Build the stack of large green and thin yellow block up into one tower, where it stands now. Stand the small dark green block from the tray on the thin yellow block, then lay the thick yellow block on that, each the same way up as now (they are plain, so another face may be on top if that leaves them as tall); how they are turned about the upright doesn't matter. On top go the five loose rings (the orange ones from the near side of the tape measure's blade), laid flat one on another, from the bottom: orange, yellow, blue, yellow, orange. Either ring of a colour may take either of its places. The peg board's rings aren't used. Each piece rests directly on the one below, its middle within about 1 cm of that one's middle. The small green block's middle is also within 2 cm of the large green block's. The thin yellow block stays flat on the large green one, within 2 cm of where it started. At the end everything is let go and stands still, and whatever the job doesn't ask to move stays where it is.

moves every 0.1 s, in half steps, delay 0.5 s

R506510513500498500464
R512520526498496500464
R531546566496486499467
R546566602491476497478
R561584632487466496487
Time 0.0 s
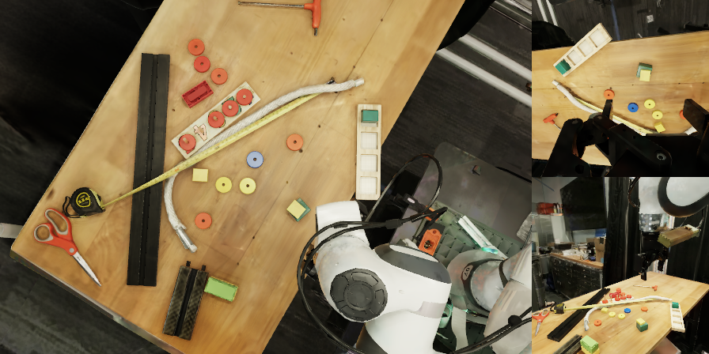C585 R529784250501597524439520424081e644710199

R569596645485458496500
R572602649483452497500
R570604649483448495500
R567604647483446495500
R564604648483446495500
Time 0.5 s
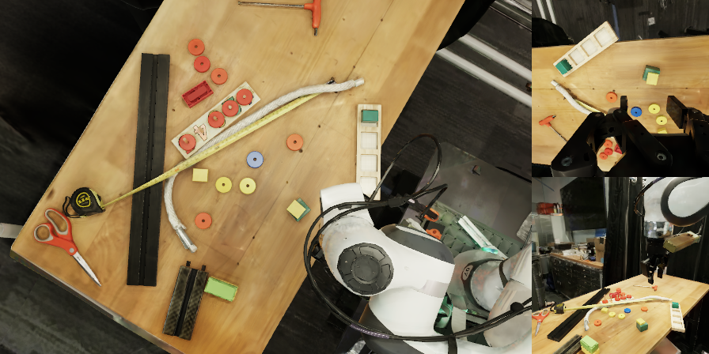C585 R533790258500598521443518419047e644709201

R562606648485450494500
R560606649487454494500
R543604623491464493500
R528602599493472495500
R506584562493482497500
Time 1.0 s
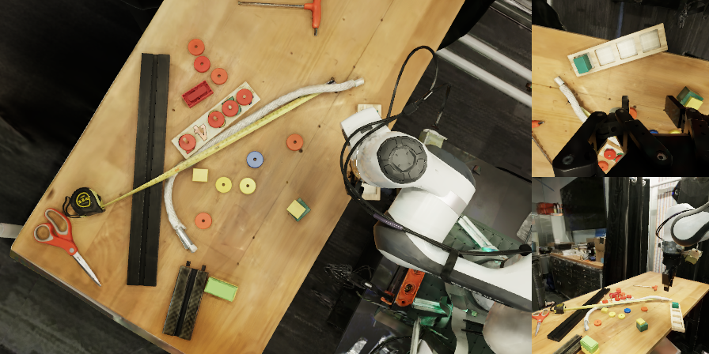C585 R547809285498600509469508405045e640707210

R496566537496488499500
R490536524498494500500
R491514518
R490498516
R490494514
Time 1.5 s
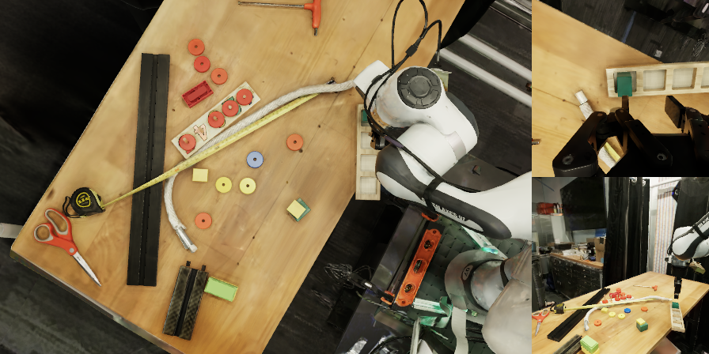C585 R559829306500600501492501400045e627705225

R492494511
R493496509
R495496509
R497498507
R499500504
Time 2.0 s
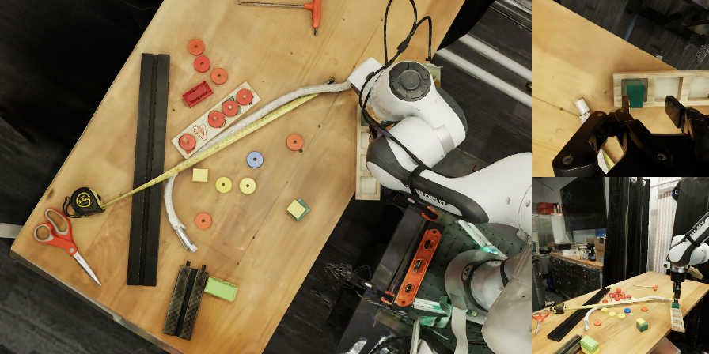C585 R559836308502600500495500400045e620706230

hold
hold
hold
hold
hold
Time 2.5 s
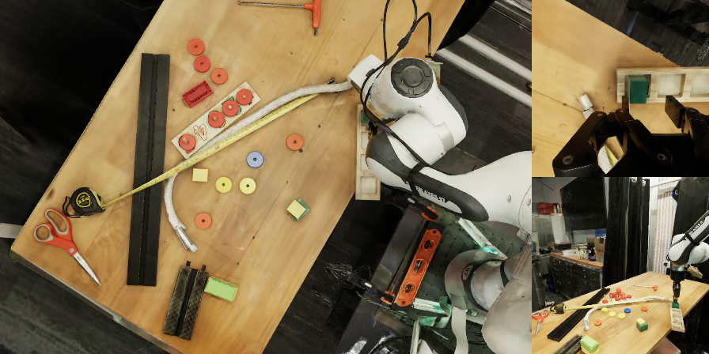C585 R558835310500600500496500400045e620706230

hold
R500512502
R503526504
R505544505
R505556505
R504552501
R504544497
R503526495
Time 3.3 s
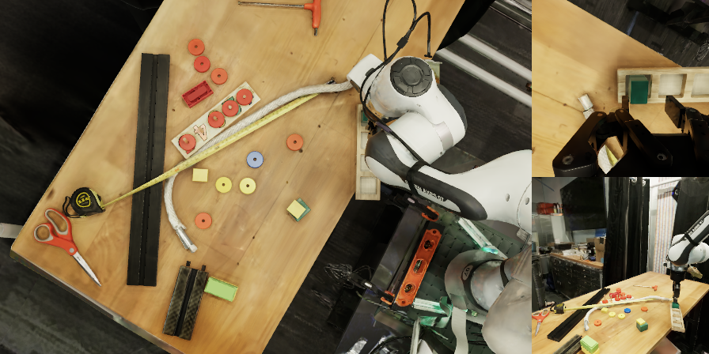C585 R558835310500600500496500400045e619706231

R503514495
R503504493
R503502493
R503500493
R503500493
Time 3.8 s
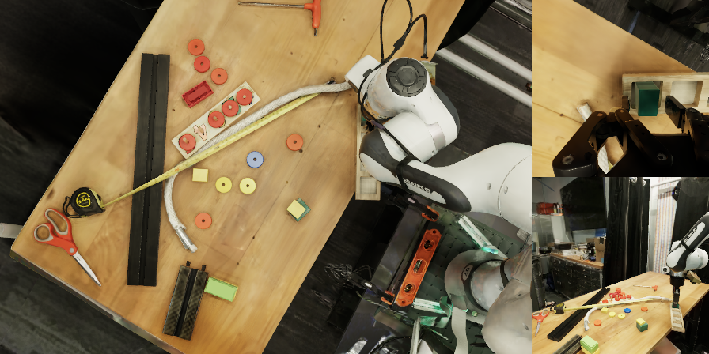C585 R558843311501600499495499400045e614707235

R503500493
R503500493
R503498493
R501498496
R501496496
R500494498
R500494498
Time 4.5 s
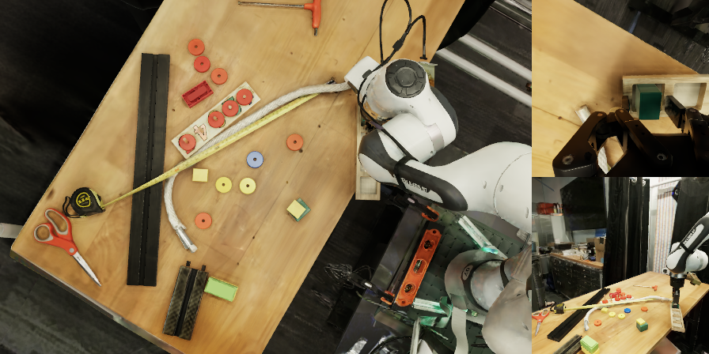C585 R558844311501600500496500400045e613707235

R500496498
hold
hold
hold
hold
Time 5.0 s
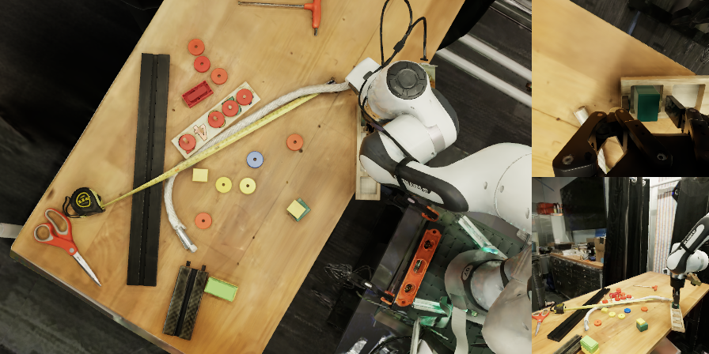C585 R559844311500600500496500400045e613707235

hold
R500500502500500500460
R500500502500500500460
R500500502500500500460
R500500502500500500468
R500484500500500500475
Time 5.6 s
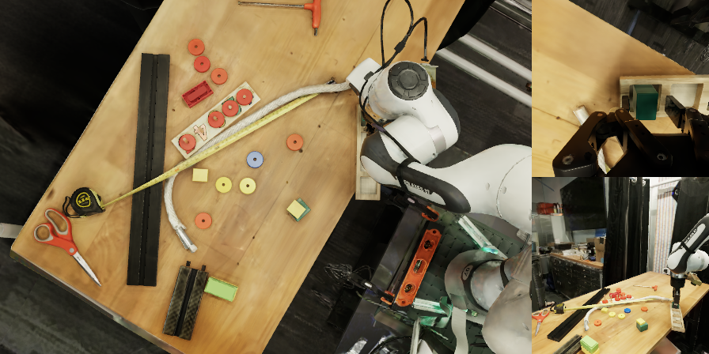C585 R559844310500600500496500400045e614707235

R500468500500500500476
R480436475500500500476
R462410451
R430412412
R409426383
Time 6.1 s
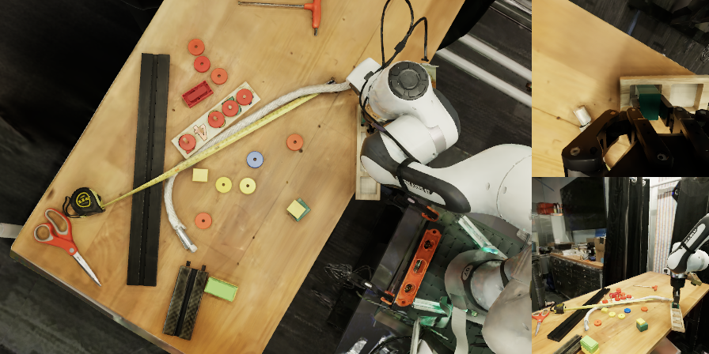C585 R559844310500600500496500400024e614707234

R398448364503502495490
R399466358503504493490
R401476360503504493490
R402480362503506493490
R405488371501506494490
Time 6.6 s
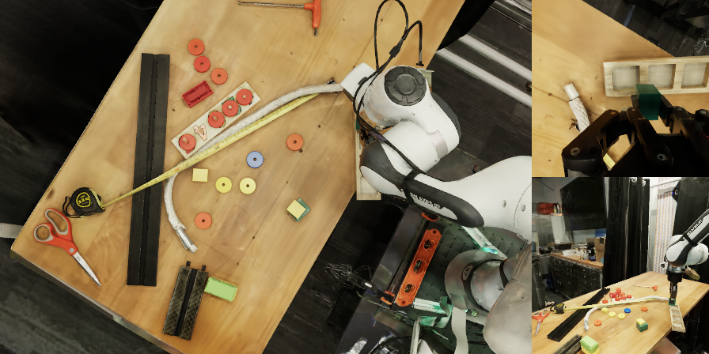C585 R551834303497600498497498400024e620705229

R406494379501508496490
R423516409499508496490
R439538435499508494490
R459550468499508494490
R470552490501508496490
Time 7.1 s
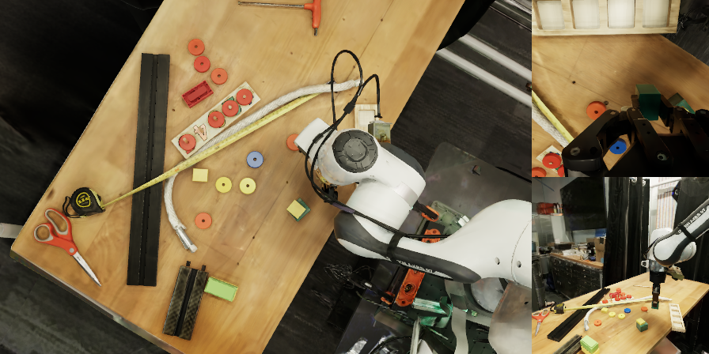C585 R530828276498600500499500400024e622705223

R476538502502508498490
R480524503502506498490
R482512503502506498490
R482506503502506500490
R482504503502506500490
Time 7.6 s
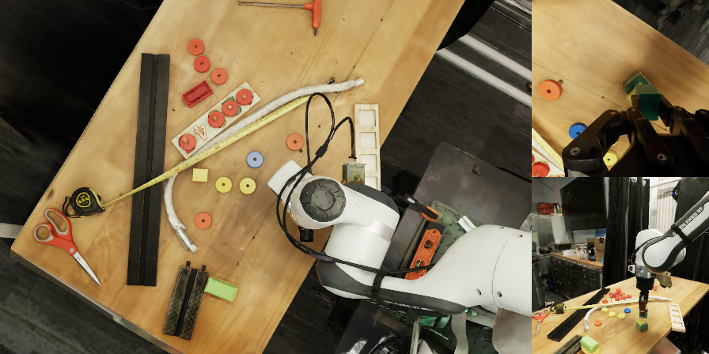C585 R520830259499600499499499400024e617705222

R482504503502506500490
R486506502
R490506504
R495506505
R499502506
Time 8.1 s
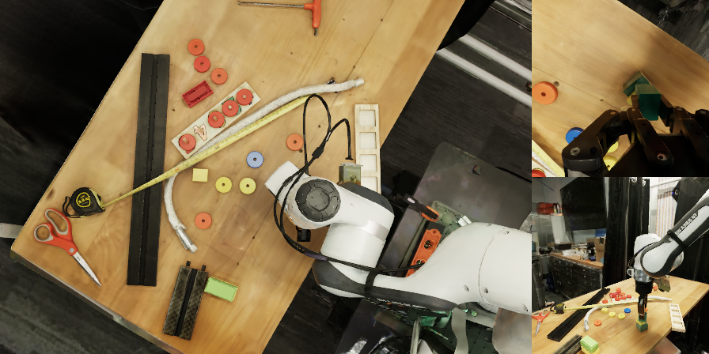C585 R519833259499600499498499400024e614705223

R503500508
R503498506
R505498503
R502498502
hold
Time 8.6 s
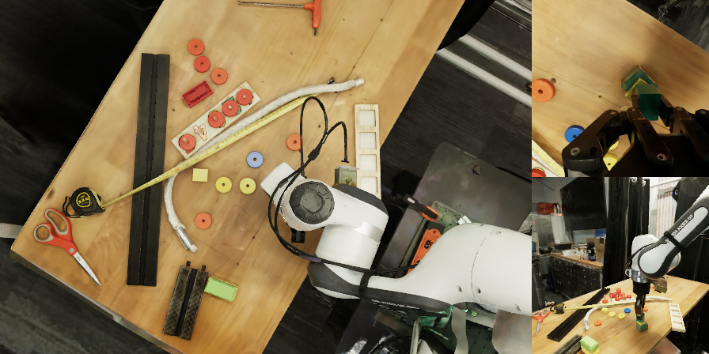C585 R517834259500600499496499400024e612706223

hold
hold
hold
hold
hold
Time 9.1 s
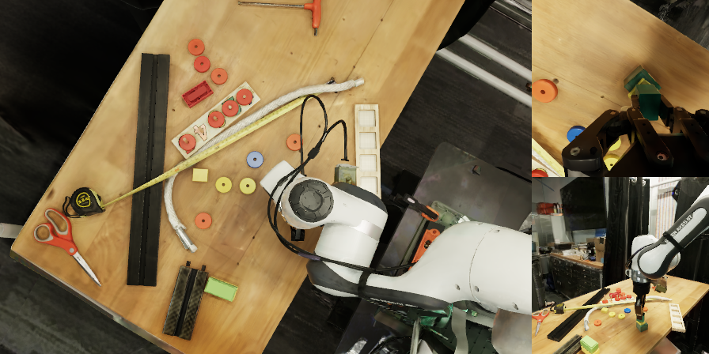C585 R517834260500600500495500400024e611706224

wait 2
R502498498500500500524
R502498498500500500524
R502480498500500500524
R502464498500500500516
R496418501500508500507
R492378501498516498500
R448388516497546496500
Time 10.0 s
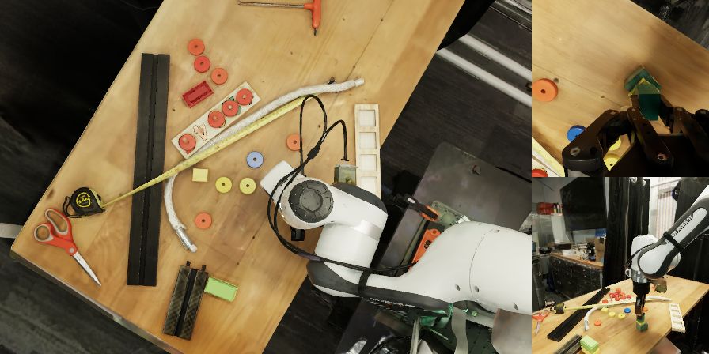C585 R517834260500600500496500400028e612706223

R408416531498574498500
R383470539497596496495
R371516542495606493495
R367544545493610491500
R365554545493610491500
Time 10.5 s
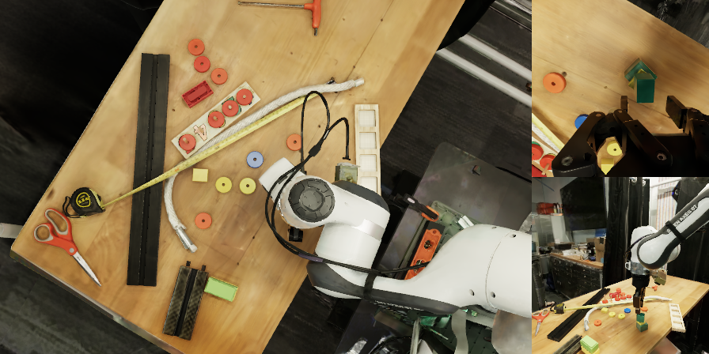C585 R515824261498600501490500400048e614705222

R364552548493612491500
R363546546495612493500
R359556546495610493500
R355568547495608493500
R384592536497582492500
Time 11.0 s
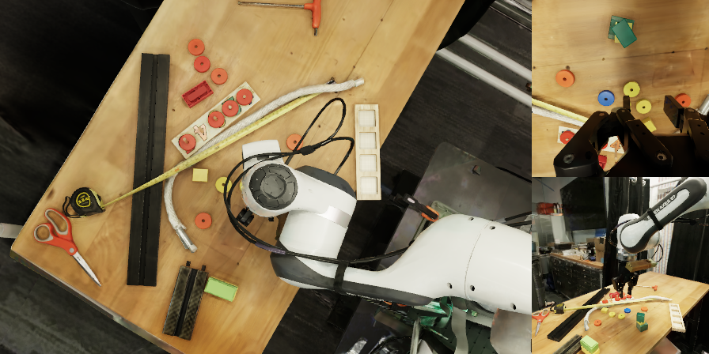C585 R496815267496600502434499425043e604708226

R411612526497558492500
R447604512497534492500
R466582505499518494500
R478550501499508496500
R484524499
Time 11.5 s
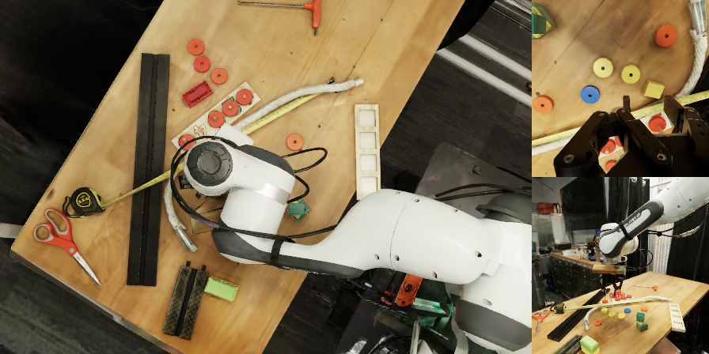C585 R473822275497600501401497485043e583717235

R486512498
R488510498
R491512497
R493514497
R493514495
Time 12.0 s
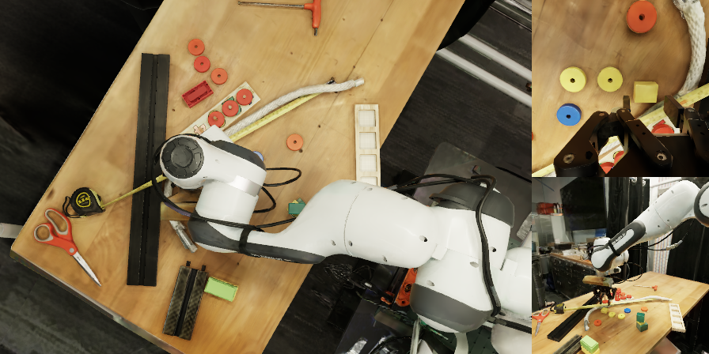C585 R466837278500600500400500504043e571727239

R495512495
R497506494
hold
R502496500
R504496499
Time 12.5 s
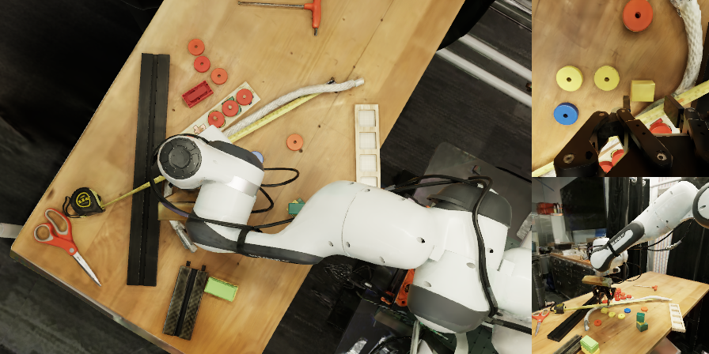C585 R465837278499600501400499505043e570728239

R504498499
hold
hold
hold
hold
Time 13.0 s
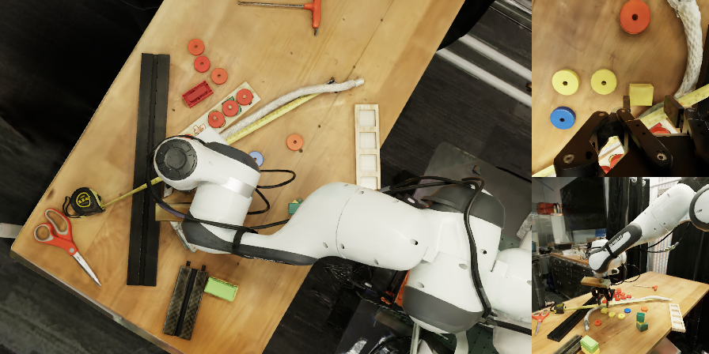C585 R464838278500600500400500505043e569729238

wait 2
R504512499
R504524499
R504540499
R500552500
R496550501
R494542503
R492526503
R492514503
R492506503
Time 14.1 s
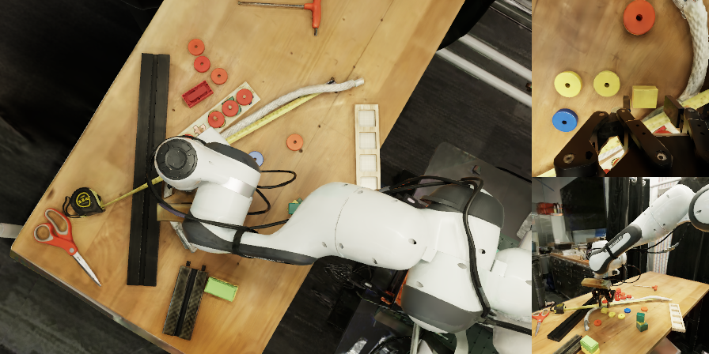C585 R465841277502600500400502506043e568730238

R492504503
R492504503
R492504503
R494506501
R498506500
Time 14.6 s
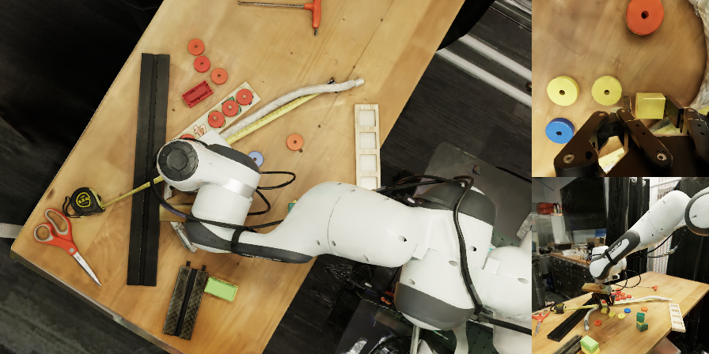C585 R466846277503600499400503505043e566731239

hold
hold
hold
hold
hold
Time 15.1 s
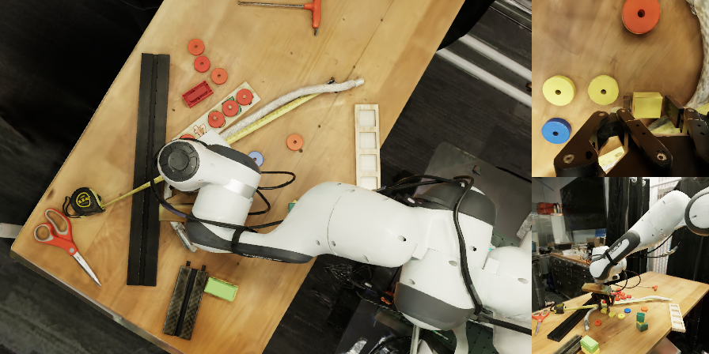C585 R465847278501600500400501505043e566731239

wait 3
R498498498500502500460
R500498500500502500460
R500498500500502500461
R500498500500502500468
R500484500500502500468
R500470500500502500468
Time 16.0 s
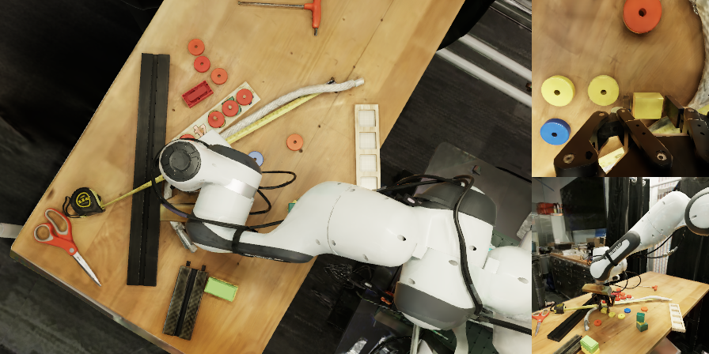C585 R465847278500600500400500505041e567731239

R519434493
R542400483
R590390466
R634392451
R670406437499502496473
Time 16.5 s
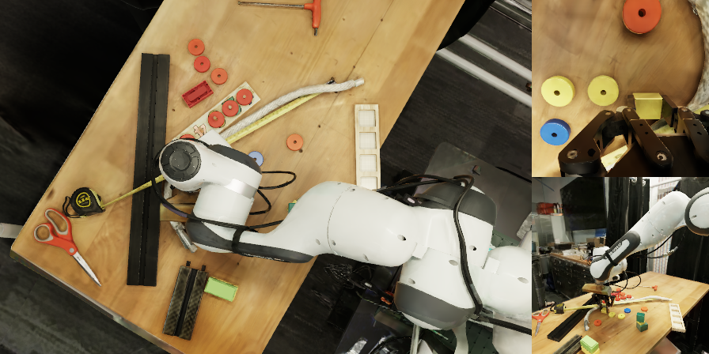C585 R465847278500600500400500505032e567731239

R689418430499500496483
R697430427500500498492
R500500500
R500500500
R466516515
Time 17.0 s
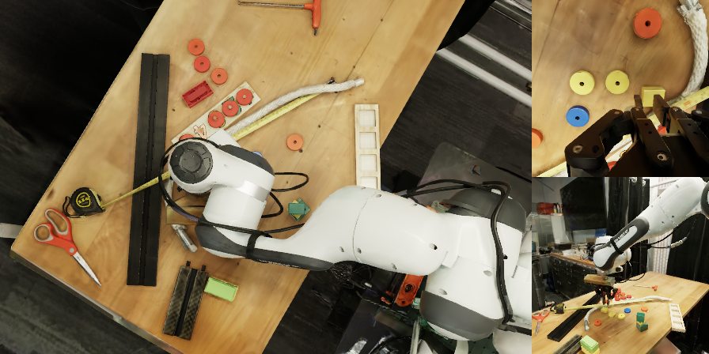C585 R471833275499600500400499505012e576723236

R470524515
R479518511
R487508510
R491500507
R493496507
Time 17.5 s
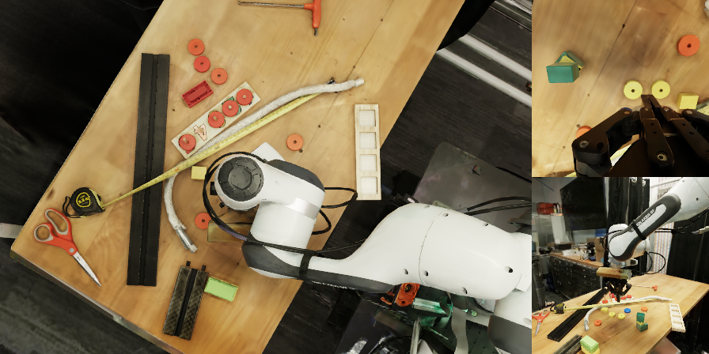C585 R489824268499600499400499505000e593711230

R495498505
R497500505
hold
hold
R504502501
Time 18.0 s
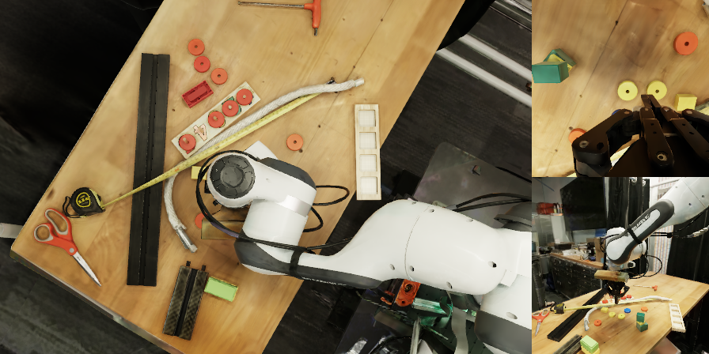C585 R486826269499600499400499505000e590713231

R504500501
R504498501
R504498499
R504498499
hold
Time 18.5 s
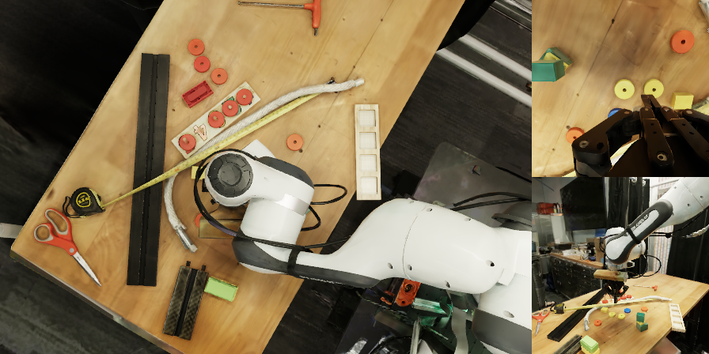C585 R485826270499600499400499505000e589713231

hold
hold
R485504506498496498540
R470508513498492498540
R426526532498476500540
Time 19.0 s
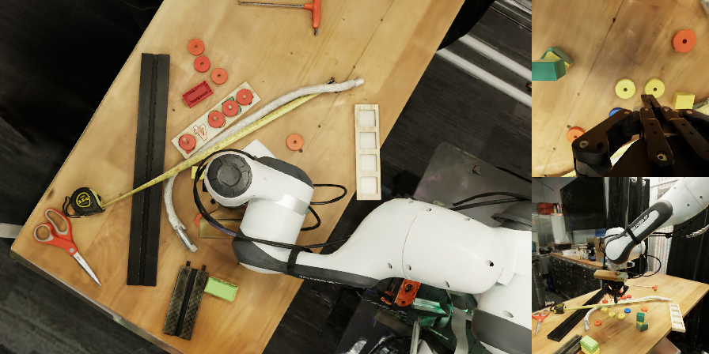C585 R486826270499600500400499505000e589713231

R390544547498460500534
R381566553500456500525
R383580553500460498516
R414578536498470498507
R443566523498480498500
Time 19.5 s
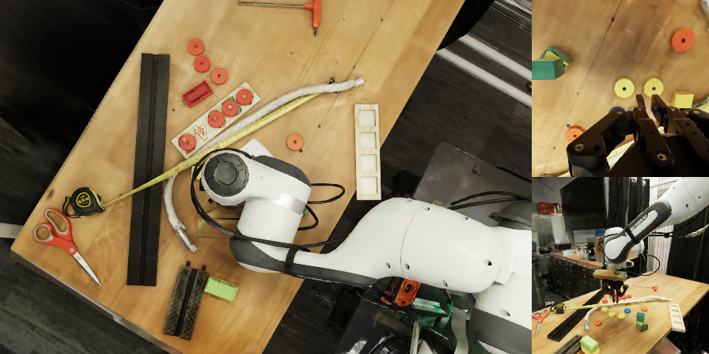C585 R484826270500600500400500504017e587715232

R465540511498486500500
R479516507500490500500
R486500502500492502500
R490496502500492502500
R494498501500492502500
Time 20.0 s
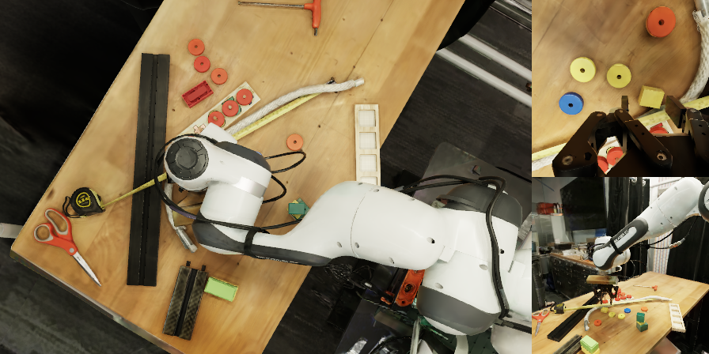C585 R468837278500600500401500486046e573725238

R496500501500492500500
hold
hold
hold
hold
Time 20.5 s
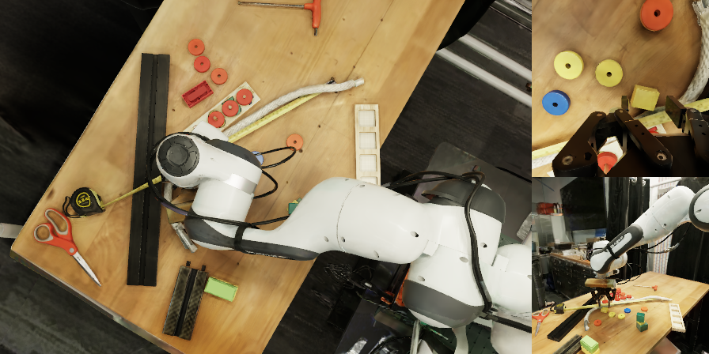C585 R465840279501600500401500483046e569729240

hold
hold
hold
hold
hold
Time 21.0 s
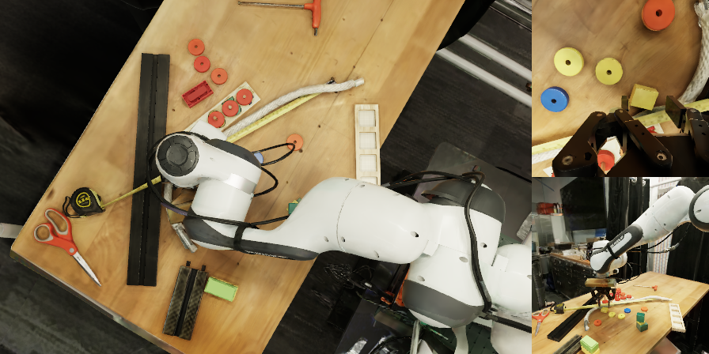C585 R465840279501600500402500480046e569730240

R500512498
R500522498500502500500
R500536498
R498544498
R494540501
R492532501
R492518501501504506500
R492508501501504506500
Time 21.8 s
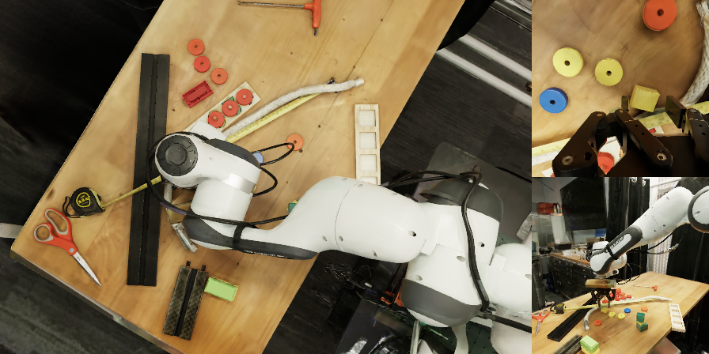C585 R465842279501600499402501480046e568730240

R492502501501504506500
R494500501501504506500
R494500501
R496500501
hold
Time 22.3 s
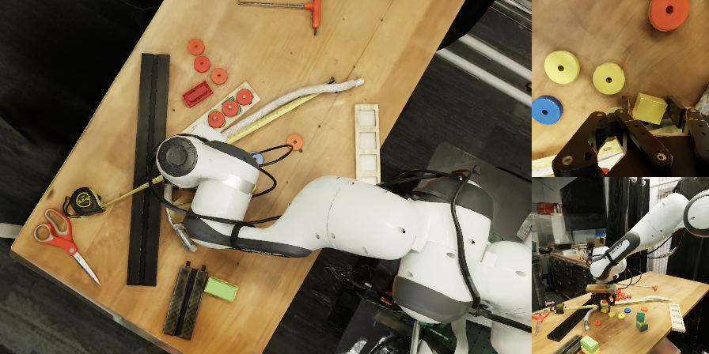C585 R465848278502600499402502480046e566733241

hold
R504502497
R506500497
R504498499
R504496499
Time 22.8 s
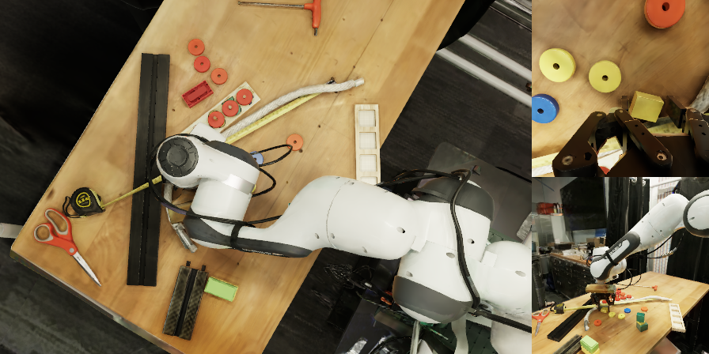C585 R464847279501600499402501480046e566733241

R504494499
R504494499
R504494499500518498500
R506494501500536498500
R506496501502540498492
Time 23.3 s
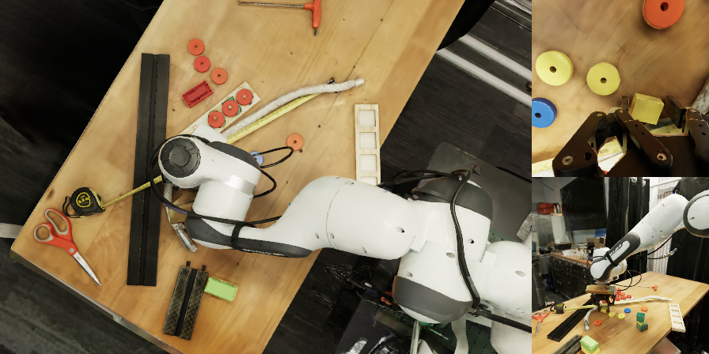C585 R464848279500600499402500482046e566733241

R506498497502538498492
R505498493502526498460
R503498493502514498461
R503498493500506498465
R503498495500502498467
R506490489500500498467
R509482482502500498467
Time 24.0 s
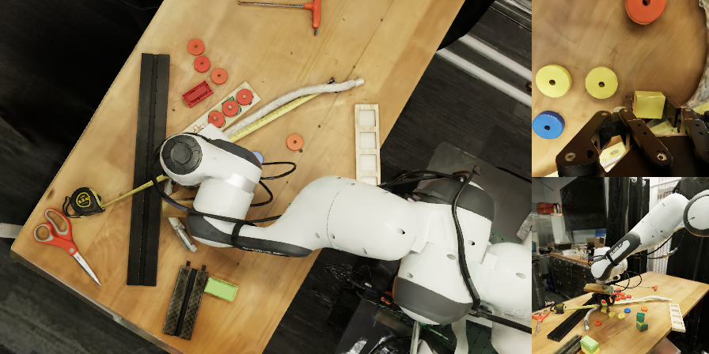C585 R464848280499600499400499502036e566732241

R516450471
R522424462
R554396457
R586378454
R632392453
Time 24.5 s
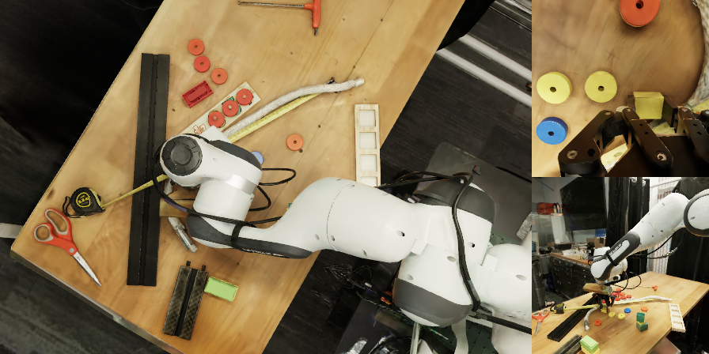C585 R465848279499600499400499506032e567731240

R669414451
R694438447
R704452446
R696470443
R682482445
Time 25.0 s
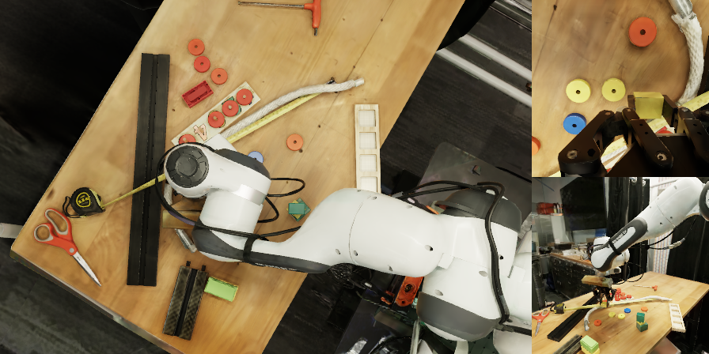C585 R469833273498600499400499507032e576723235

R645510455504496501490
R612532468505496503490
R567538486507496503490
R534538499506496501490
R511522506506496501490
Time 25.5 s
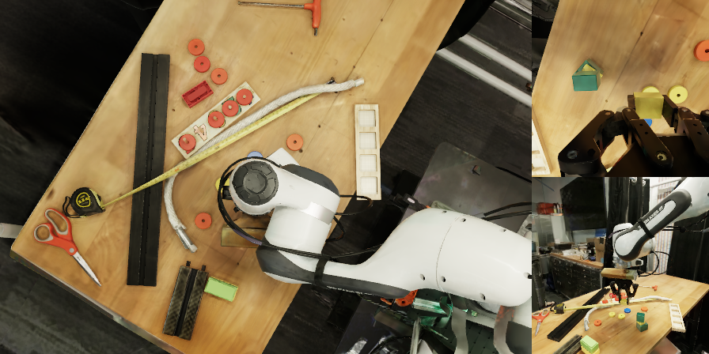C585 R500823264501600497400502508032e601709227

R498508512506496501490
R494500513506496499490
R492496513504496499490
R492496513504496499490
R492496513504496499490
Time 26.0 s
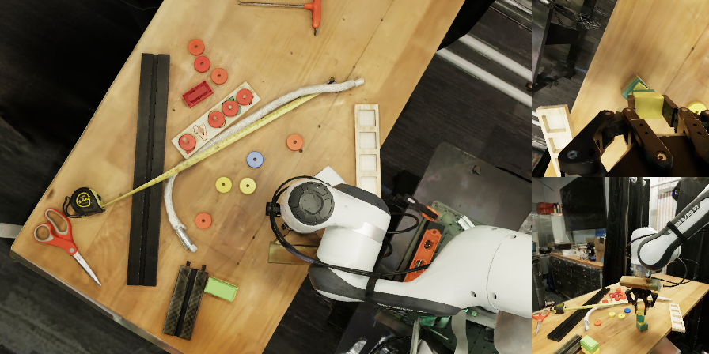C585 R518828257500600497400501508032e616705222

R492496513504496499490
R492496511
R493496507
R494500503
R496502501
R498504498
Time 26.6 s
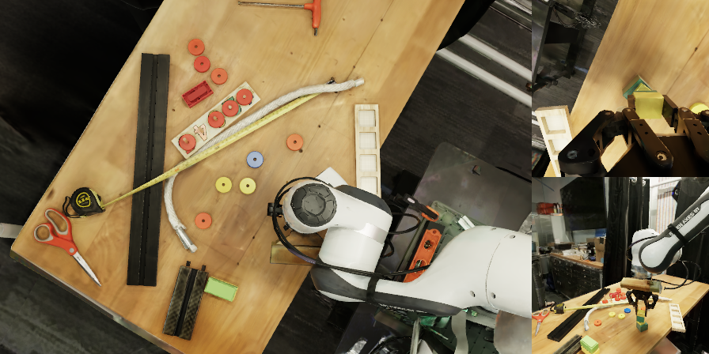C585 R518829257500600498400500507032e616705222

R500504498
hold
hold
hold
hold
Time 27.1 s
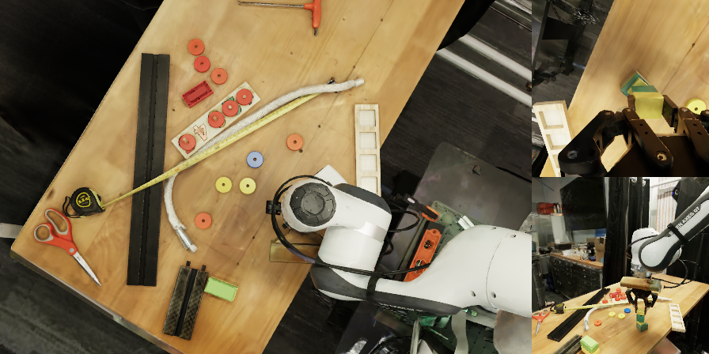C585 R518828258500600499400500507032e616705222

hold
R502498500500498500526
R502500500500498500526
R502482500500500500526
R502466500500500500518
R502452536500498500510
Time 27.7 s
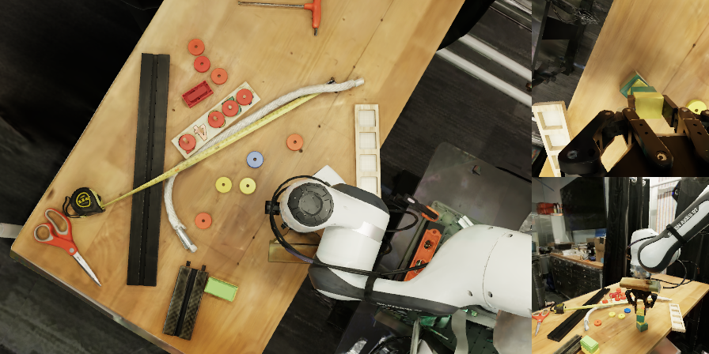C585 R517829258500600499400500507032e615705222

R503442572500496500500
R507470620500492502500
R508504653500490502500
R505544665500488500500
R500570668500486498500
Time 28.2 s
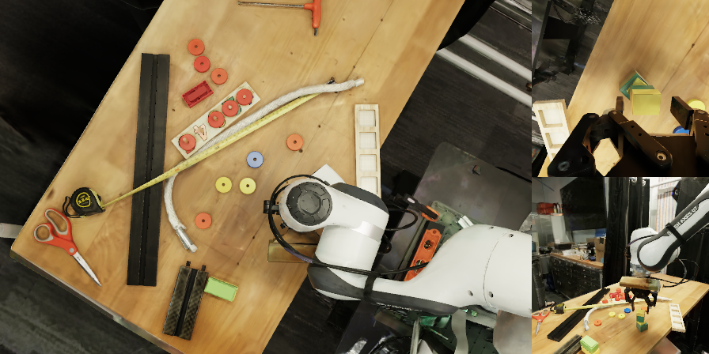C585 R517827259501600499400501506058e615705223

R488600633500488498500
R481618600500492500500
R476616554
R477606524
R479576509
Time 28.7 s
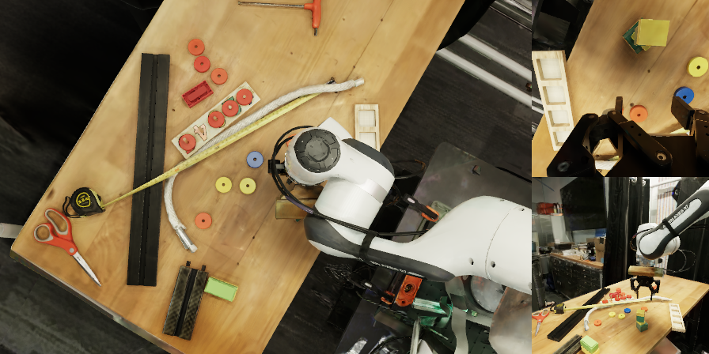C585 R519824282500600499400500500059e612706227

R483550505
R484524502501502506500
R484508500501502506500
R486500500501502506500
R486498500501502506500
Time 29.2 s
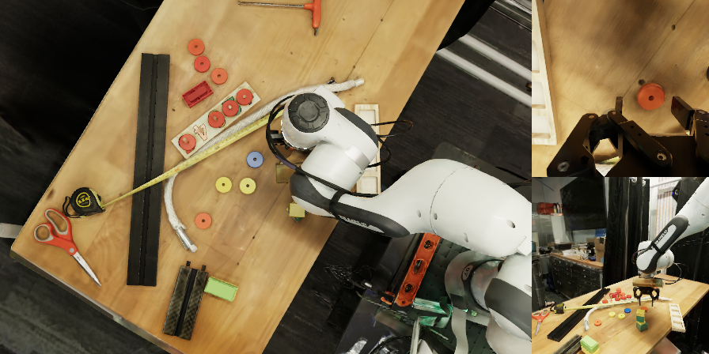C585 R520843297503600499400503495059e597711237

R488498498501502506500
R490500498501502506500
R491500497
R495502497
R499502496
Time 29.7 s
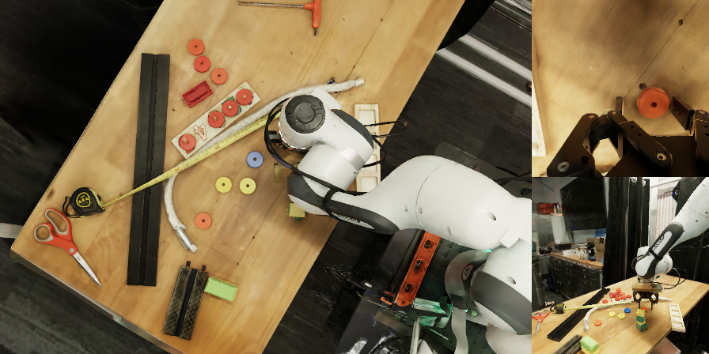C585 R519848297503600499400503495059e593713239

R502502498
R506502499
R506502499
R504500499
hold
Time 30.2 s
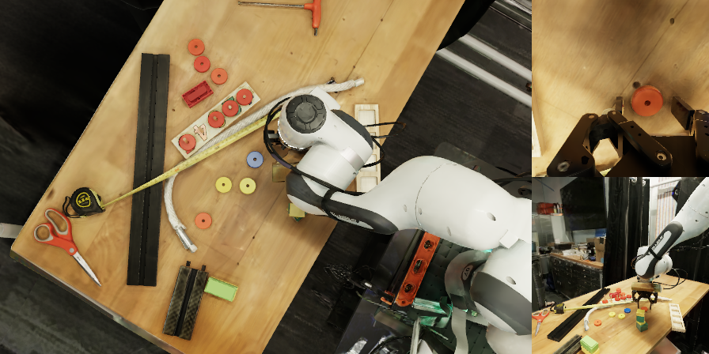C585 R517848298500600500400500496059e593713239

hold
hold
R500498500500500500460
R502498500500500500460
R502498500500500500460
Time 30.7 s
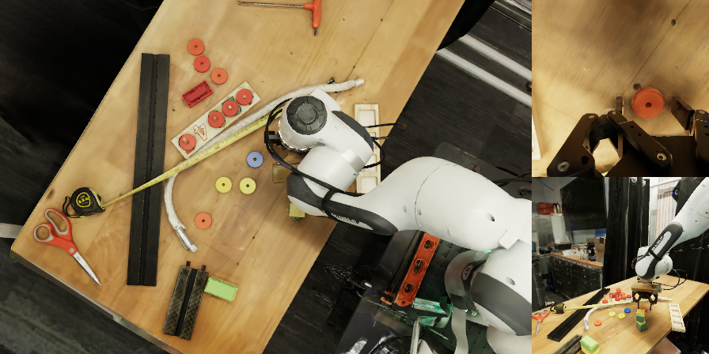C585 R518848297500600500400500496059e593713239

R500498500500500500460
R500482500500500500463
R500468500500500500464
R501430484500500500464
R503394467
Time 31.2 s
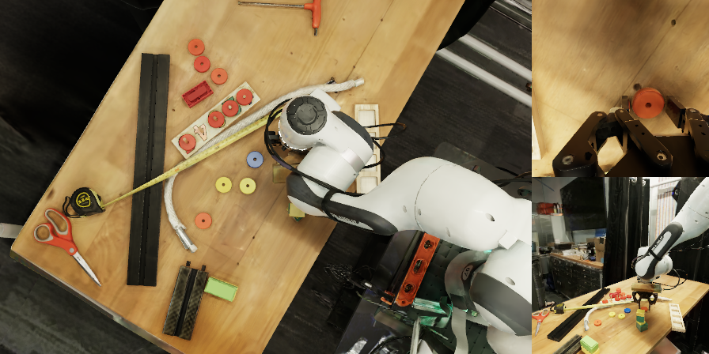C585 R518848297500600500400500496041e593713238

R505368430
R509358401
R515368374
R520382357503504495490
R526424356503504495490
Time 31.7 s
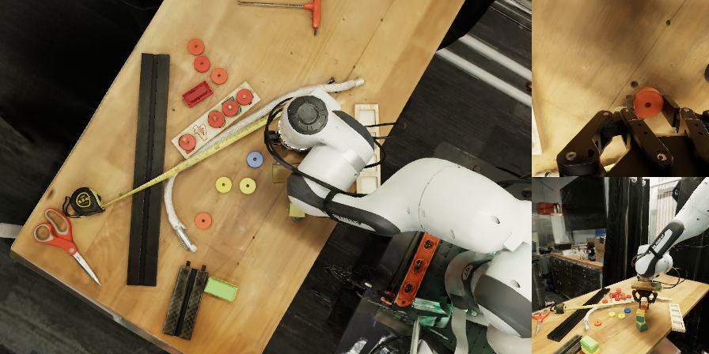C585 R517844297499600500400499495036e595712237

R527458362505504495490
R528502394505504493490
R527534425505506493490
R523542464505506495490
R513538490506506497490
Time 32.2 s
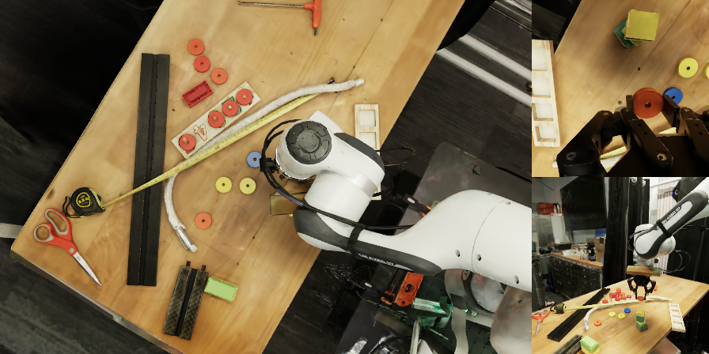C585 R514822277498600498400498494036e610706227

R507522503506506497490
R501512506506506497490
R497506509506506497490
R497504509506506497490
R497504509506506497490
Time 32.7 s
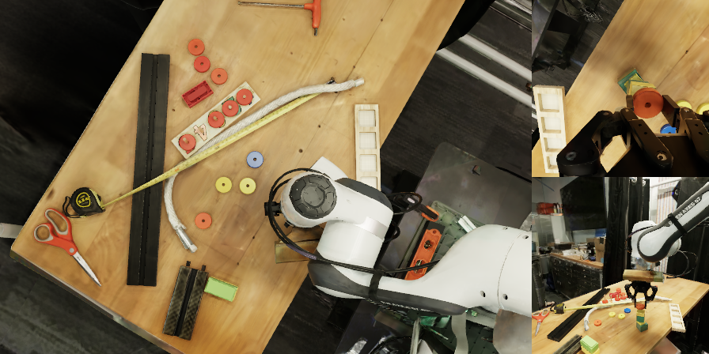C585 R517823259499600497400499493036e618705222

R497504509506506497490
R497504507506504497490
R497502507
R497500507
R497498507
R497498507
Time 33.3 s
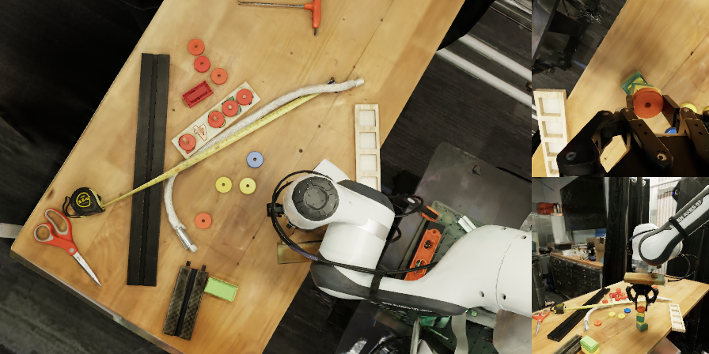C585 R518824258500600497400499494036e618705222

R499498504
hold
hold
hold
hold
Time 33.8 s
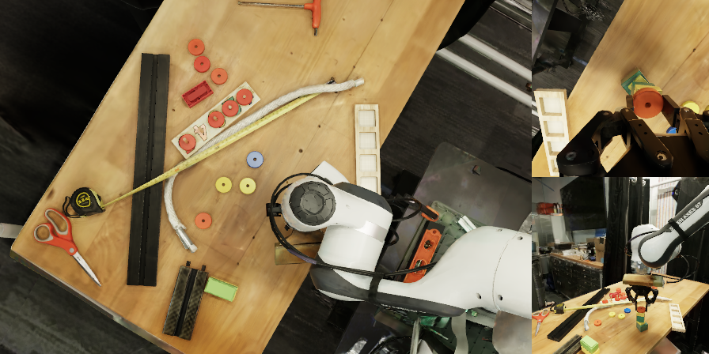C585 R518825259500600500400500496036e617705222

R502500498500500500524
R502500500500500500524
R502484500500500500524
R502468500500500500523
R476446512500488500514
R453428524500476500505
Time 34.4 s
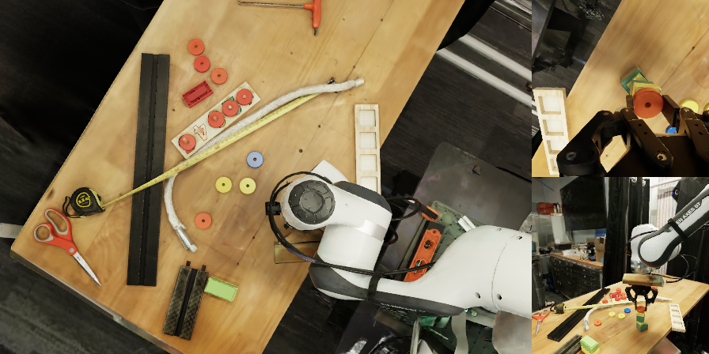C585 R518825259500600500400500496036e617705222

R417462541498446500500
R387508556498422498500
R380572561497410496500
R378616563497406494500
R406640549497432496500
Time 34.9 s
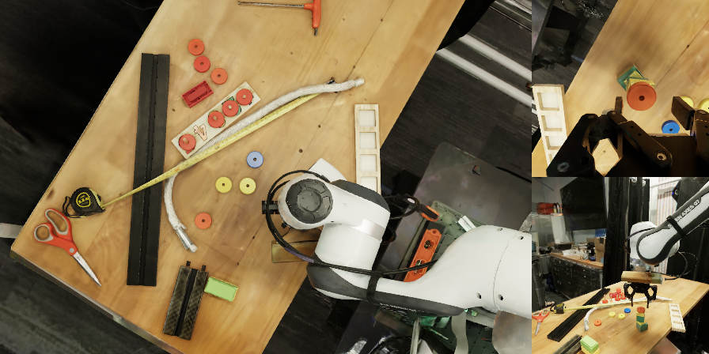C585 R515821260500600500400500494059e616705222

R435646534496456499500
R460624518496476499500
R477598508496486501500
R484562502498492502500
R488536502499496504500
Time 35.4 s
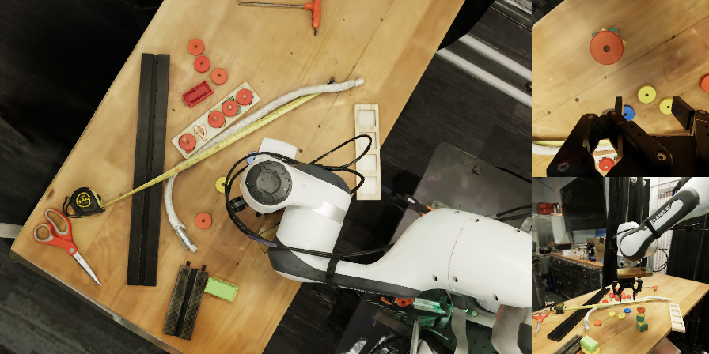C585 R498825269500600501414500450059e601709228

R490514502499496504500
R490500502499496504500
R492496501499496504500
R492496501
R494496499
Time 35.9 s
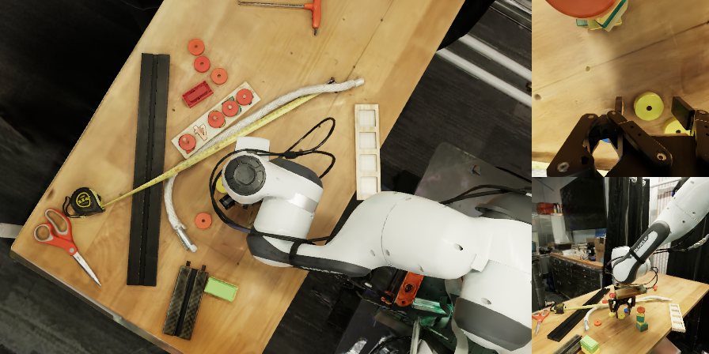C585 R493847272502600500421502439059e584716235

R494496499
R496498499
hold
hold
hold
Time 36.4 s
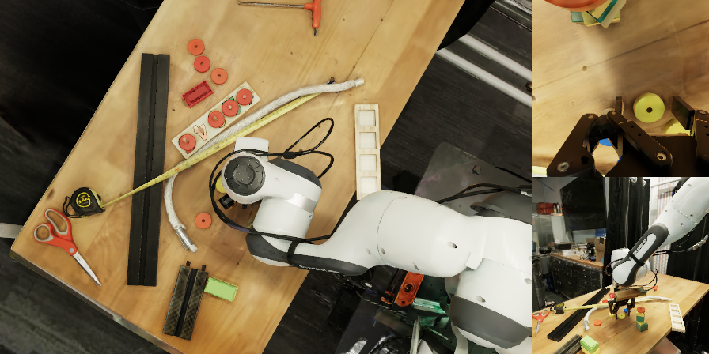C585 R492848272502600500421502439059e583717235

hold
hold
hold
hold
hold
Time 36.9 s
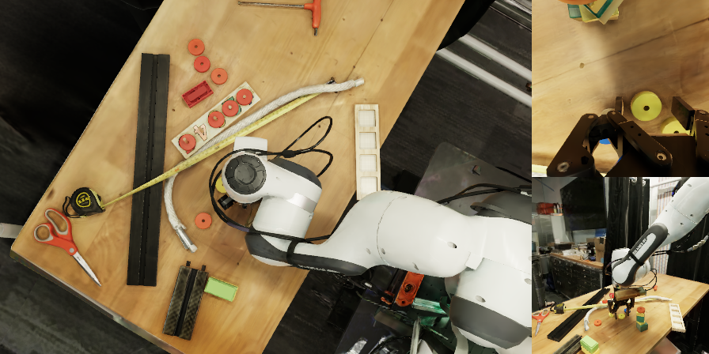C585 R491848272500600500422500437059e583717235

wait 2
R502498498500500500460
R502498498500500500460
R502498498500500500460
R502498498500500500460
R502484500500500500463
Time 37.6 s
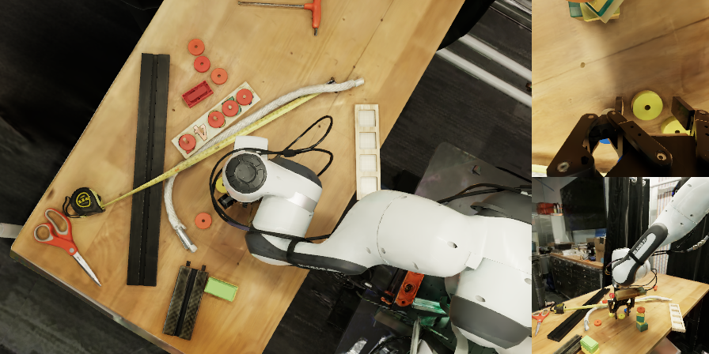C585 R492848272500600500422500438059e583717235

R502470500500500500464
R502428500500500500464
R504390499
R521354491
R534334485
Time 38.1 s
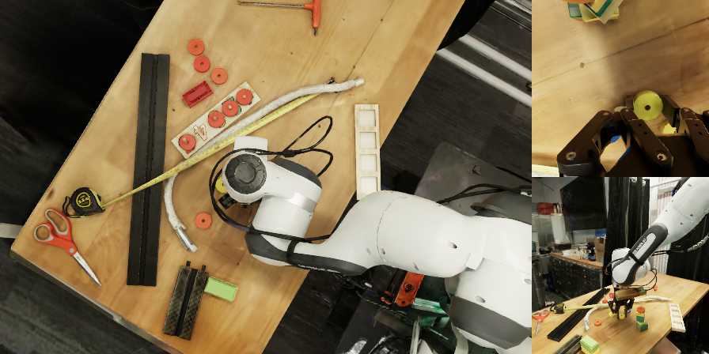C585 R491848272500600500422500437036e584717235

R577358464
R615392446
R637436434
R649466428
R628498438
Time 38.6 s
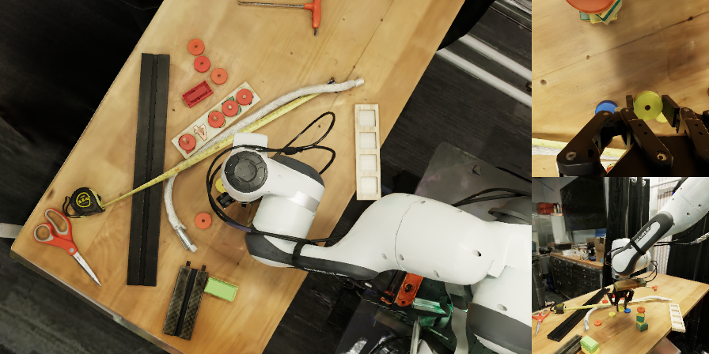C585 R491835272499600500422499438036e590713232

R605518449
R568528467
R536530482
R515520492
R503508495
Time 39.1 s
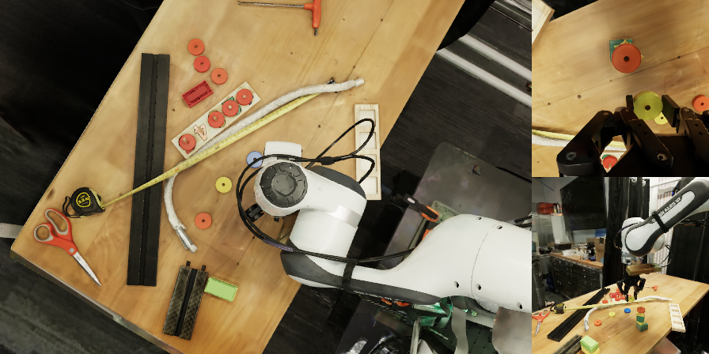C585 R508818264499600499423499437036e610706224

R500500498
hold
hold
hold
hold
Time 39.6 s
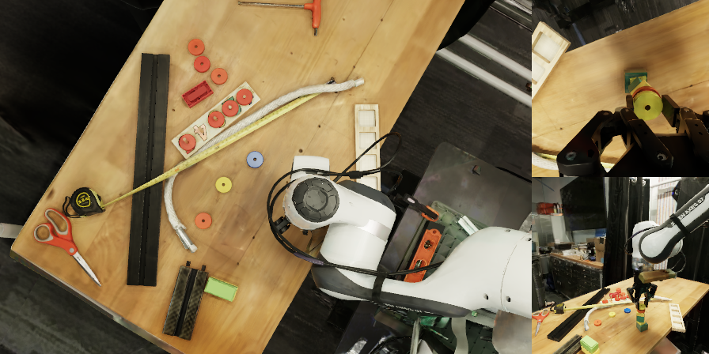C585 R519822259500600499423499436036e619705221

hold
R503498504
R503498506
R503498506
R503500504
hold
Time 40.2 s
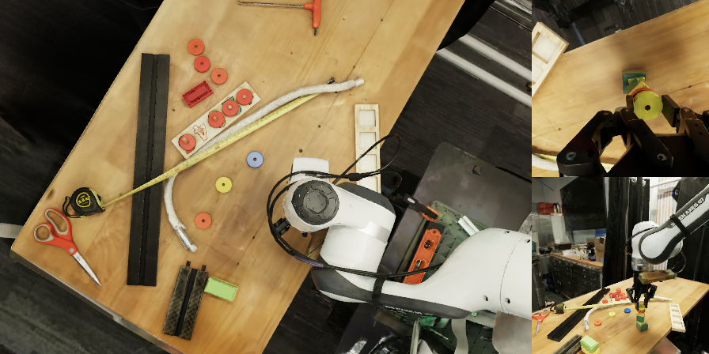C585 R518823258500600499423499436036e619705221

hold
hold
hold
hold
R502500502500500500524
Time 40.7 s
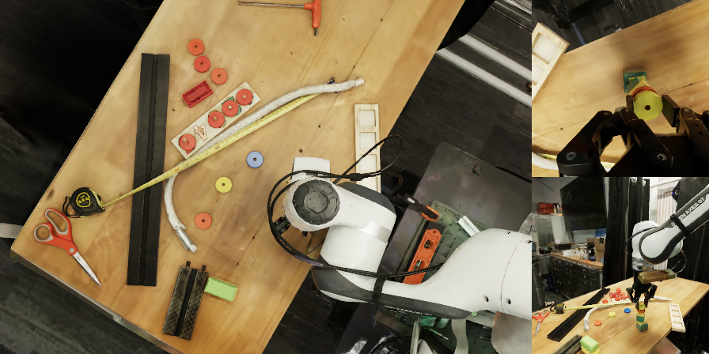C585 R518822259500600499422500438036e619705220

R500500502500500500524
R500484502500500500524
R500468502500500500523
R475466532500500500514
R453468562500500498506
R426504597
R406542622497498494500
R393584634496496490500
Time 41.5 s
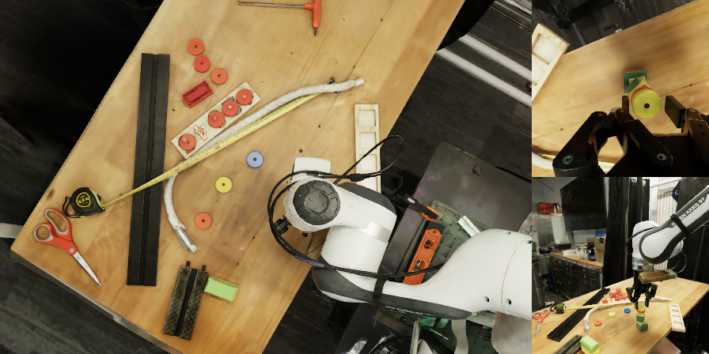C585 R518822259500600499422499438050e619705221

R386610637496494490500
R400630613497494492500
R416640586497492494500
R442630554497494496500
R460614530497494496500
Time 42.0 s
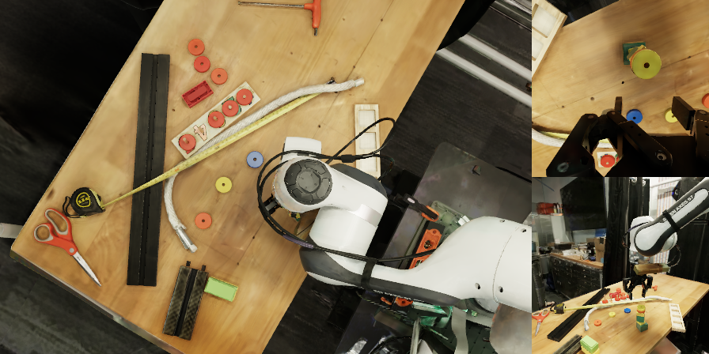C585 R510818270497600501420498440060e613706224

R473580518498494498500
R480556513498494498500
R483530511498494500500
R485518510498494500500
R485512508498494500500
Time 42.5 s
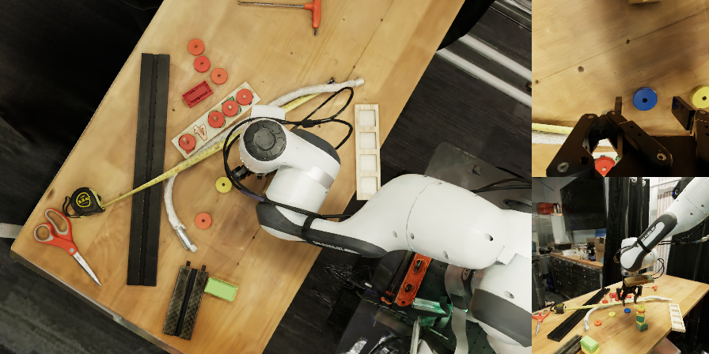C585 R498839286500600500420500440060e590714236

R487512508
R487512508
R489512508
R489512508
R493510505
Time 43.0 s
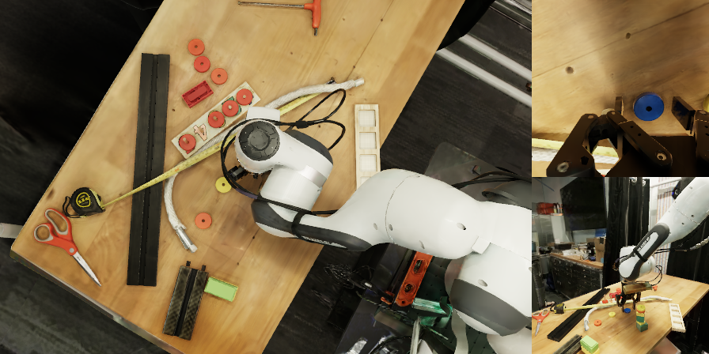C585 R497847287500600500420500440060e585717239

R495508505
hold
hold
R501496496
R503496495
R503496495
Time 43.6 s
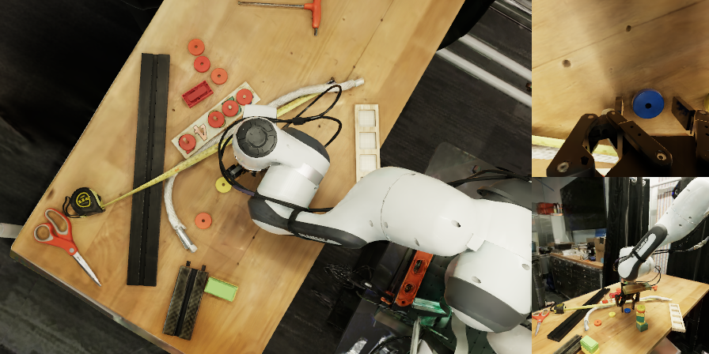C585 R495848288500600500422500438060e583718240

R503496495
R505496495
R506496497
R506496497
R504496497
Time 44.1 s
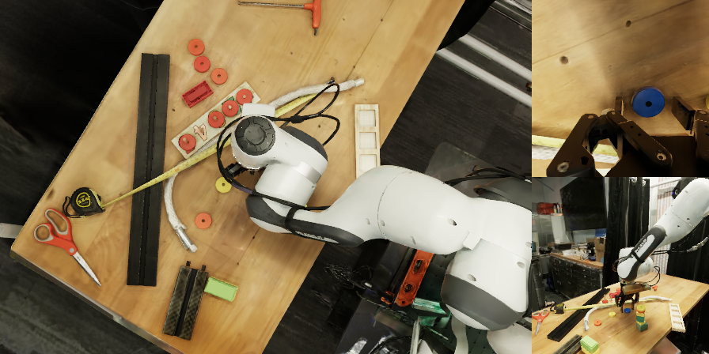C585 R495849288500600500422499437060e583719240

R504496497
R504496497
R502496498500500500460
R502496498500500500460
R502498498500500500460
R502500500500500500460
R502486500500502500462
R504472499500502500464
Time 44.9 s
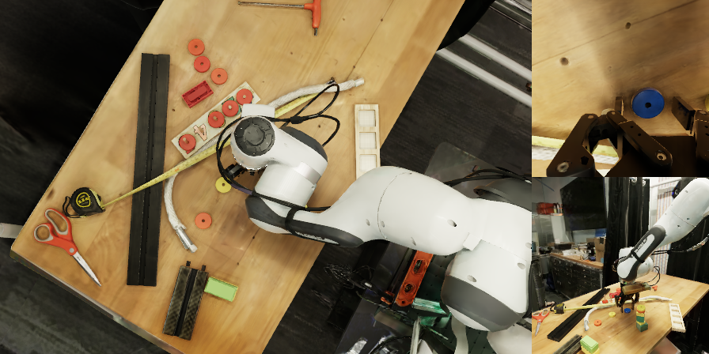C585 R495849288500600499422500437058e583719240

R510430488500502500464
R519392479500502500464
R538364456
R554352433
R575358411
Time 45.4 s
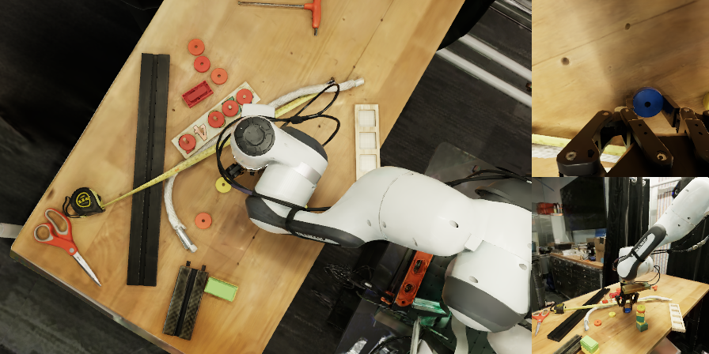C585 R495848288500600499422500437036e584718239

R590370399
R598412392
R600450391
R585502412
R568538433506502501490
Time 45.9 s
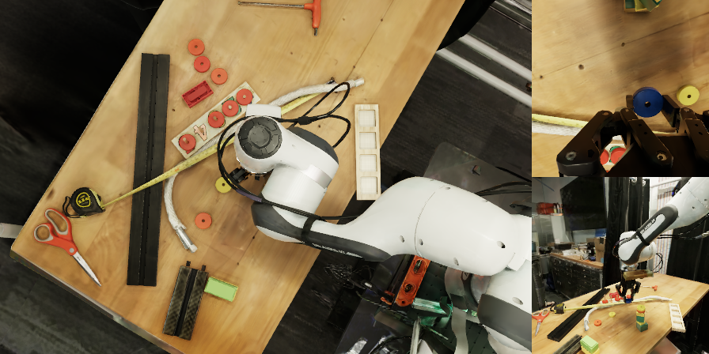C585 R499828282501600498422499437036e595712233

R541550463506502501490
R516548487507502503490
R500532500507504503490
R493516507505504503490
R489508508505504503490
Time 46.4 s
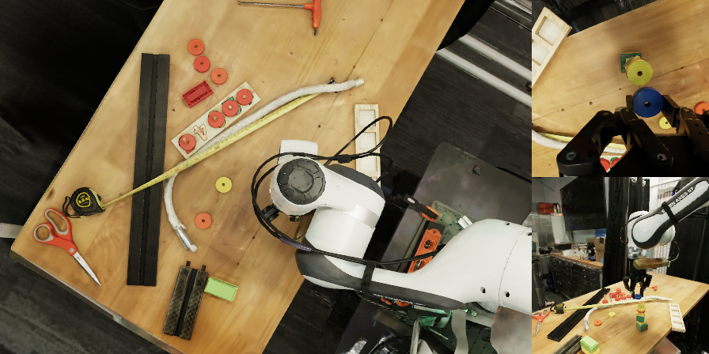C585 R514813263501600497423499437036e617705222

R487504508505502503490
R487504508505502503490
R487504508505502503490
R489504508505502503490
R493506507
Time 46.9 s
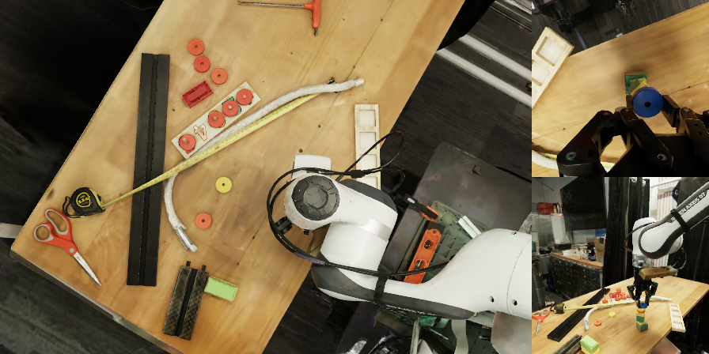C585 R520820258502600497423500437036e620705220

R497506507
R499504508
R501504508
R501502506
hold
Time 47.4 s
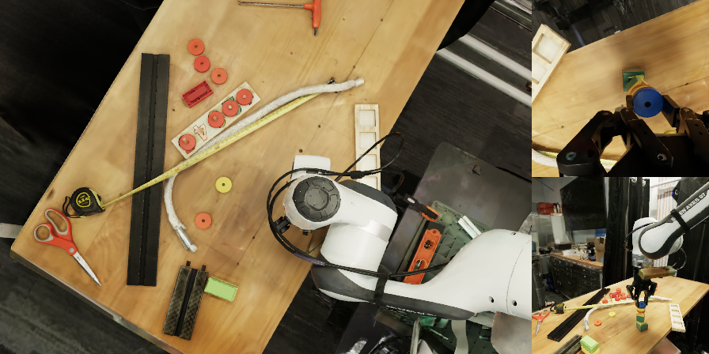C585 R518819259500600498422499437036e620705220

hold
hold
hold
R498498500500500500524
R498498500500500500524
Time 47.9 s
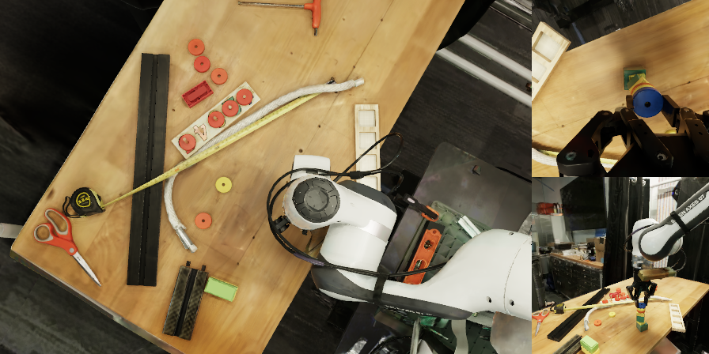C585 R518820259500600499422499438036e620705220

R498482500500500500524
R498468500500500500517
R475444508500500500508
R456424515
R419460529499496496500
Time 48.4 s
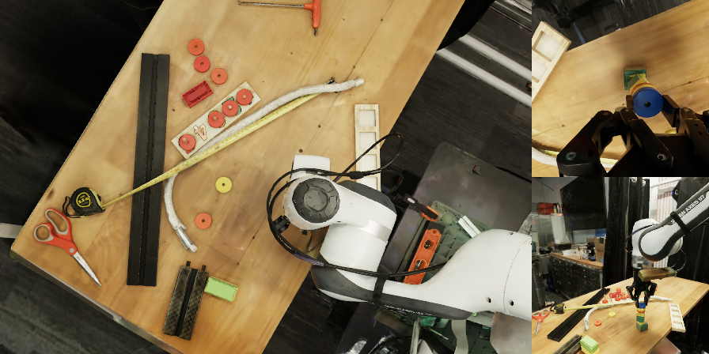C585 R518820259500600499422500437039e620705220

R387508540499492496500
R364562548497488494500
R350596552497486492500
R345614555497484492500
R347618556497484494500
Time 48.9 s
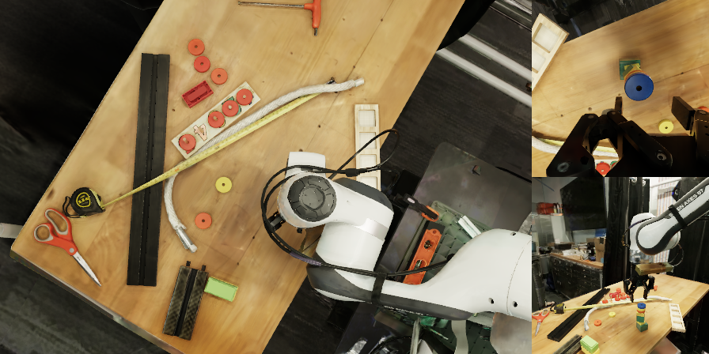C585 R513814261498600500422499437060e618705221

R378620545497486496500
R408620535498488498500
R443606523498490498500
R468588513498492500500
R481558509498492500500
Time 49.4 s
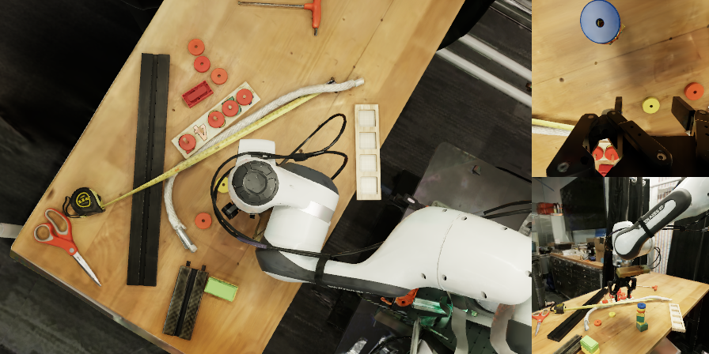C585 R492823268499600501425500434060e597710229

R487536506500492500500
R491514505500492500500
R490502504500494500500
R492496503500494502500
R492496503500494500500
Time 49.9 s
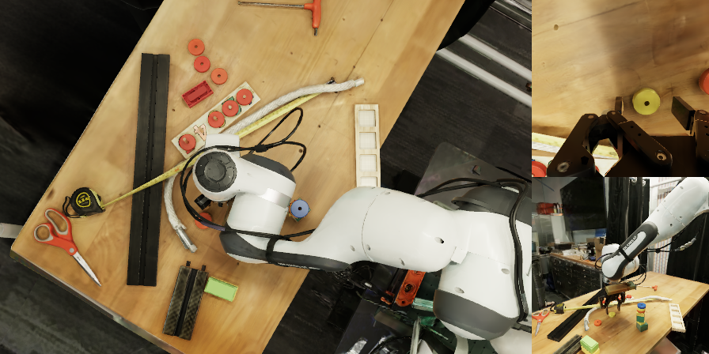C585 R479845273500600500427500432060e578721237

R494496503500494500500
R494498503500494500500
R496498503
hold
hold
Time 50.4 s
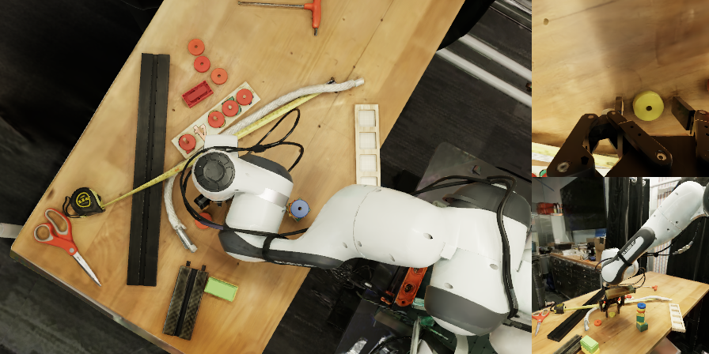C585 R479849273500600500427500432060e576723238

hold
hold
hold
hold
hold
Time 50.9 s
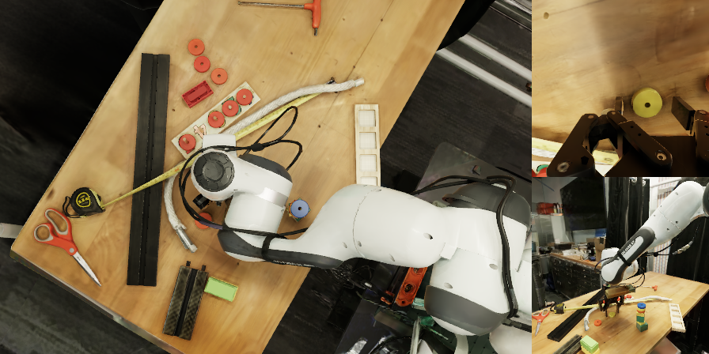C585 R478848273500600500429500430060e575723238

R502498500498500500460
R502498500498500500460
R502498500498500500460
R502498498498500500460
R501482496498502500463
R501464496498502500464
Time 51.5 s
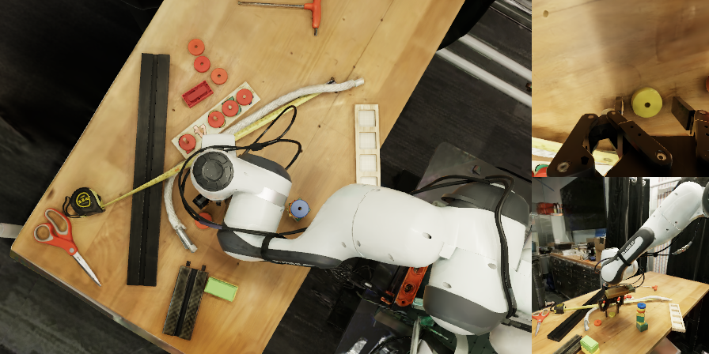C585 R478848274500600500429500430058e575724239

R519418489500502500464
R540378482500502500464
R578350468
R610340454
R641348444
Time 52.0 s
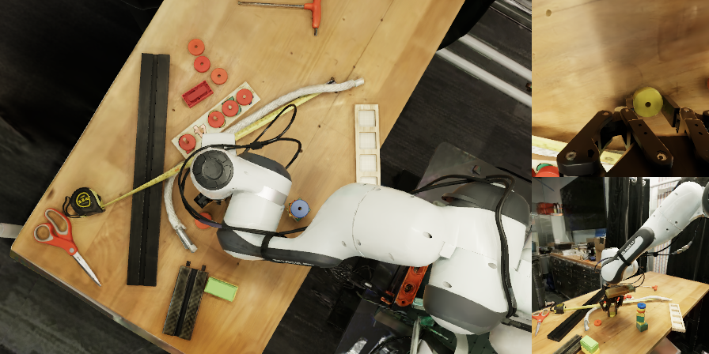C585 R478848274500600500429500429036e576723238

R660358437
R672398435
R678432432
R657488441
R630530451
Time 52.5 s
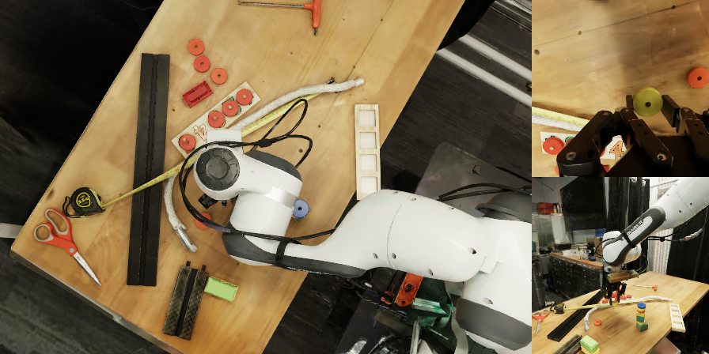C585 R484827272502600500429501430036e587715233

R588548466
R550552480501500506490
R523536490501500508490
R511520494501500508490
R506508497501502506490
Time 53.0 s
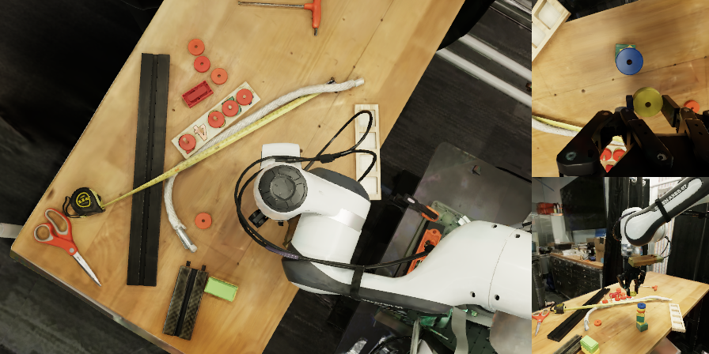C585 R510810263502600500429502430036e613705222

R504504497501502506490
R504502497501502506490
R504502497501502506490
R506502497
R506500497
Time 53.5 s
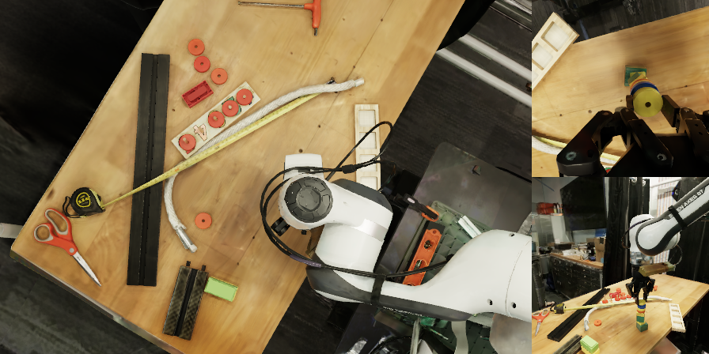C585 R518817260503600500429502429036e619705220

R506498497
R504498497
hold
hold
hold
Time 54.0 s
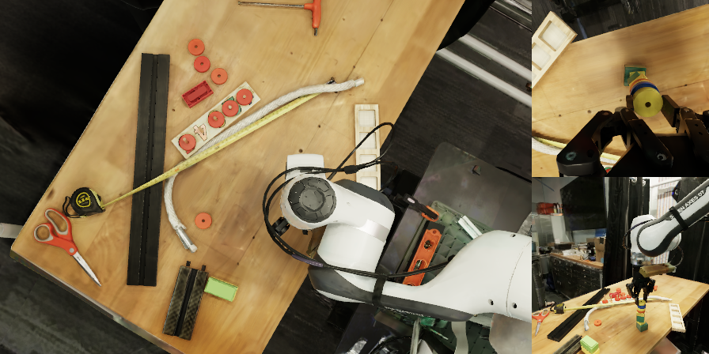C585 R518817260501600500429501430036e620705219

hold
hold
hold
hold
hold
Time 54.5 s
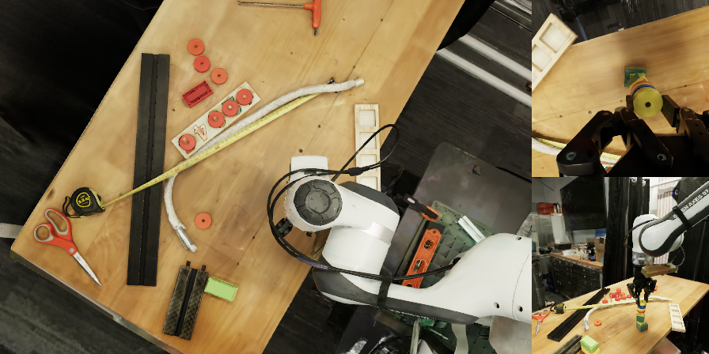C585 R519817259500600500429500430036e622705218

hold
R498502500498500500524
R498502500498500500524
R498484502500500500524
R498466502500500500517
R461448498500498500508
R430436493
R386474485499494496500
R353524480497492494500
R331572478497492492500
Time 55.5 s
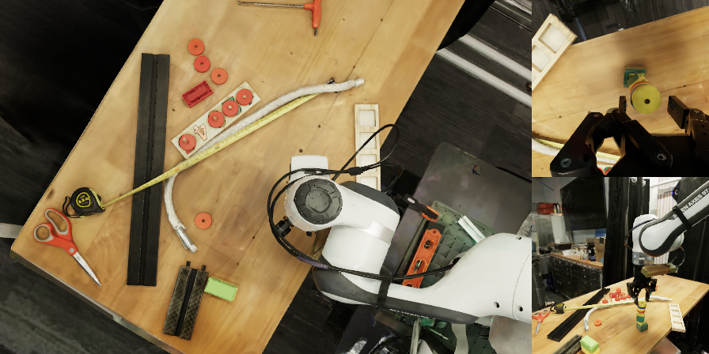C585 R518817259500600500428500430056e621705219

R317600480497492492500
R309612485499494494500
R308612489501494494500
R341618494503498493500
R370626498505498495500
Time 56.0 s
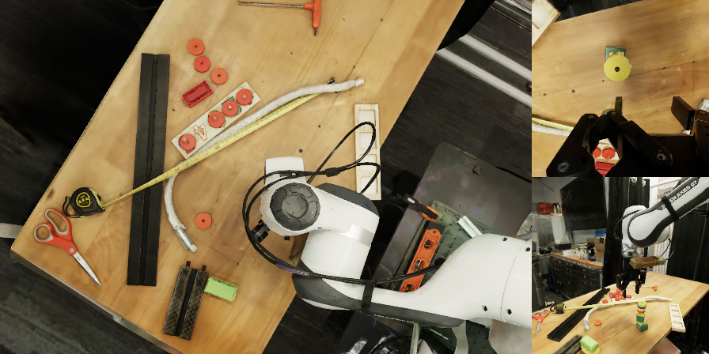C585 R504810257497600501432498426060e614706221

R413620503506502497500
R446608504508502497500
R468576505508504497500
R479550505508504499500
R482522503508504499500
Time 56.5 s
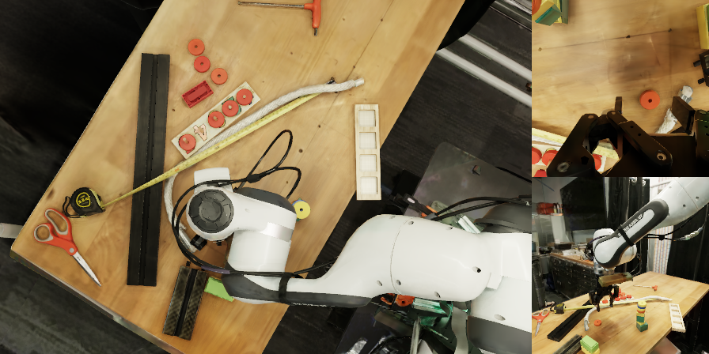C585 R475830253499600497437497422060e585716231

R486506504508504499500
R488500504508502499500
R490498504508502499500
R490500504508502499500
R492500503508502499500
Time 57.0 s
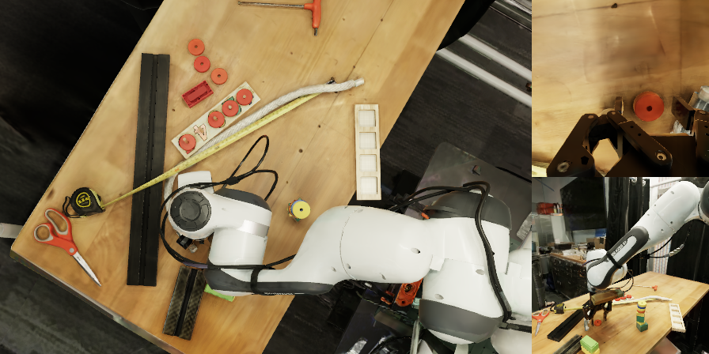C585 R468848253500600496438497422060e572725236

R492502501508502499500
R494502501
R496504503
R499502504
R501502506
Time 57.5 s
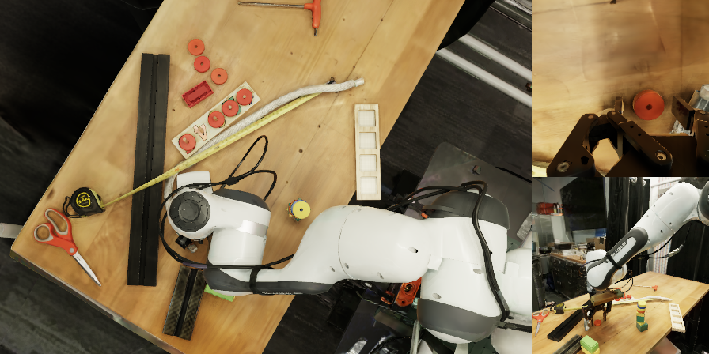C585 R467848253499600497437497422060e571726236

R503500504
hold
hold
hold
hold
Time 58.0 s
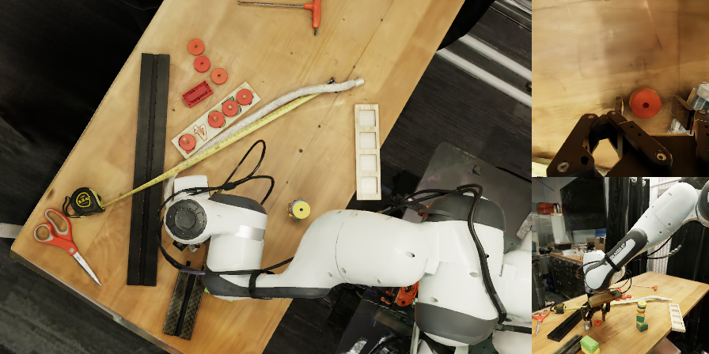C585 R466848253500600500437500423060e570727235

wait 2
R502498498498500498460
R502498498498500498460
R502498498498500498460
R502498498498500500460
R502484500498500500463
R502468500498500500464
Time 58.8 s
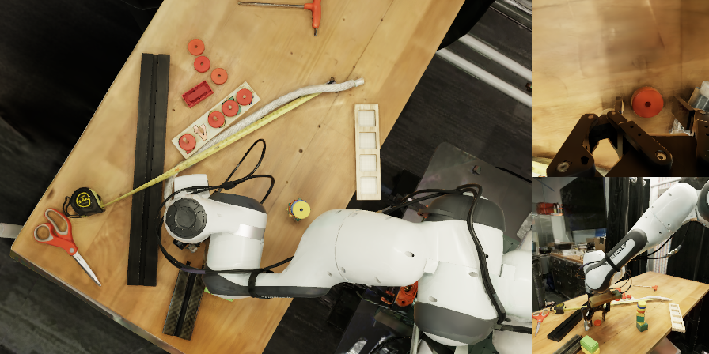C585 R466849254500600500437500423058e570727235

R522426501498500500464
R541388502
R582364505
R618358506
R651364505
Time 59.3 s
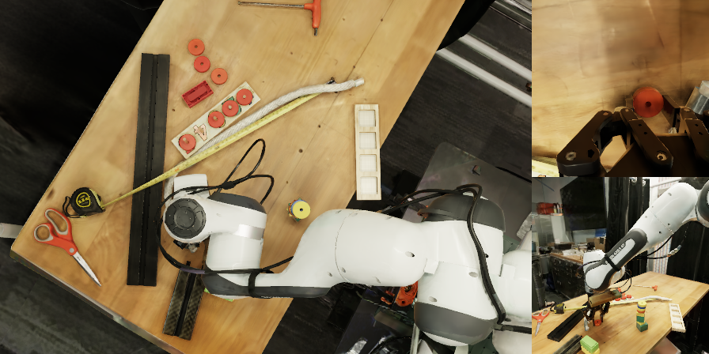C585 R466848254500600500437500423036e571726235

R669372504
R680384500
R684394500
R682428500
R680458502
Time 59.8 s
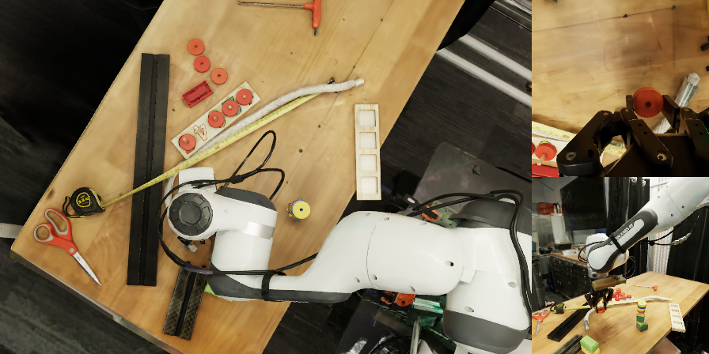C585 R473829256501600501436501423036e581718232

R650504501
R621538499
R576550496
R540548496499498506490
R518532497499498506490
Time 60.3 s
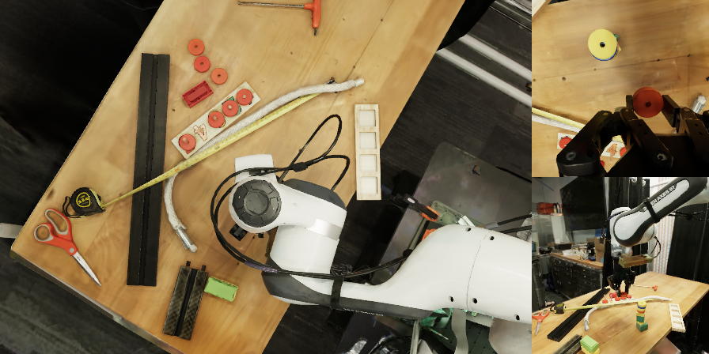C585 R500809259502600501436502423036e607707224

R508518499499498506490
R504508501499498506490
R502504502499498506490
R502504502499498506490
R502504502499498506490
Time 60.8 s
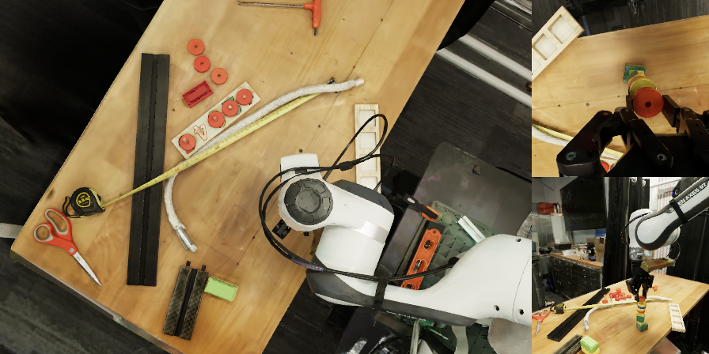C585 R518813259503600500436502423036e621705218

R504504499499498506490
R506502499
R506500499
R504498497
hold
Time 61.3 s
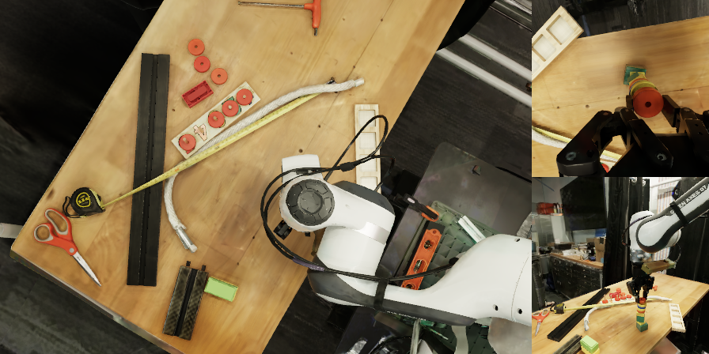C585 R518814259503600500436502423036e621705218

hold
hold
hold
hold
hold
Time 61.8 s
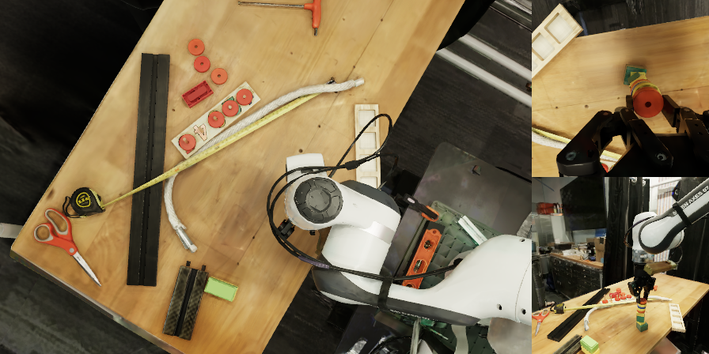C585 R519815259500600500437500423036e622705217

hold
R498502500500500500526
R498502500500500500526
R498482500500500500526
R498464500500500500518
R506428497500500500509
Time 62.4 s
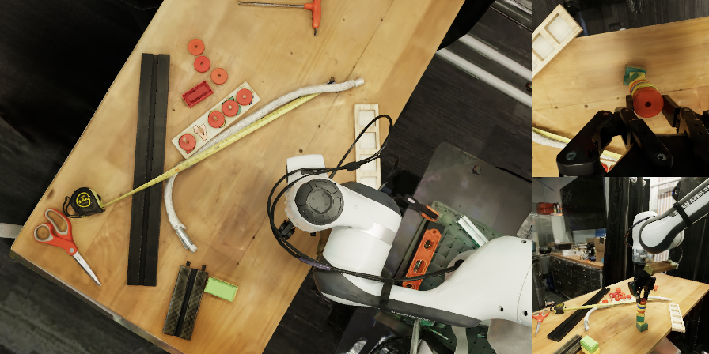C585 R519815259500600500437500422036e623705217

R515396494
R525400490
R529416489
R525448492
R517474495
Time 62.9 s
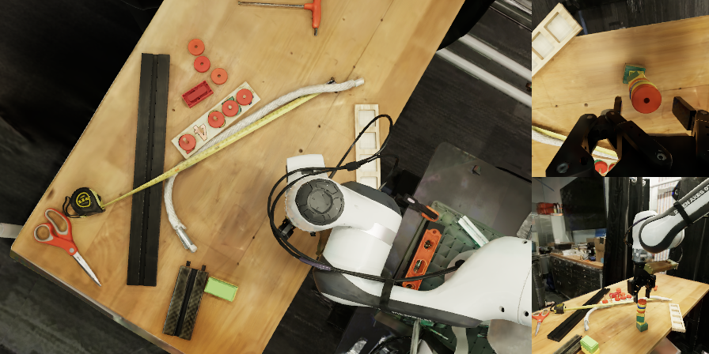C585 R518813259499600500437500422062e624705217

R512488498
R508496499497500494500
R508496499497500494500
R508496499
R504494501
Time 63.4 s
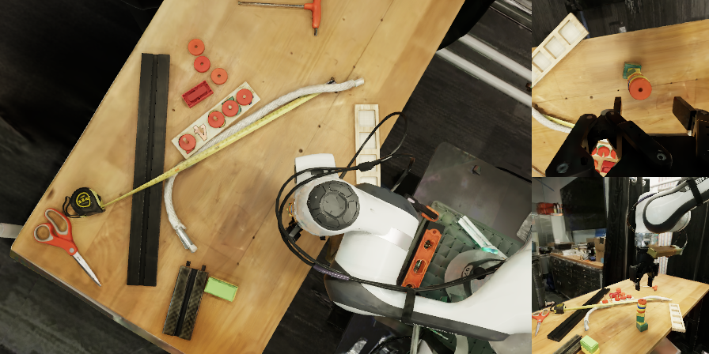C585 R521799258498600501437500423062e630705213

R500494502
R498494502
R496498503
hold
hold
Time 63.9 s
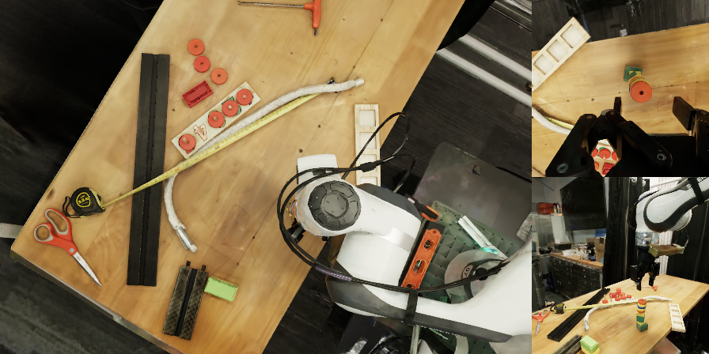C585 R522799258500600500437500423062e631705213

hold
hold
hold
hold
hold
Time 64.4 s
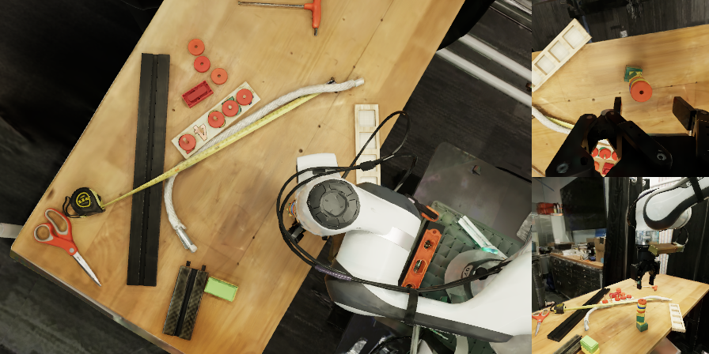C585 R522798258500600500437500423062e631705213

hold
hold
hold
hold
hold
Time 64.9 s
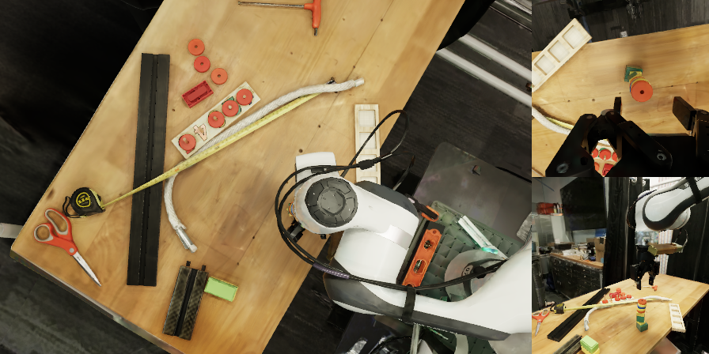C585 R522798258501600500437500423062e630705213

hold
hold
hold
hold
hold
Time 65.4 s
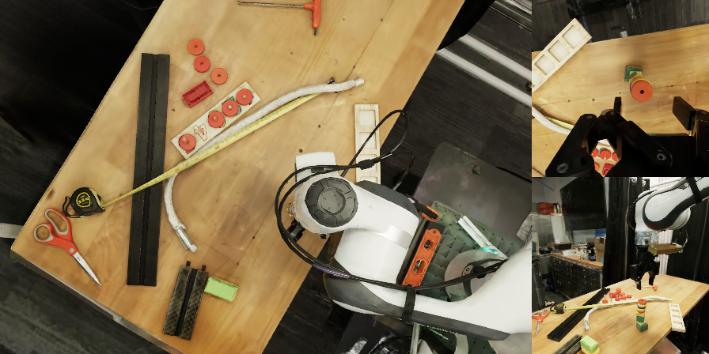C585 R522798258500600500437500423062e630705213

hold
hold
hold
hold
hold
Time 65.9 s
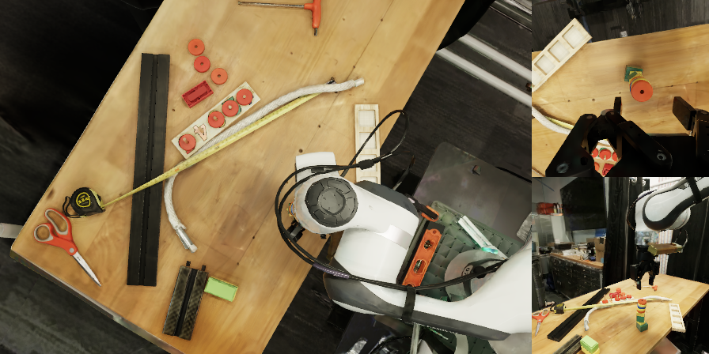C585 R522798258500600500437500423062e630705213

done
